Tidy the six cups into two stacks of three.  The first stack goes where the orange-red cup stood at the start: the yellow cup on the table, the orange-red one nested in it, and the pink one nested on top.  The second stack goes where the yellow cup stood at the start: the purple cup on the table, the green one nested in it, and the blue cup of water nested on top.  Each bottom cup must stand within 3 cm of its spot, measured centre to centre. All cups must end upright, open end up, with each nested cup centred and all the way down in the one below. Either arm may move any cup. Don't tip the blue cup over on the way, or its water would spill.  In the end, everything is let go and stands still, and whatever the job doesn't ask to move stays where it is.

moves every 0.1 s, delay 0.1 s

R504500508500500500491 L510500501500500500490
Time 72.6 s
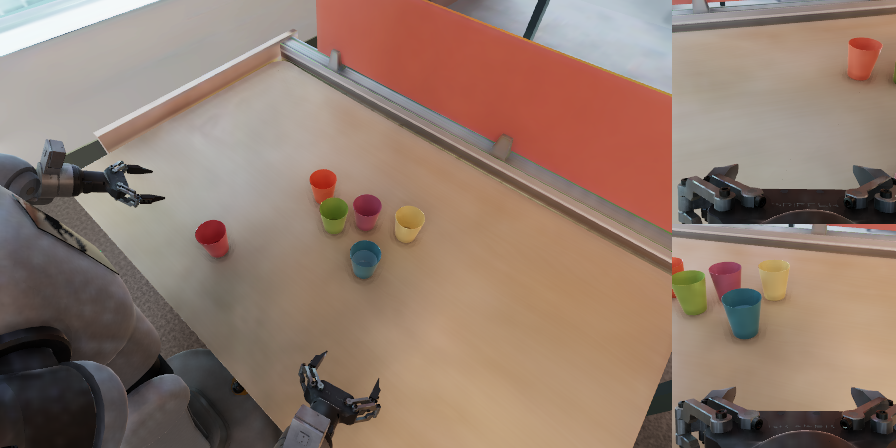C555 R512681301542553573589493454103e411639190 L390683409571556542552499414104e302651296

R508500517500500500491 L519500503500500500490
R516499538498498500493e555522501 L543499506500503501493e491514541
R523500553496496501500e592519498 L560500509499505504500e446481598
R526497565494492501500 L572498508498510506500
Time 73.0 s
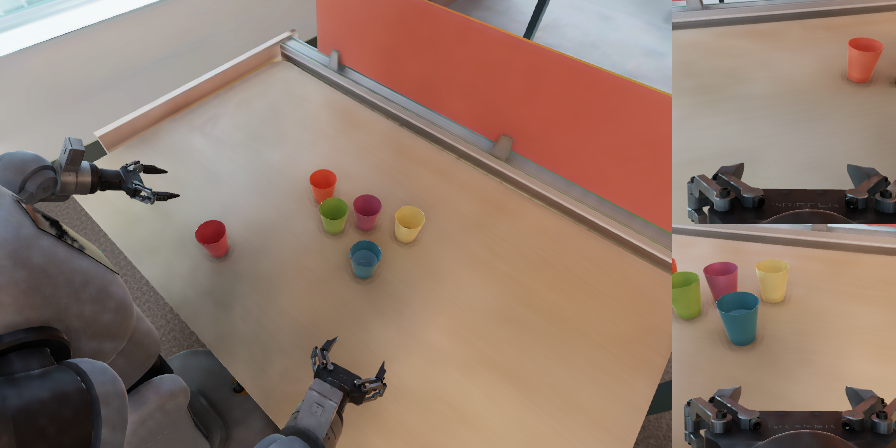C555 R518681314540556572589493456094e434639191 L405682413572556541551499414095e298649317

R528500566491491502500 L575507505496513512500e463425699
R530503564487489502500e660432535 L578511508496515516500e515431697
R533503563486489502500e631435561 L577511514497516518500e557431677
R540500562486490501500 L573507523499516519500e583426647
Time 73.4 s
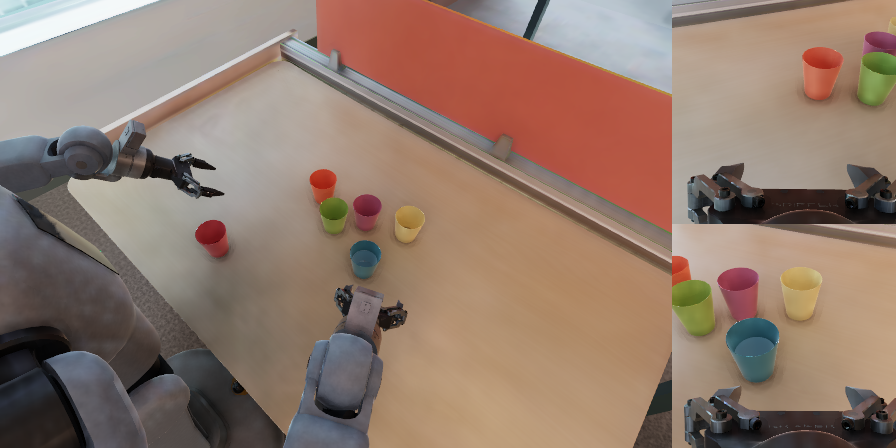C555 R527681342527567569595492470094e487626199 L435683411571566523534497406095e293633371

R540501569485489503500e591429595 L577506529498516520500e605413631
R553499579482488502500e588414617 L585505539499517523500e628394623
R568498588479488500500e582393641 L592504552501518526500e652373613
R582498593478488498500e571393654 L597502563504517527500e666365596
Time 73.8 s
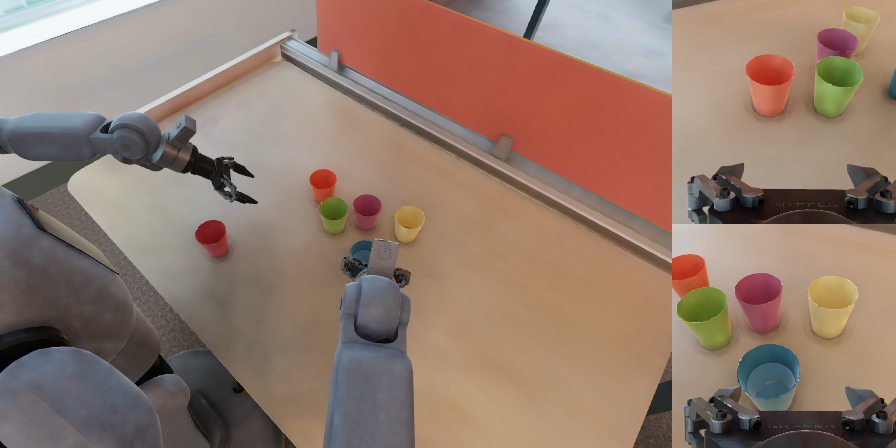C555 R524686361511573568598501482094e509616223 L458686404570571504517488402095e317624400

R597495594477489494500e555392664 L599498576508516528500e675358575
R605489577480493489500e538398643 L581491588513510524500e653364553
R606482558485498485500e520410614 L562483596516504519500e622378529
R590473534492502486500e506435569 L537476590516499512500e576410510
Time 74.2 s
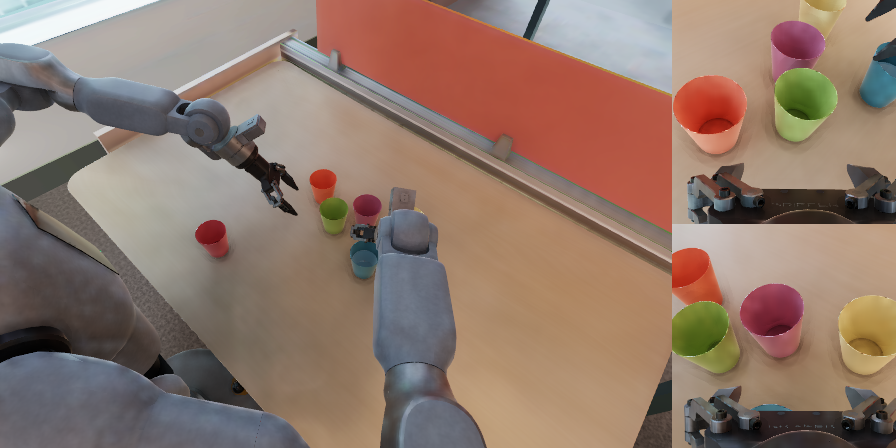C555 R536693386502584555600501495094e521603253 L483692408554584491502488401095e349606416

R552478511498503491500e499471524 L515478562512496504500e530455500
R513500496 L499496519503498501500
R500505497 L497504499
hold
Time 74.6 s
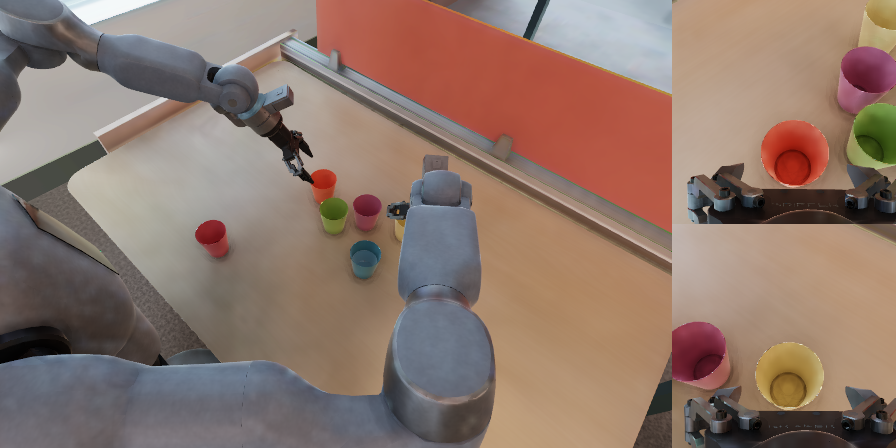C555 R550687389510584554599493492094e522590266 L487686423552586501505498400095e364589418

hold
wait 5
R500509505 L505509500
R500518511 L511518501
R501526514 L514527499
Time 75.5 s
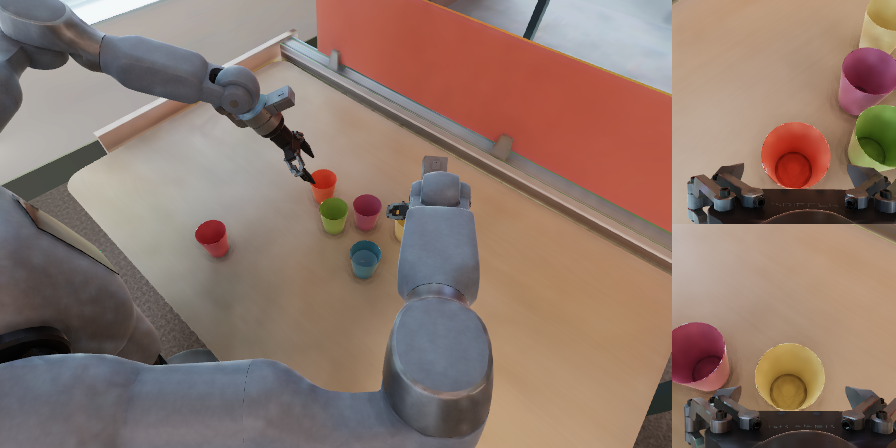C555 R550691391509584554600493493094e522591269 L490689423552586501505498400095e367590418

R503527514e496504528 L514529501e528501496
R504519509e496497522 L509520501e523492496
R505509504 L504509504
R506499503500501499465 L504500504501499500465
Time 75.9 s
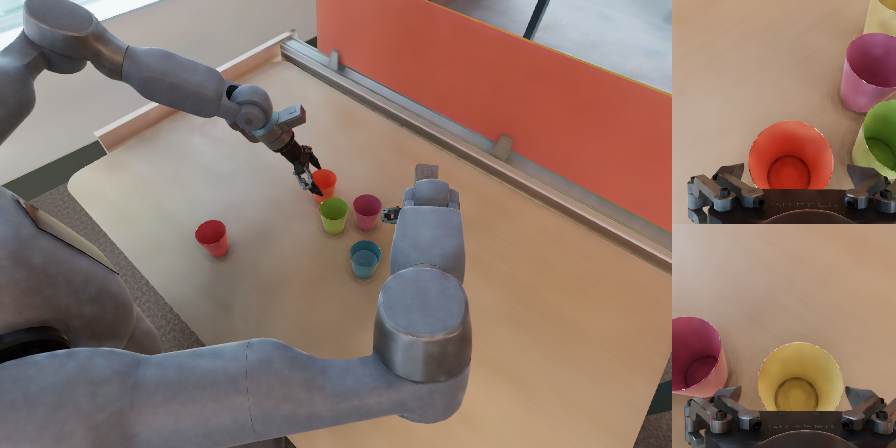C555 R550699395509584553600494493094e521593277 L493697423551586501505498400095e374590417

R503500502500501500465 L502501500500500500465
R501492501500500500475e499485505 L498494500500500500475e505482498
R501483500500500500486e499479503 L495487503500500500486e502475498
R497462503500499499486 L482474511500500500486
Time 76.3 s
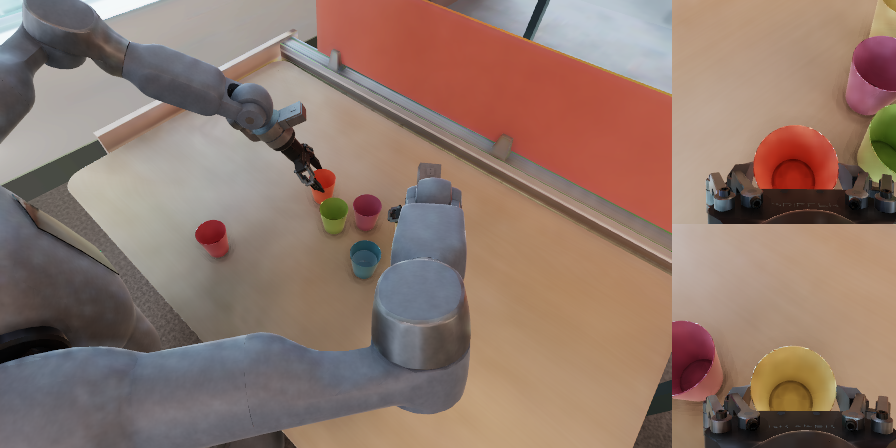C555 R551697395510584553599494492075e521589278 L493696424551586501505498400075e373586417

R492447507501498500486 L471465517500499499486
R481441514501496500490 L459463526501498500490
R471442520501495500490 L456463524500498500490e456470496
R455454528501493500490e491470513 L456466524e459472494
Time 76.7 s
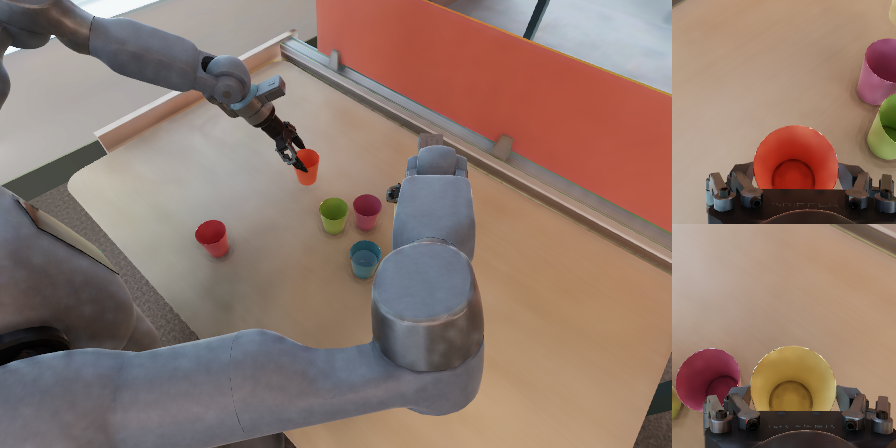C555 R544677399507585553600494496075e520579278 L477682434551586502508498400075e360576416

R447465532501493499490e489473521 L459469523
R442482533500492499490 L472480516
R440493532500492500490 L483488510500499500490
R440503533500492500490 L493494502e501483495
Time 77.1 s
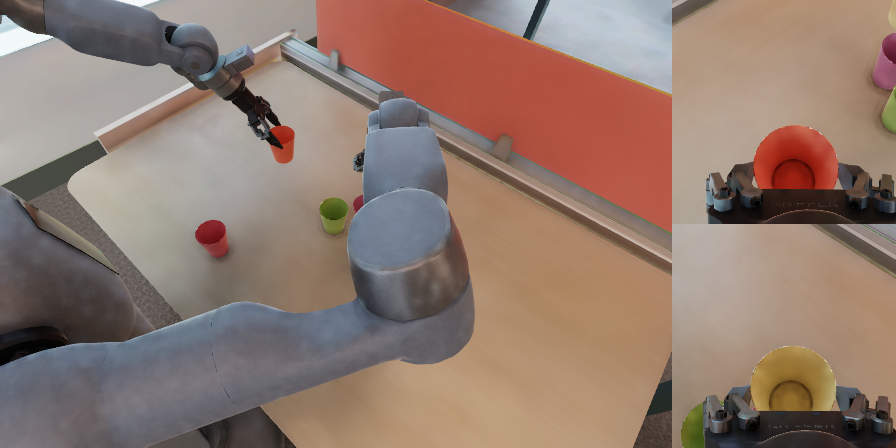C555 R521667413502584554600493506075e516572287 L465673441551586503509498400075e349569414

R440510533500492500490 L498497501e508480495
R446524530500493500490
R454534527500494500490e483510538
R469546517500496500490e485515533 Le508488496
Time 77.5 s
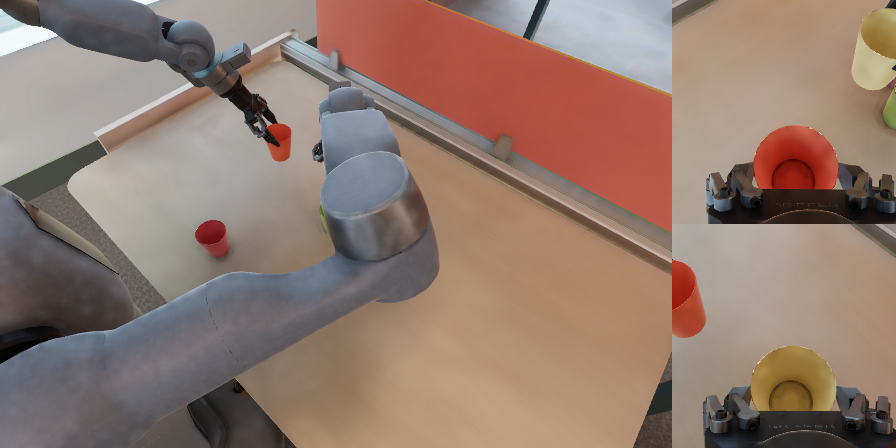C555 R497676426496584554598494517075e511576301 L464672442551586503509498400075e350564413

R483551510500497499490 L501499498e510484495
R496541503
R500526501
R503508503
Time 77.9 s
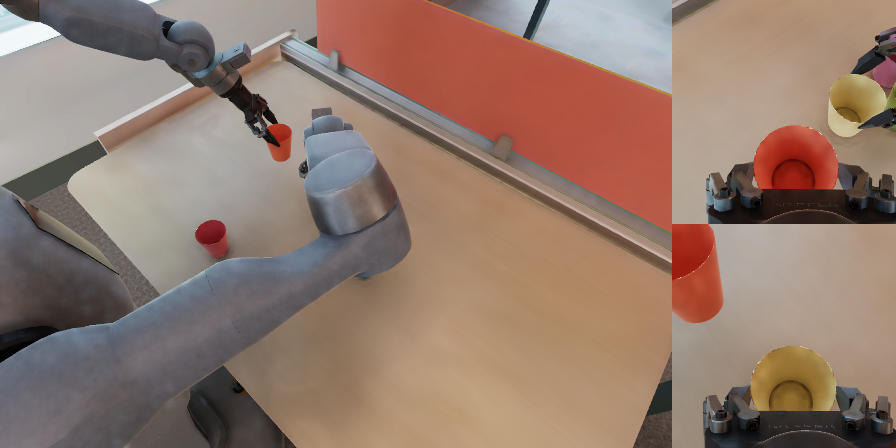C555 R492693428494584554598494520075e507582309 L464672442551586503509498400075e352562412

R503502501 Le508490496
R501499501 Le507490497
R501499501
R501499501
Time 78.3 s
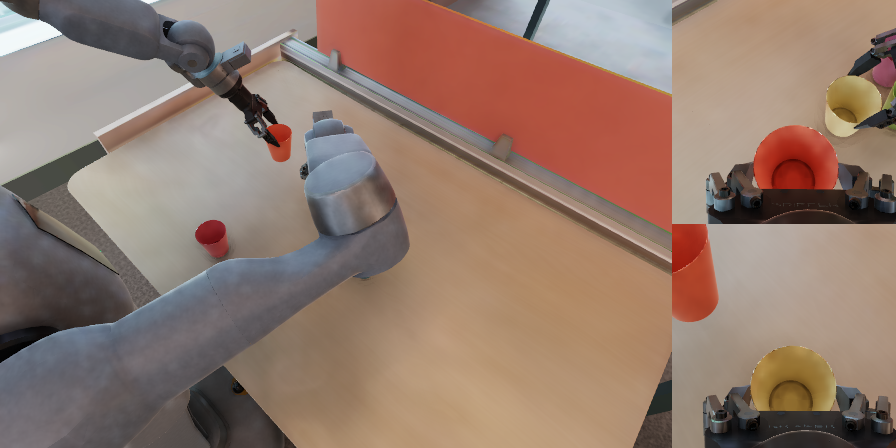C555 R492693428495584554598493520075e507584309 L464672441551586503509498400075e353560411

R501499501
hold
hold
hold
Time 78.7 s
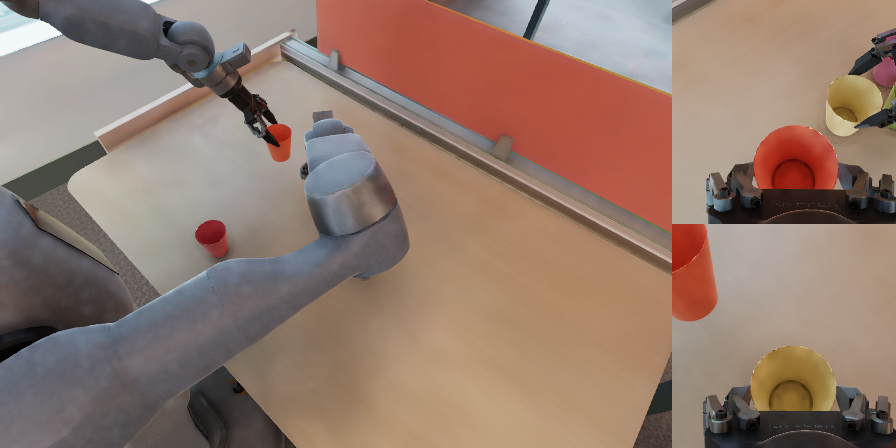C555 R493693428495584554598493520075e507584309 L464672442551586503509498400075e353560411

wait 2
R500507500
R500515499
R499517497
R500513497 Le508490496
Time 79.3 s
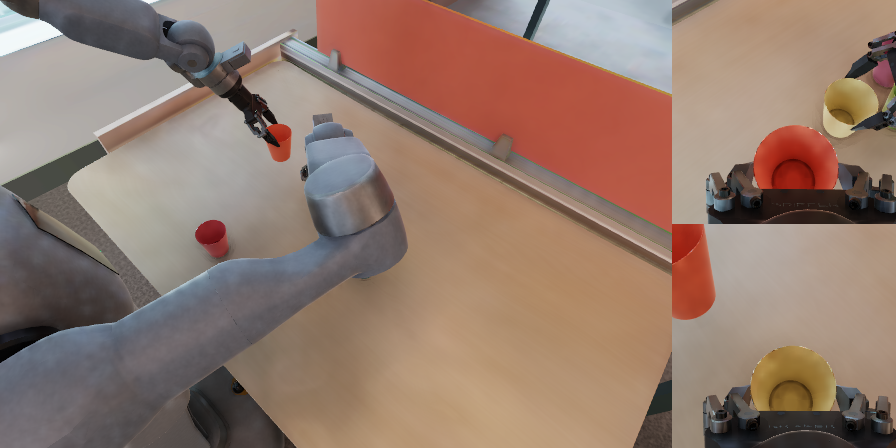C555 R492697428495584554598493520075e507585310 L464672442551586503509498400075e354559411

R500506499500500500520 Le510488495
R500504499500500501520
R501495498499500501516e498490502
R503487497499500500505e498484499
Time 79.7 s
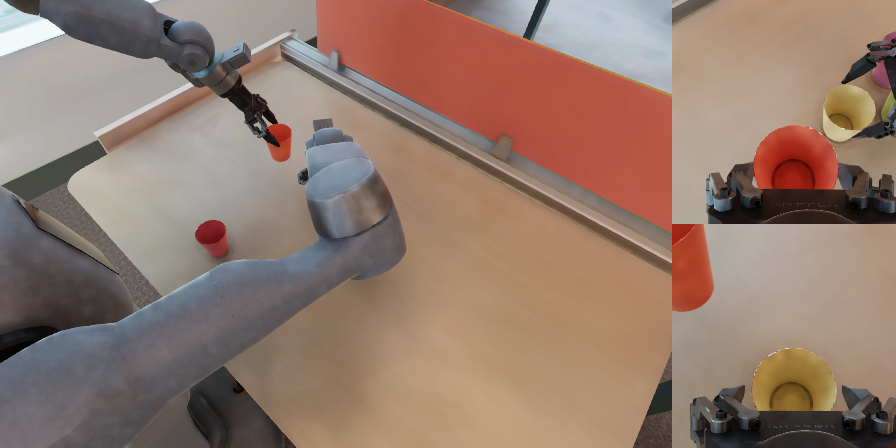C555 R492699427494584553598494519093e508585309 L464672442551586503509498400075e356557410

R511473490500510499500 Le509490496
R517469480500520500500 Le510489495
R520478471500525501500 L508499497
R520487469500527501500 L516500491
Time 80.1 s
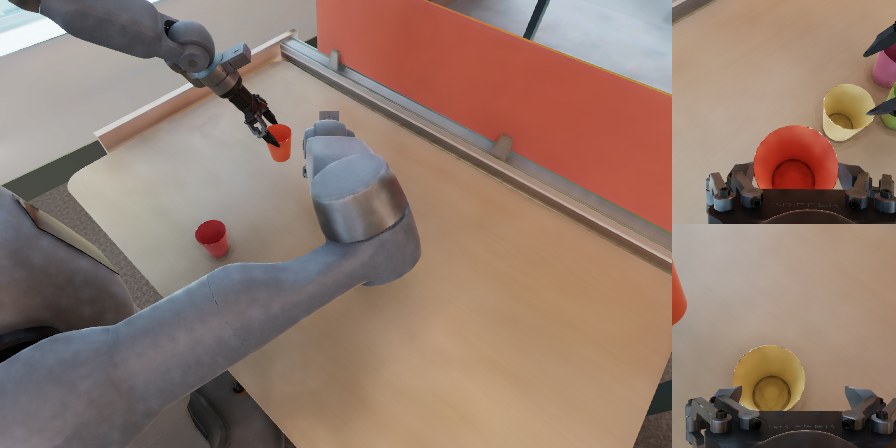C555 R502688421510584554599493493093e510580303 L465672441551586503509498400075e359555409

R520496467500528501500e509496481 L534500479
R521498469500528501500e507500485 L547501471500502500490
R524500466499526501500 L555500466500504500490
R527502464500525501500 L554501470
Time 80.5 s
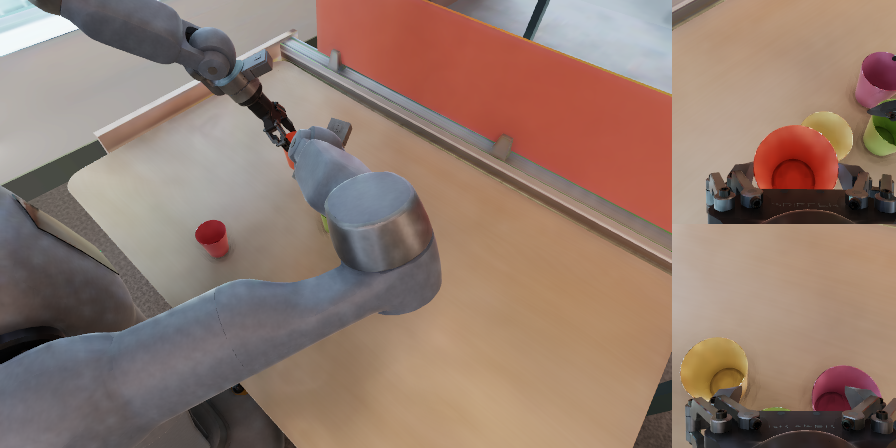C555 R514686407531584545588493453093e514579295 L482672430551586501507498400075e370556408

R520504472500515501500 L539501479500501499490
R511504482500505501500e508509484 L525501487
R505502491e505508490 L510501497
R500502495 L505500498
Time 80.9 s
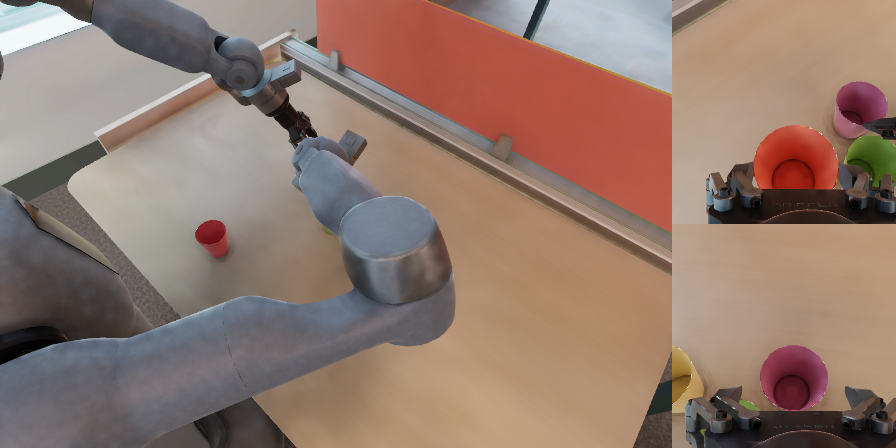C555 R522687398537584540580493440093e517581290 L494672423552586501505498400075e380557407

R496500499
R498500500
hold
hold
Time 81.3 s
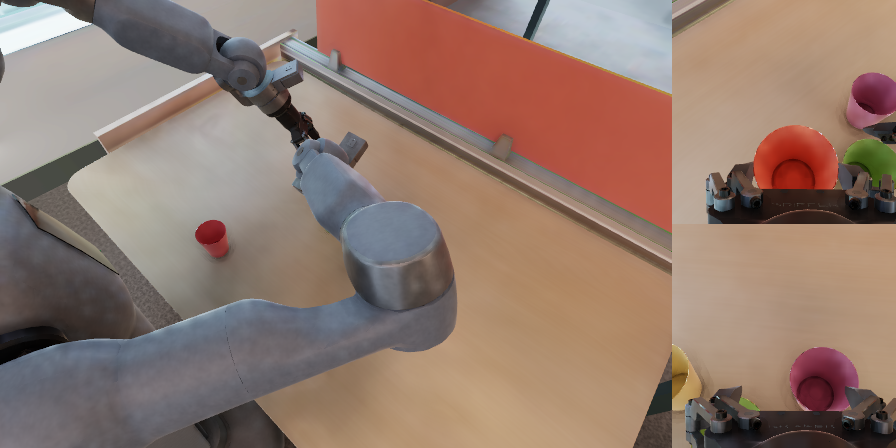C555 R521687398537584540580494441093e517581289 L494672423552586501506498400075e381557407

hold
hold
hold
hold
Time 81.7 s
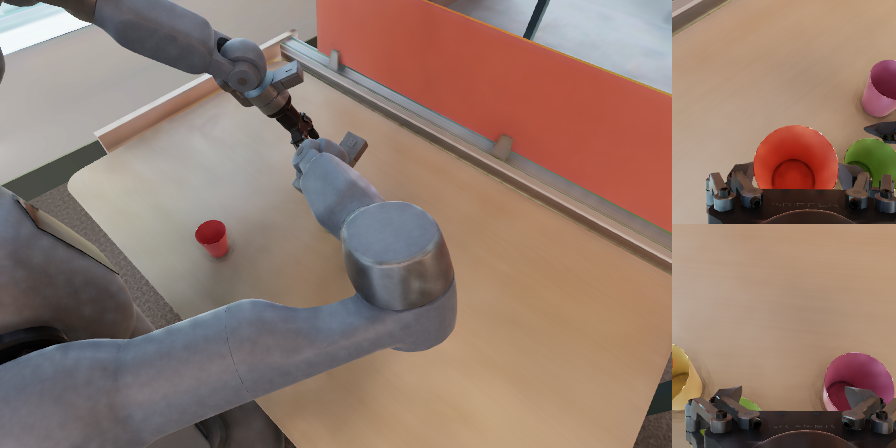C555 R521687398536584541580494441093e517581288 L494672424552586501506498400075e381557407

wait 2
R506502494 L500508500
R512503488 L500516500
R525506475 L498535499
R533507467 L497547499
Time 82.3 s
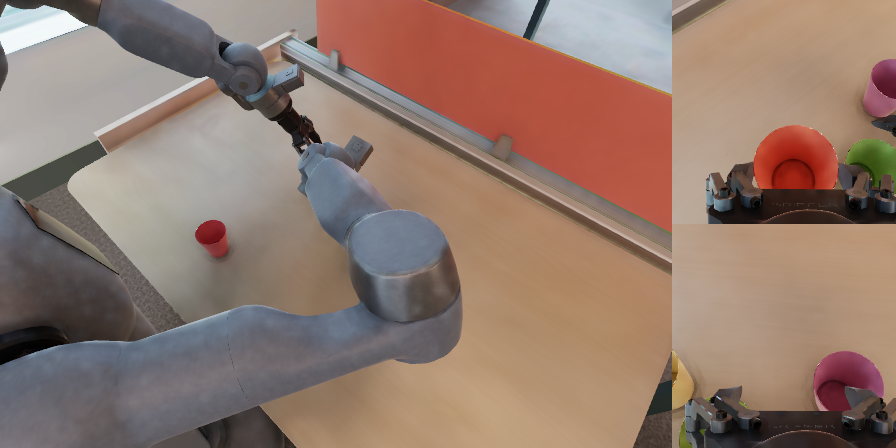C555 R525688394536584541581494441093e519582284 L495678424553585501506498400075e383560407

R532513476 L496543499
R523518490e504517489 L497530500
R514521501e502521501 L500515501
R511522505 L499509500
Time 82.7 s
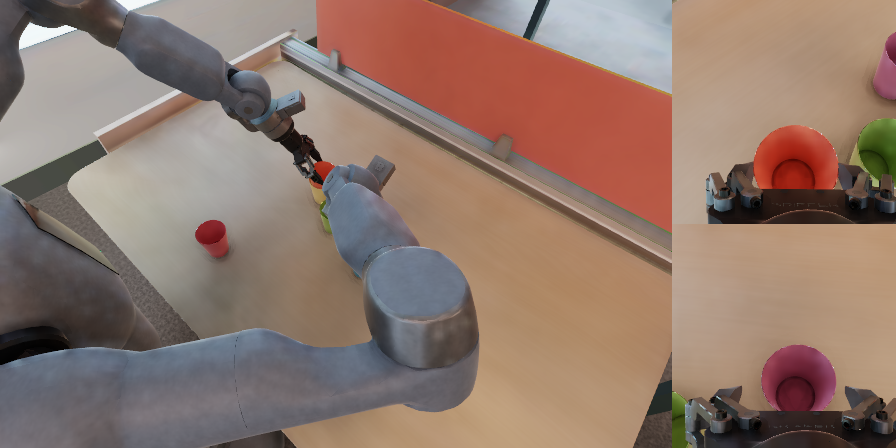C555 R536695387536584540580494441093e521585278 L494691423552585501506497400075e386567409

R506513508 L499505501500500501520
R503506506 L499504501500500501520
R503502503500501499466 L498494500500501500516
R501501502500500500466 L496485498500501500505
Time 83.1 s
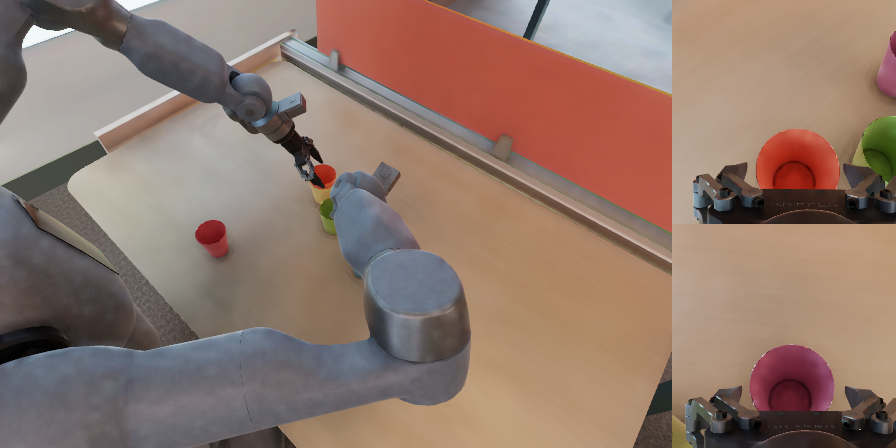C555 R537699389537584540580494440085e521588279 L494691423552586500505497400093e385566409

R503494502500497500475 L484472492501502500500
R506488503500494500486 L472466484500504500500
R516485505500484499486 L453476473500510501500e449479503
R524486506500475499486 L440489464500514501500e440487504
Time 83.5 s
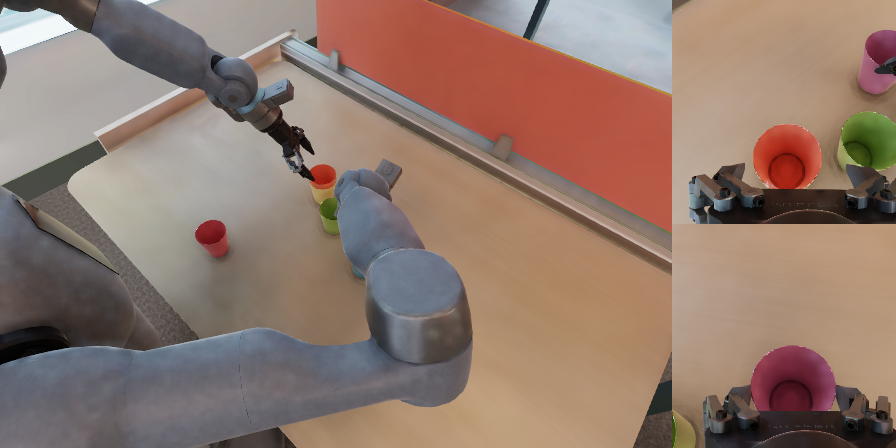C555 R537696392529584545588495453075e521587278 L483678419552585499498499400093e373558409

R532491503500474499490 L435501457498517501500
R532494505500474499490 L436506457498519501500
R529497504500482499490 L434510460499519501500
R527497505500490499490 L435511460499519500500e440512499
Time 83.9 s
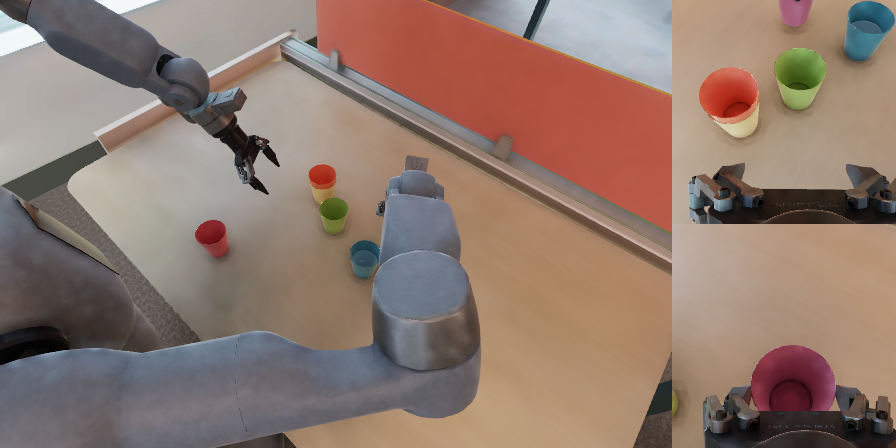C555 R547694394511584553599495488075e521584277 L456680404549586485472499404093e350556409

R515498504500495499490 L436511459499518500500e436519497
R508499502e496490510 L436510460499516500500
Re496488509 L441508461499514500500
R502498501 L444507464499510500500
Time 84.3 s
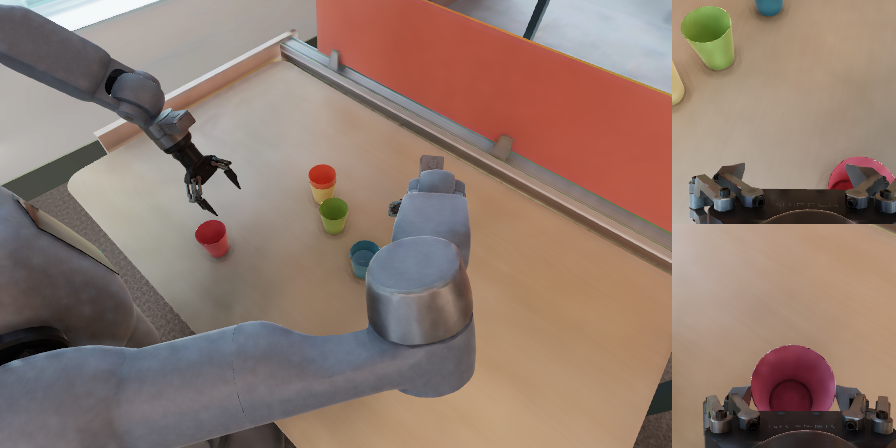C555 R550694395509584553600494492075e520583280 L429684390543586473450499414093e328561406

R502498501 L461505473499505500500e452520484
L477502481e464521488
Re497492505 L491500491
Re498492505 L497500496
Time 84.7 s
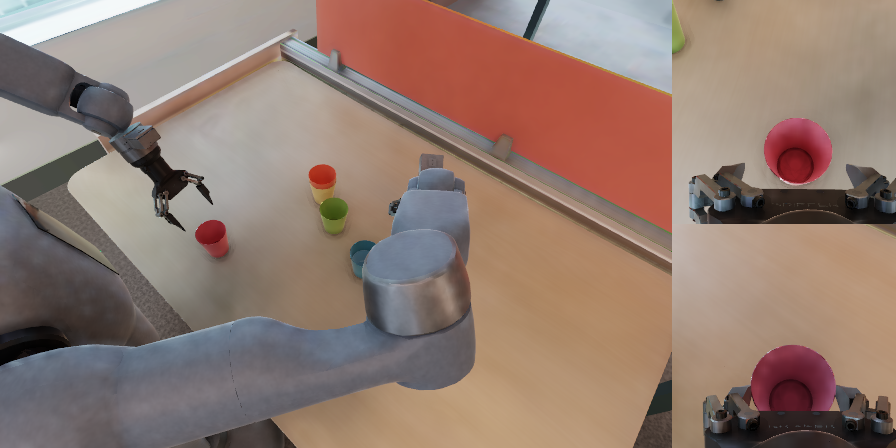C555 R550694395509584553599494492075e519581281 L417686382542586471446498416093e314566401

hold
hold
hold
hold
hold
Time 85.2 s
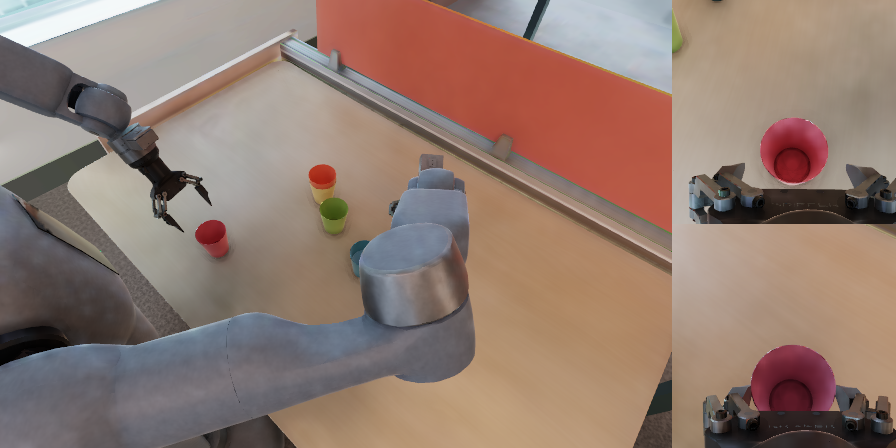C555 R550693395510584553599494492075e519580282 L417686382542586471446498416093e313566401

hold
hold
hold
R500507499 L505509497
R499515497 L510518494
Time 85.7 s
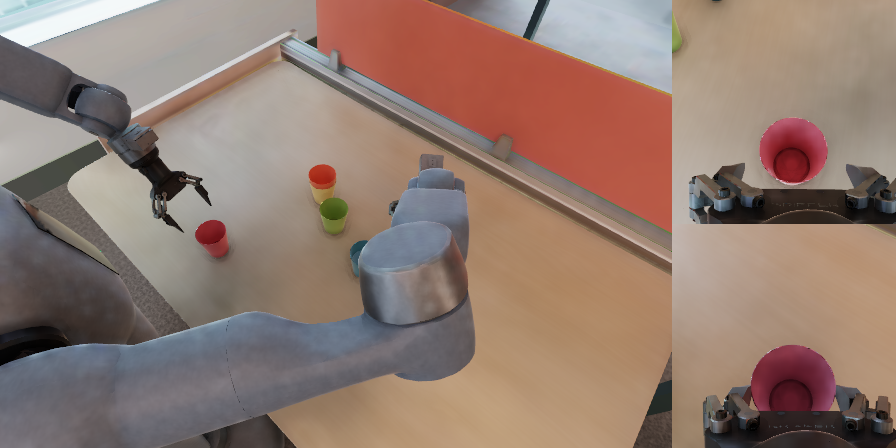C555 R551693396510584554599494492075e519580283 L418687382543586471446498416093e315567402

R499517496 L512525491
R499514496 L514527491
R500507499500500499520 L509519493
R500504499500500499520 L504510496
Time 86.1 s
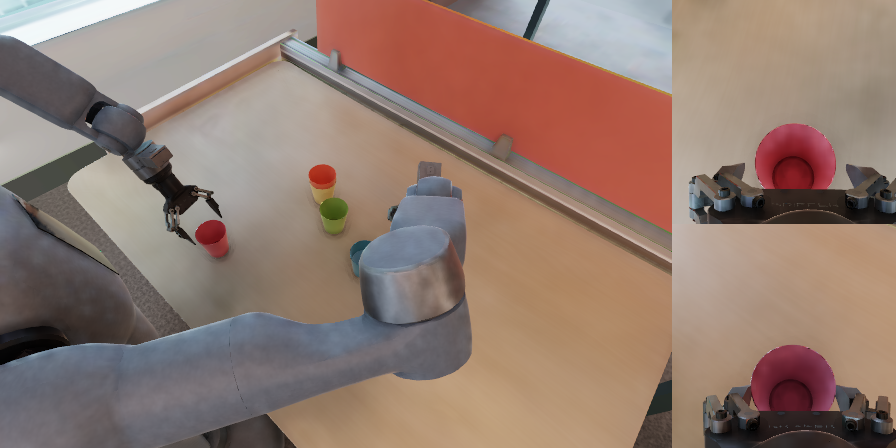C555 R551698395510584554599493492077e519581283 L423696378542586471446498416093e324569408

R499495499500500500516e498490503 L503504499500500500466
R498485499499500501505e497484501 L503502500500500500466
R490468500499497500500 L506493503500500500476e496502499
R481457501500494500500 L508486505500500500486e493500497
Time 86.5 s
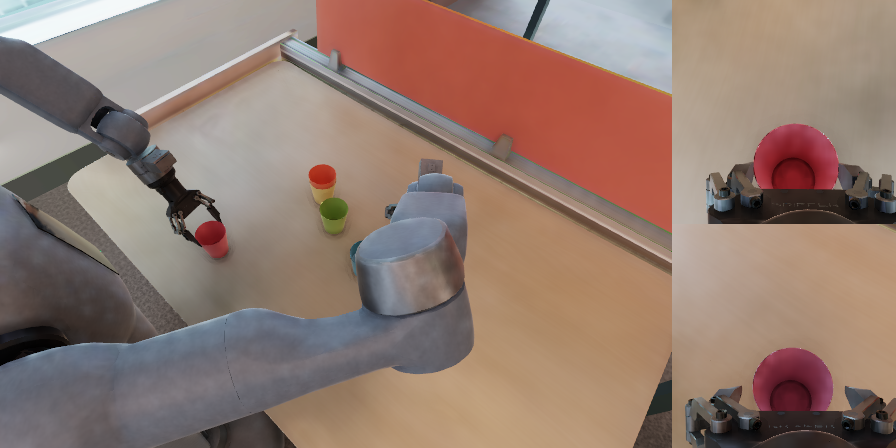C555 R549692395509584553600494493093e518577283 L423697378541586470446497416075e327569409

R464468500501492500500 L523475515500497499486
R452485499500491500500 L537467525500494499486
R432502498499488501500 L549464534501490499490
R426507500500486500500 L553466537501486499490
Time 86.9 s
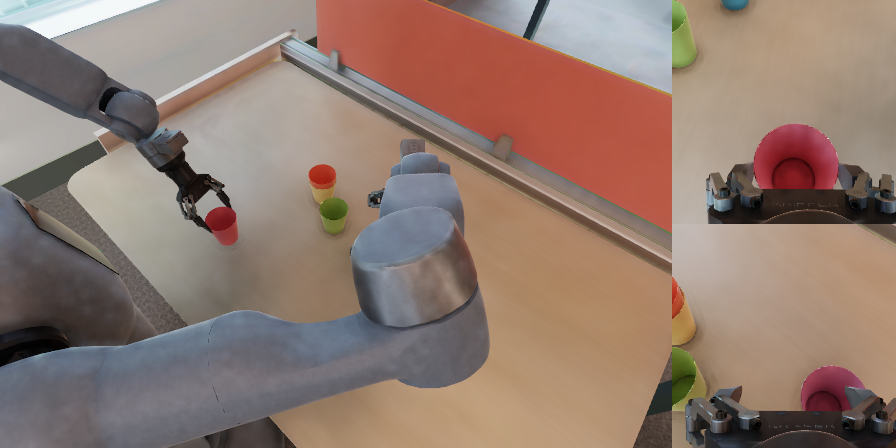C555 R532683395503584554600493505093e517570280 L436685386544586473453496412075e331566409

R425510500500487501500 L555469538501484499490e526496506
R429510499499490501500 L554471537501482500490e529496506
R449507500500494500500 L557473538501481499490
R465505500500497501500 L558475538501482499490
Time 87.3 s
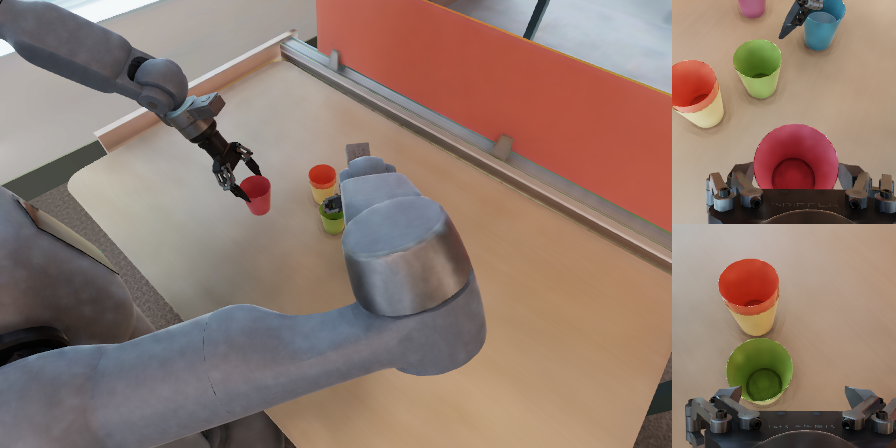C555 R505687396495584554598493519093e516568281 L459673400550586486478497403075e344563411

R484503499 L558481540501483500490
R492502499 L559484541501484499490
R498501499e496493505 L556491539501487499490
R498501499e495492506 L553497538500489500490e554498495
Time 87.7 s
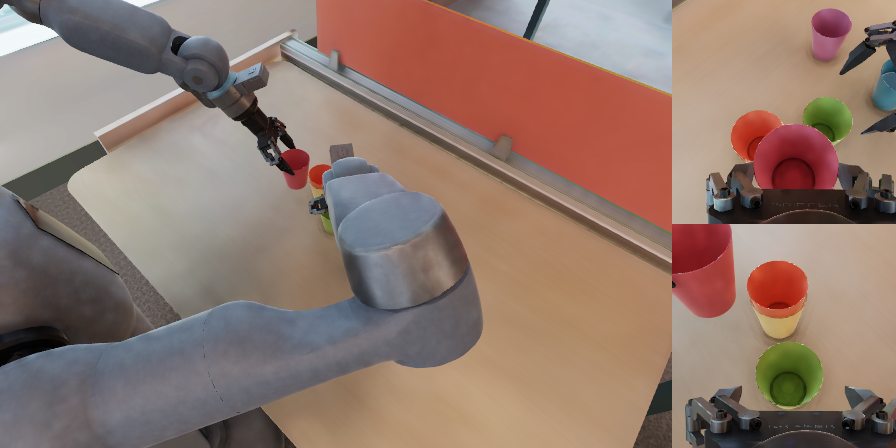C555 R502687396494584554598494519093e516568283 L482667415551586498500498400075e362561412

L538500528500494500490e543495493
L524500522
L510502511
L504501503e506497497
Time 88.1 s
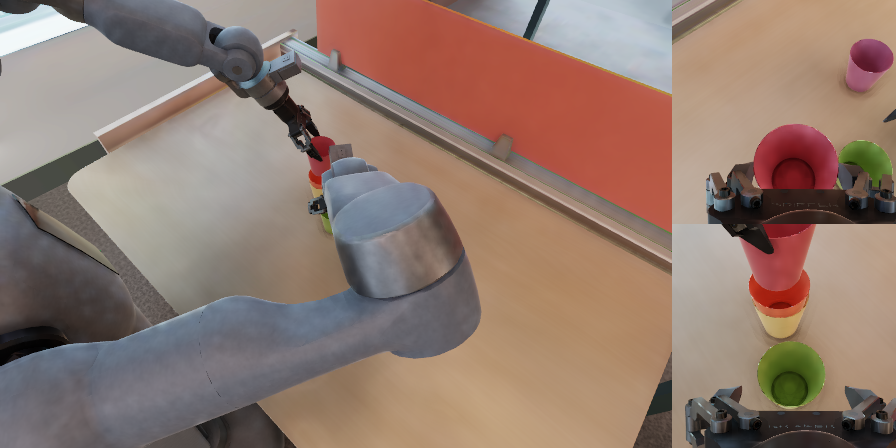C555 R502687396495584554598494520093e515566284 L494667423551586501505498400075e374560410

Le503496498
hold
L502499500
hold
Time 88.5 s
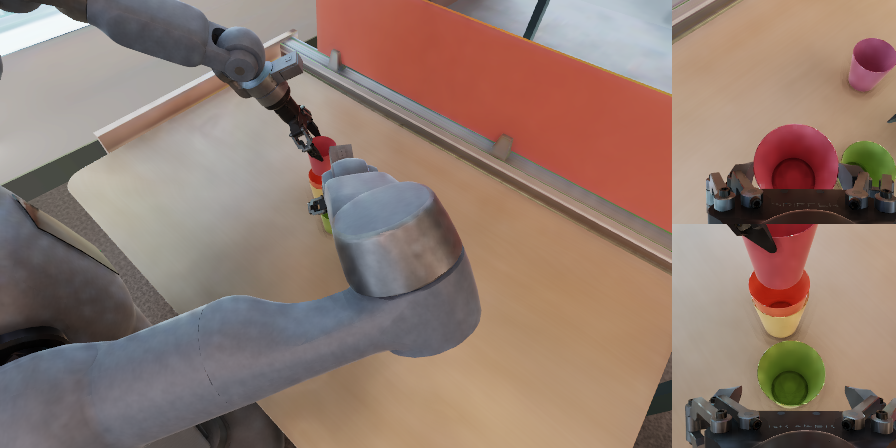C555 R502687396495584554598494520093e515566284 L493667424551586501505498400075e376560410

hold
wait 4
R499509506
R498518511
R498526514 Le507488492
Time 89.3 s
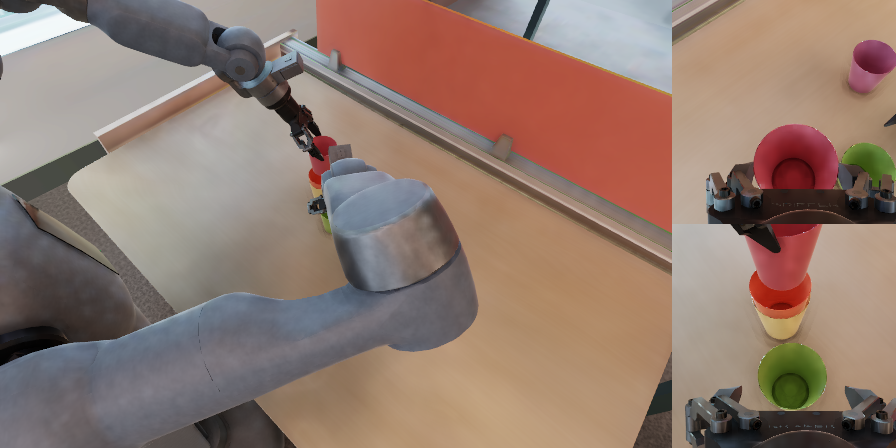C555 R500691397494584554598494520093e515568287 L494667424551586501505498400075e376559409

R500528517 Le510484490
R501519513 L499499502
R501510507 L499500501
R502503504501500499466
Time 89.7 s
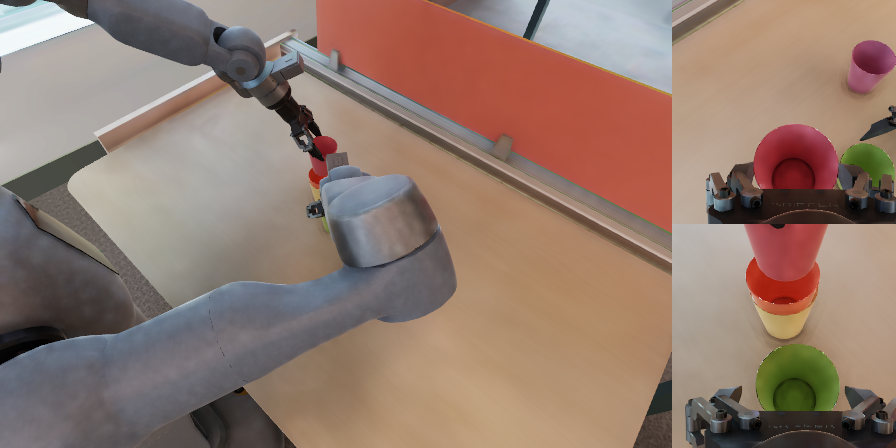C555 R500699402494584554598494520093e514574293 L494667423551586501505498400075e379556407

R501502503500500500466 Le511484489
R503493501500500500475 L499508500e514487490
R505485500500500500486 L497515502
R520469498500503500486 L497533501
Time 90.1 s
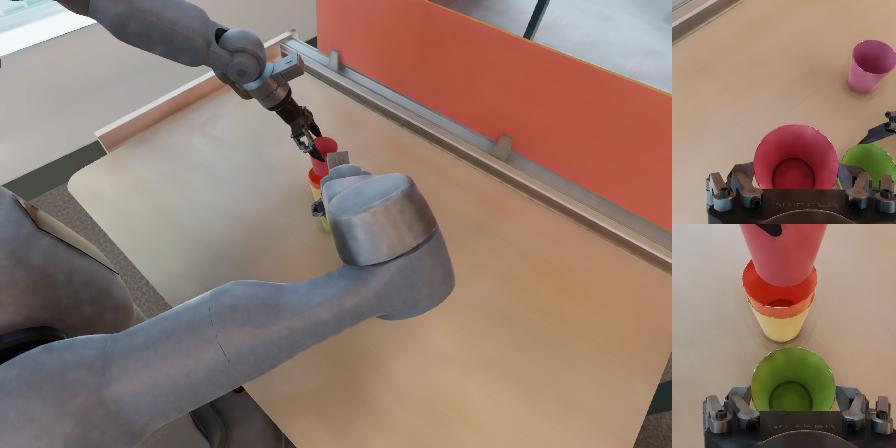C555 R501697402494584553598494520075e514572292 L494669424552586501505498400075e382556406

R533458497501506500486 L498548500
R548453497501509499490 L497543499
R554456495501511499490 L498529501
R563464494501513499490 L501514502
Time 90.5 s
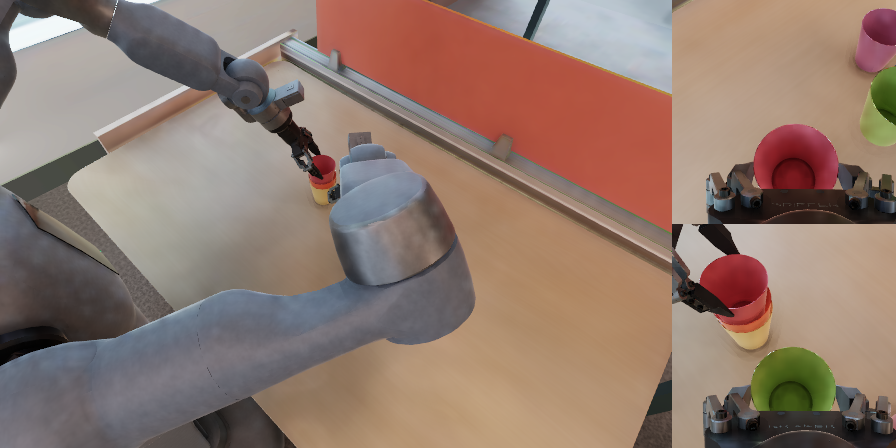C555 R517680400500584554599494510075e515565285 L493685423551586500505498400075e385563408

R569474492500514500490 L500509502
R568486492500511500490 L500504501500500500520
R565494492501509499490 L500503501500500500520
R548501493500506499490 L500493501500500500516
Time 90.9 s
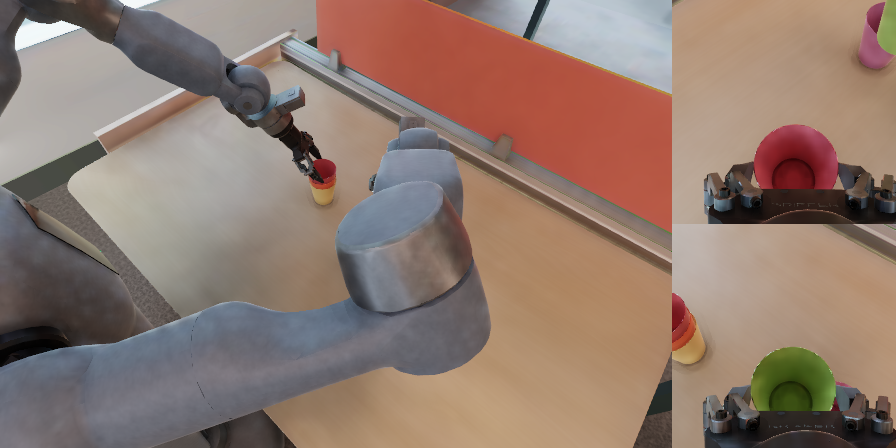C555 R542672397508584554600494494075e515564280 L493687423551586501505498400089e385564408

R531504494 L500484500500500500505
R515502498e496495508 L503474495500501499500
R507501499e494490509 L504471490500503498500
R503500499 L510484471499506497500
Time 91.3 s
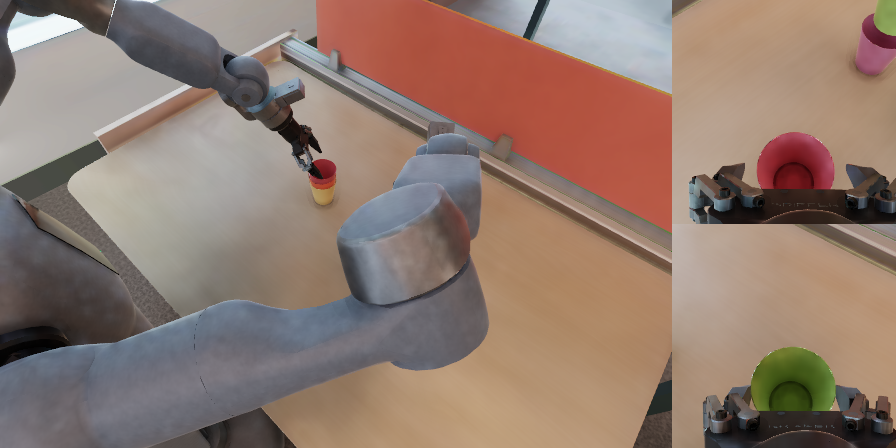C555 R550674395509584553600494492075e515564281 L494678422552586500503498400093e385561407

R503498500 L515499456499508496500
R502500499 L518511439499513495500
R502499500e495492507 L520514431498517494500e510518504
Re493490508 L520515428498517494500e511524506
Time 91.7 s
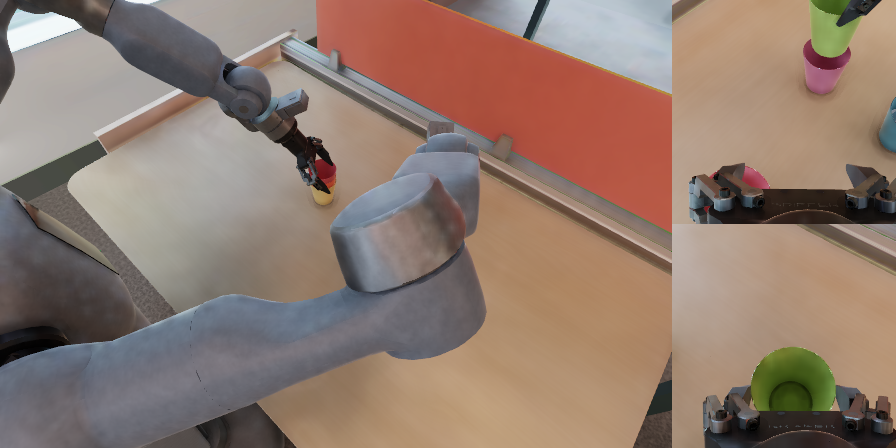C555 R550674395509584553600495492075e514563283 L502679400557581490485499401093e387562406

R502499500 L521514429497516493500
L519514431498514495500
L517514436498511497500
Re494492508 L512510454499506498500e513521500
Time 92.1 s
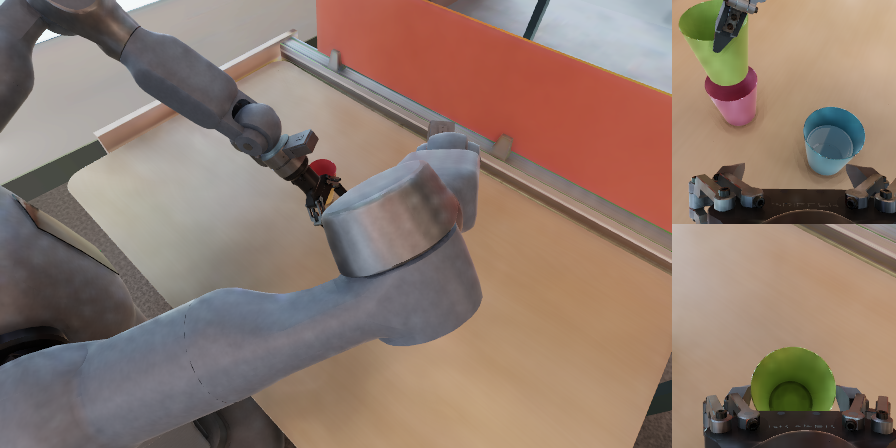C555 R550673395509584553599494492075e513561285 L510684373561576477466499406093e393570407

Re493491509 L507507471e505521504
L502505486
L500503493
L498503498
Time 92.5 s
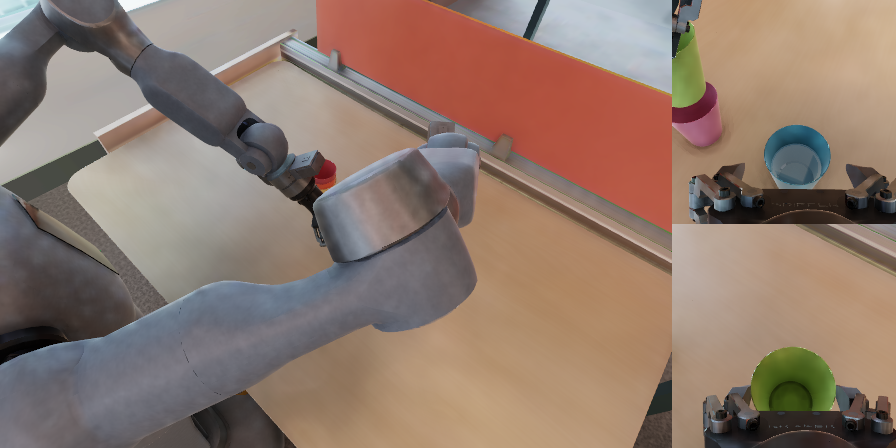C555 R550674395509584553599494492075e512559286 L513685367561575476465499406093e396575407

L498503498
L498503498
L499502498
hold
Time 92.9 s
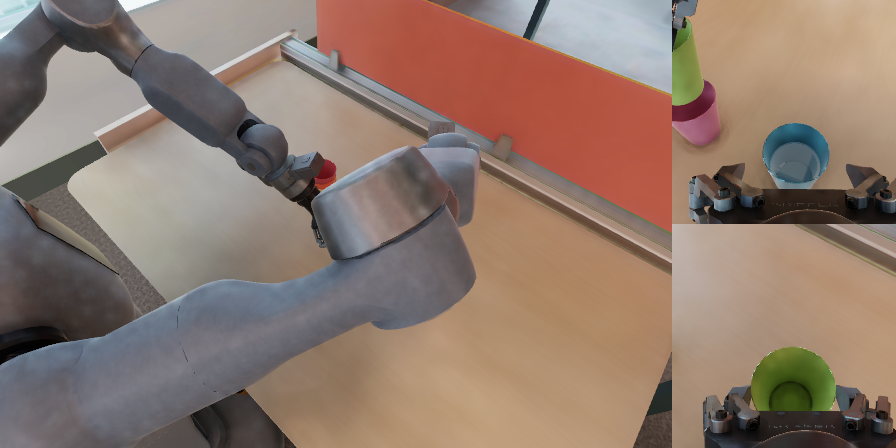C555 R550674395509584553599494492075e511559286 L512686366561575476465499407093e396575407

hold
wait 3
R499508499
R499516499
R498535498 L503505499
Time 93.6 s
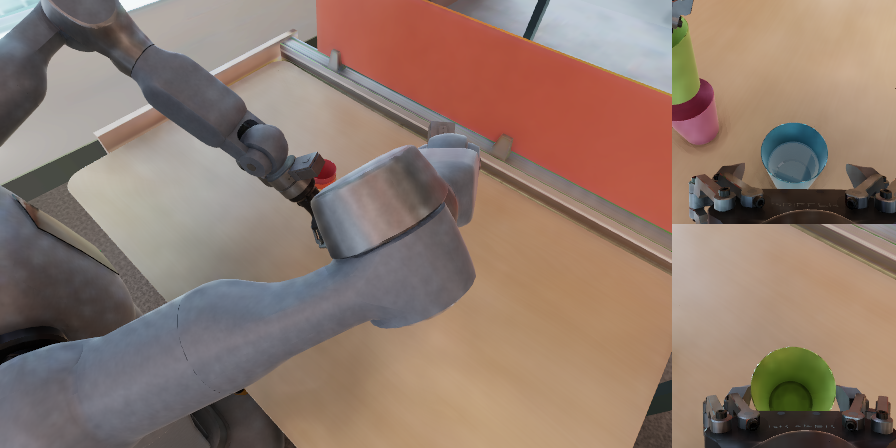C555 R550675396510584554599494492075e512561287 L512686366561575475464498407093e397576407

R499548498 L507510497
R498543497 L513520495e510527500
R499531497 L518527494e513536500
R501516500 L515523495
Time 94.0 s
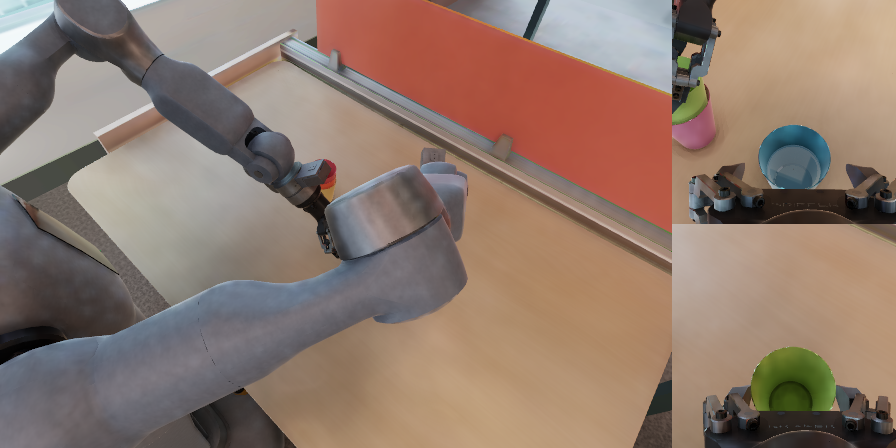C555 R550691395509584553600494492075e514568290 L517693364561576475464498407093e400581406

R501510499e503509498 L511515497
R500505500500500499520e503506497 L508507500
R500503499500500500520 L504505499e498515503
R500496494500500501516 L503502500500500500466e495515504
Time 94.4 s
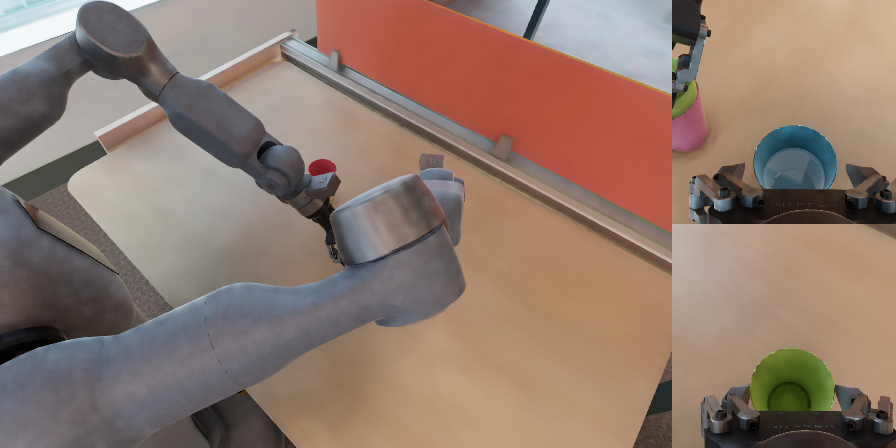C555 R550693395510584553599493492089e514570289 L520696363561576475464499407093e403588405

R501489489500500501505 L501503500499500500466
R508483467 L502493501500500500476
R511482448 L501485501500500500486
R515487432 L507465506500498499486e489493506
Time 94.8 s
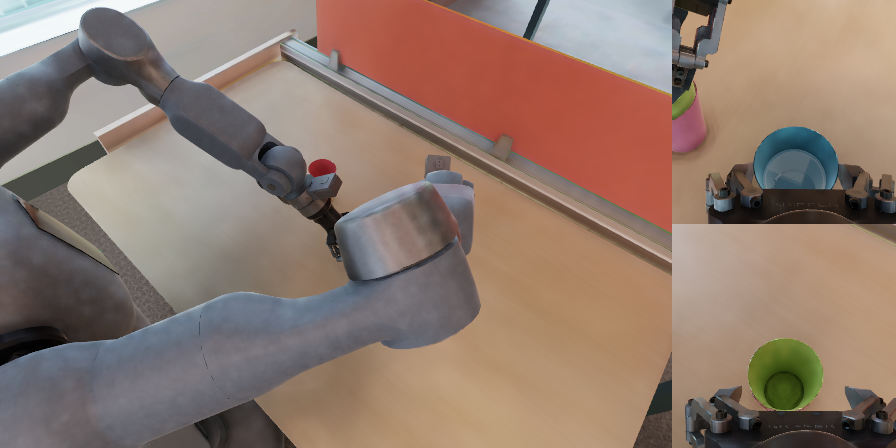C555 R554687383510584554599493492094e516566279 L520695363560576475464498407075e402589406

R512490431e506494432 L513450511500496499485e488488506
R511493433e504501432 L525442519500493498490
R510494439500500501500 L531442525500492499490
R505495458 L540454537501491499490
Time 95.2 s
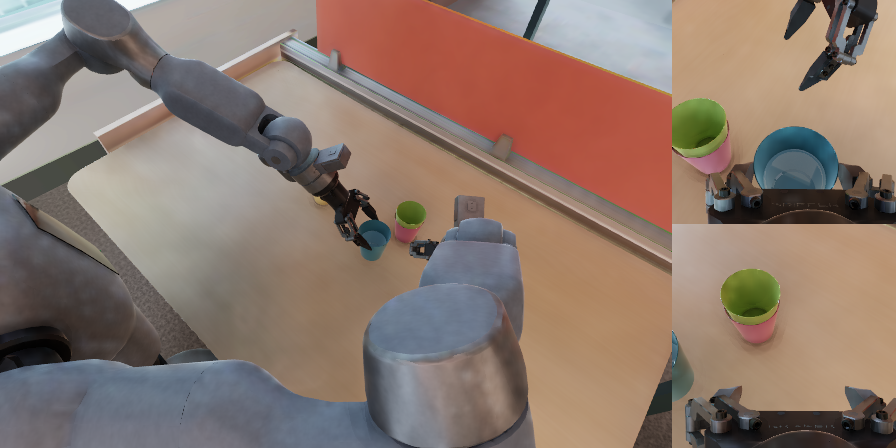C555 R560683356510584553600493493094e517563256 L527675369561576480472497404075e401584406

R504497473 L547464543501490498490
R499499489e499504485 L546482545500491499490
R499501496e500504492 L545491544500493499490
R497501501 L532499535501495499490
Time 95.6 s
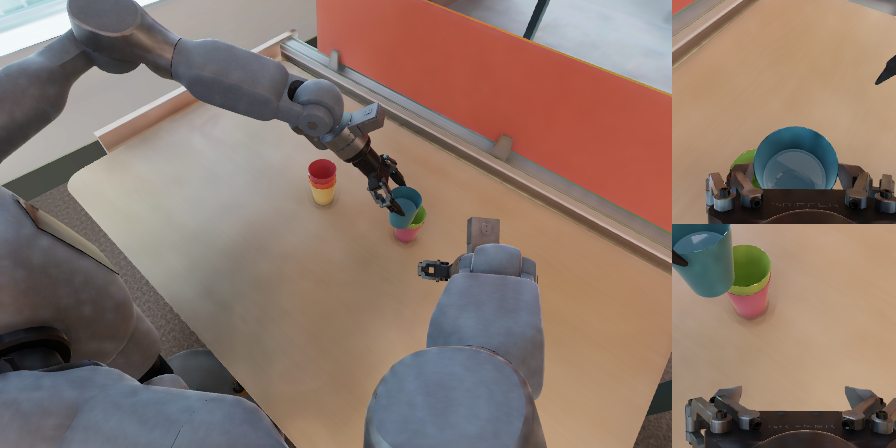C555 R562682349510584553599493492094e516563247 L546666384564576486482497402075e409582401

R498502500 L519502526501497500490
R498502500 L508502514
R498502500 L503500506
L500500502
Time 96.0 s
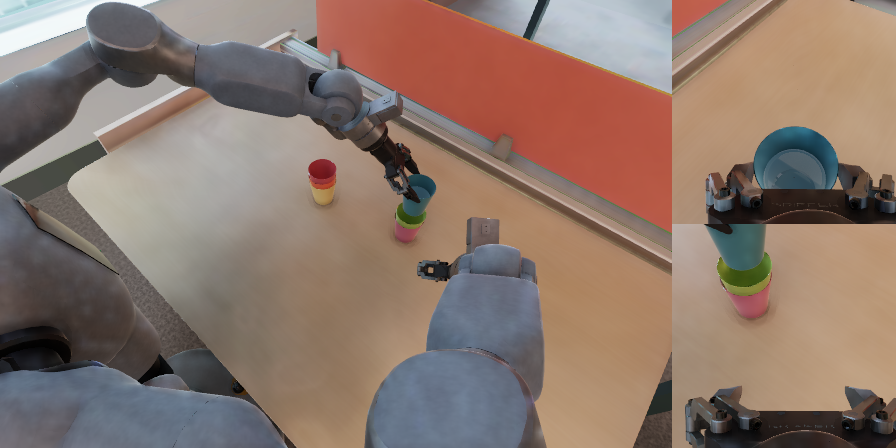C555 R561682349509584553600494493094e516563247 L551666390564576488484498401075e415584397

hold
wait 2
L499509501
L499517501
L499534501
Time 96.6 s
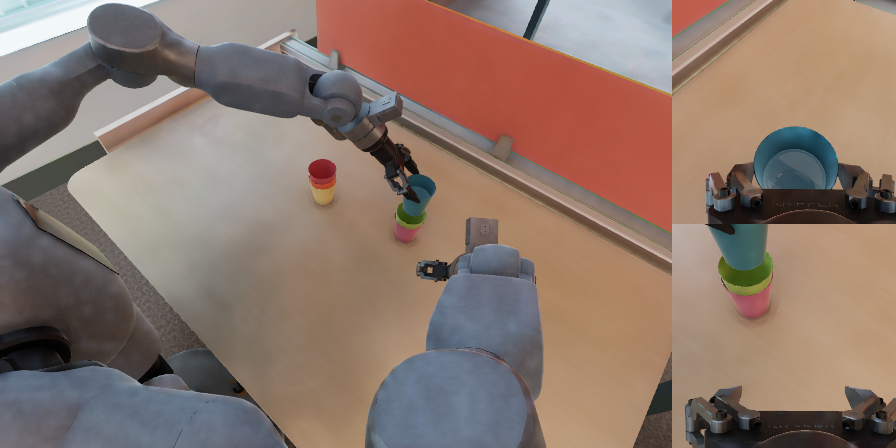C555 R561682349509584553600494493094e516563247 L551669390564576488484498401075e415587396

L499546501
L498541500
L499529501
L502513502
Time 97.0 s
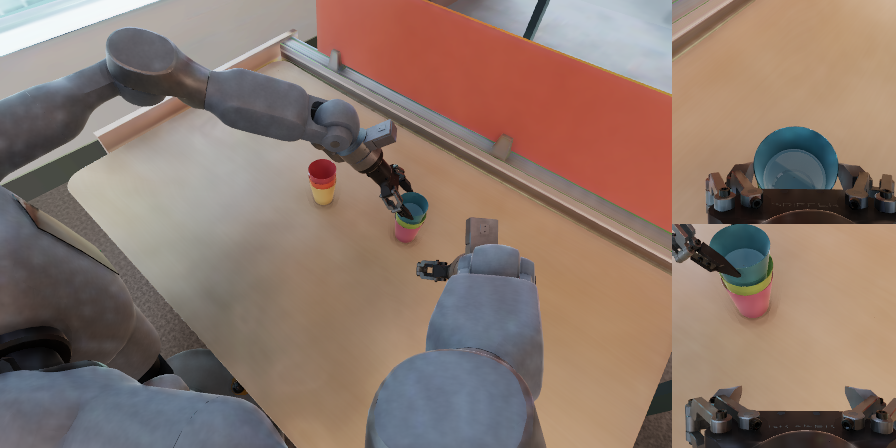C555 R561682349509584553600494493094e516563247 L550684390564576488484498401075e417594396

L501508501
L500504500500500499520
L501502500500500499520e498505501
L497493501500500500515
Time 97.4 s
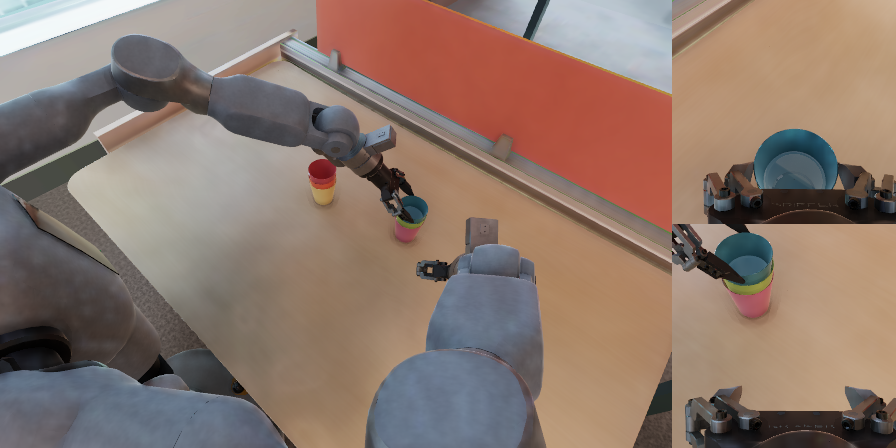C555 R561682349509584553600494493094e516563247 L551686390565575488484499401089e416595396

L494484501
L482469503
L471461502
L473469500
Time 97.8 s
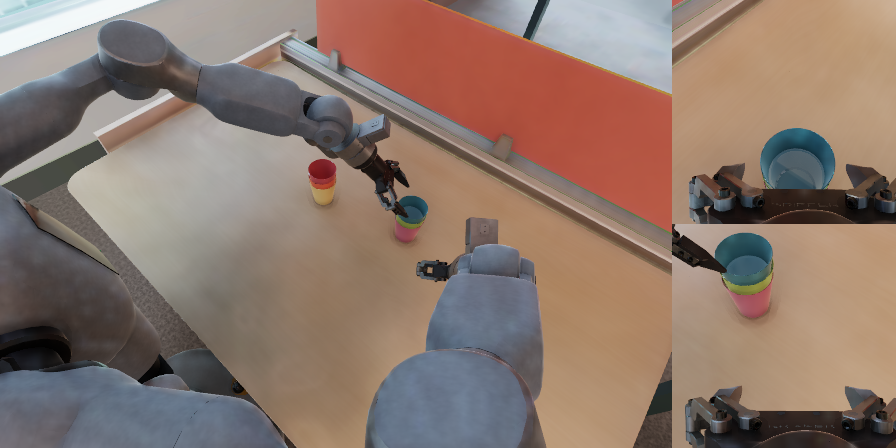C555 R561682349509584553600494493094e516563247 L543676393565575489485499401093e411591400

L480481495
L489494494
L497498498
L500499498
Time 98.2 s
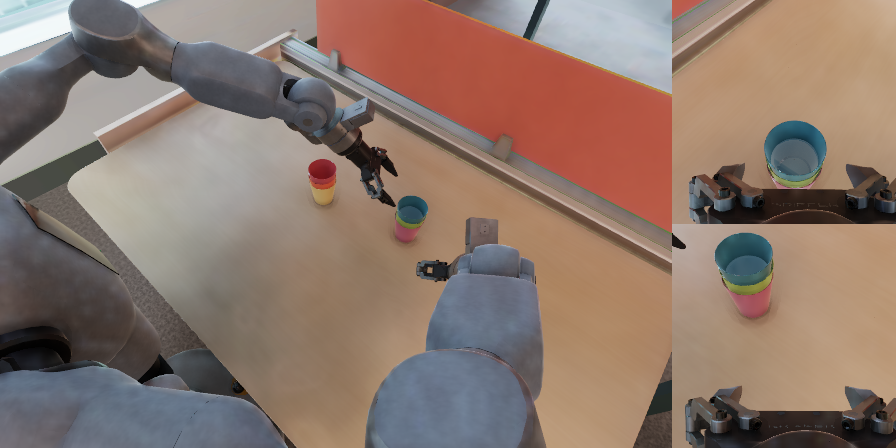C555 R561682349509584553600494493094e516563247 L539672393565575489484499401093e404585405

hold
hold
hold
hold
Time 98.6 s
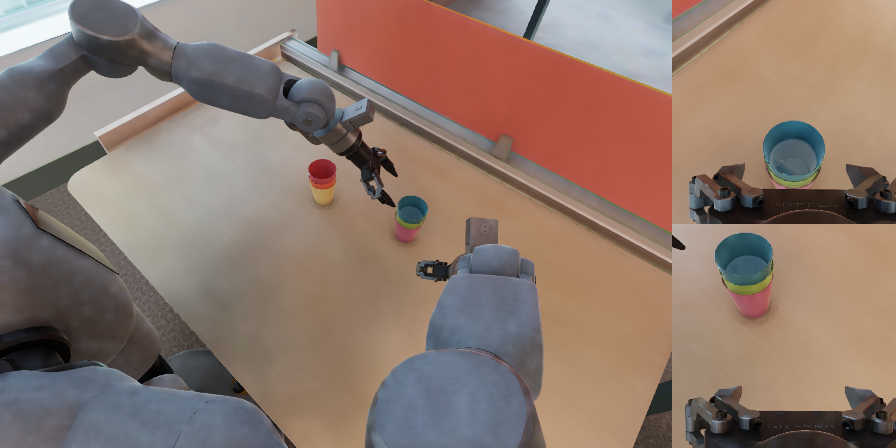C555 R561682349509584553600494493094e516563247 L539672392565575488484498401093e404585405

hold
hold
hold
hold
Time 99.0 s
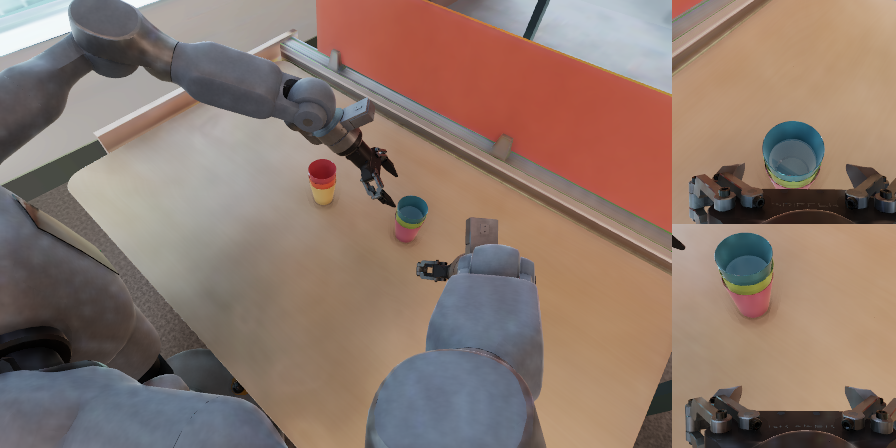C555 R561682349509584553600494493094e516563247 L539671392565575488484498401093e404585405

hold
hold
hold
hold
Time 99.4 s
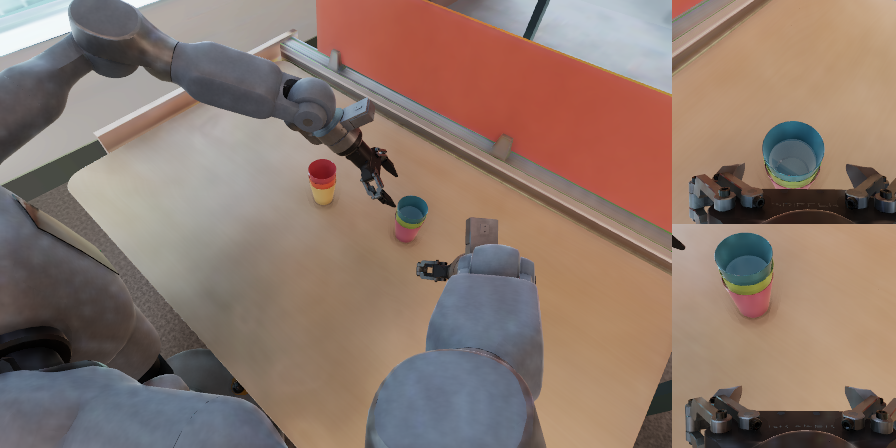C555 R561682349509584553600494493094e516563247 L539671392565575488484498401093e404585405

done
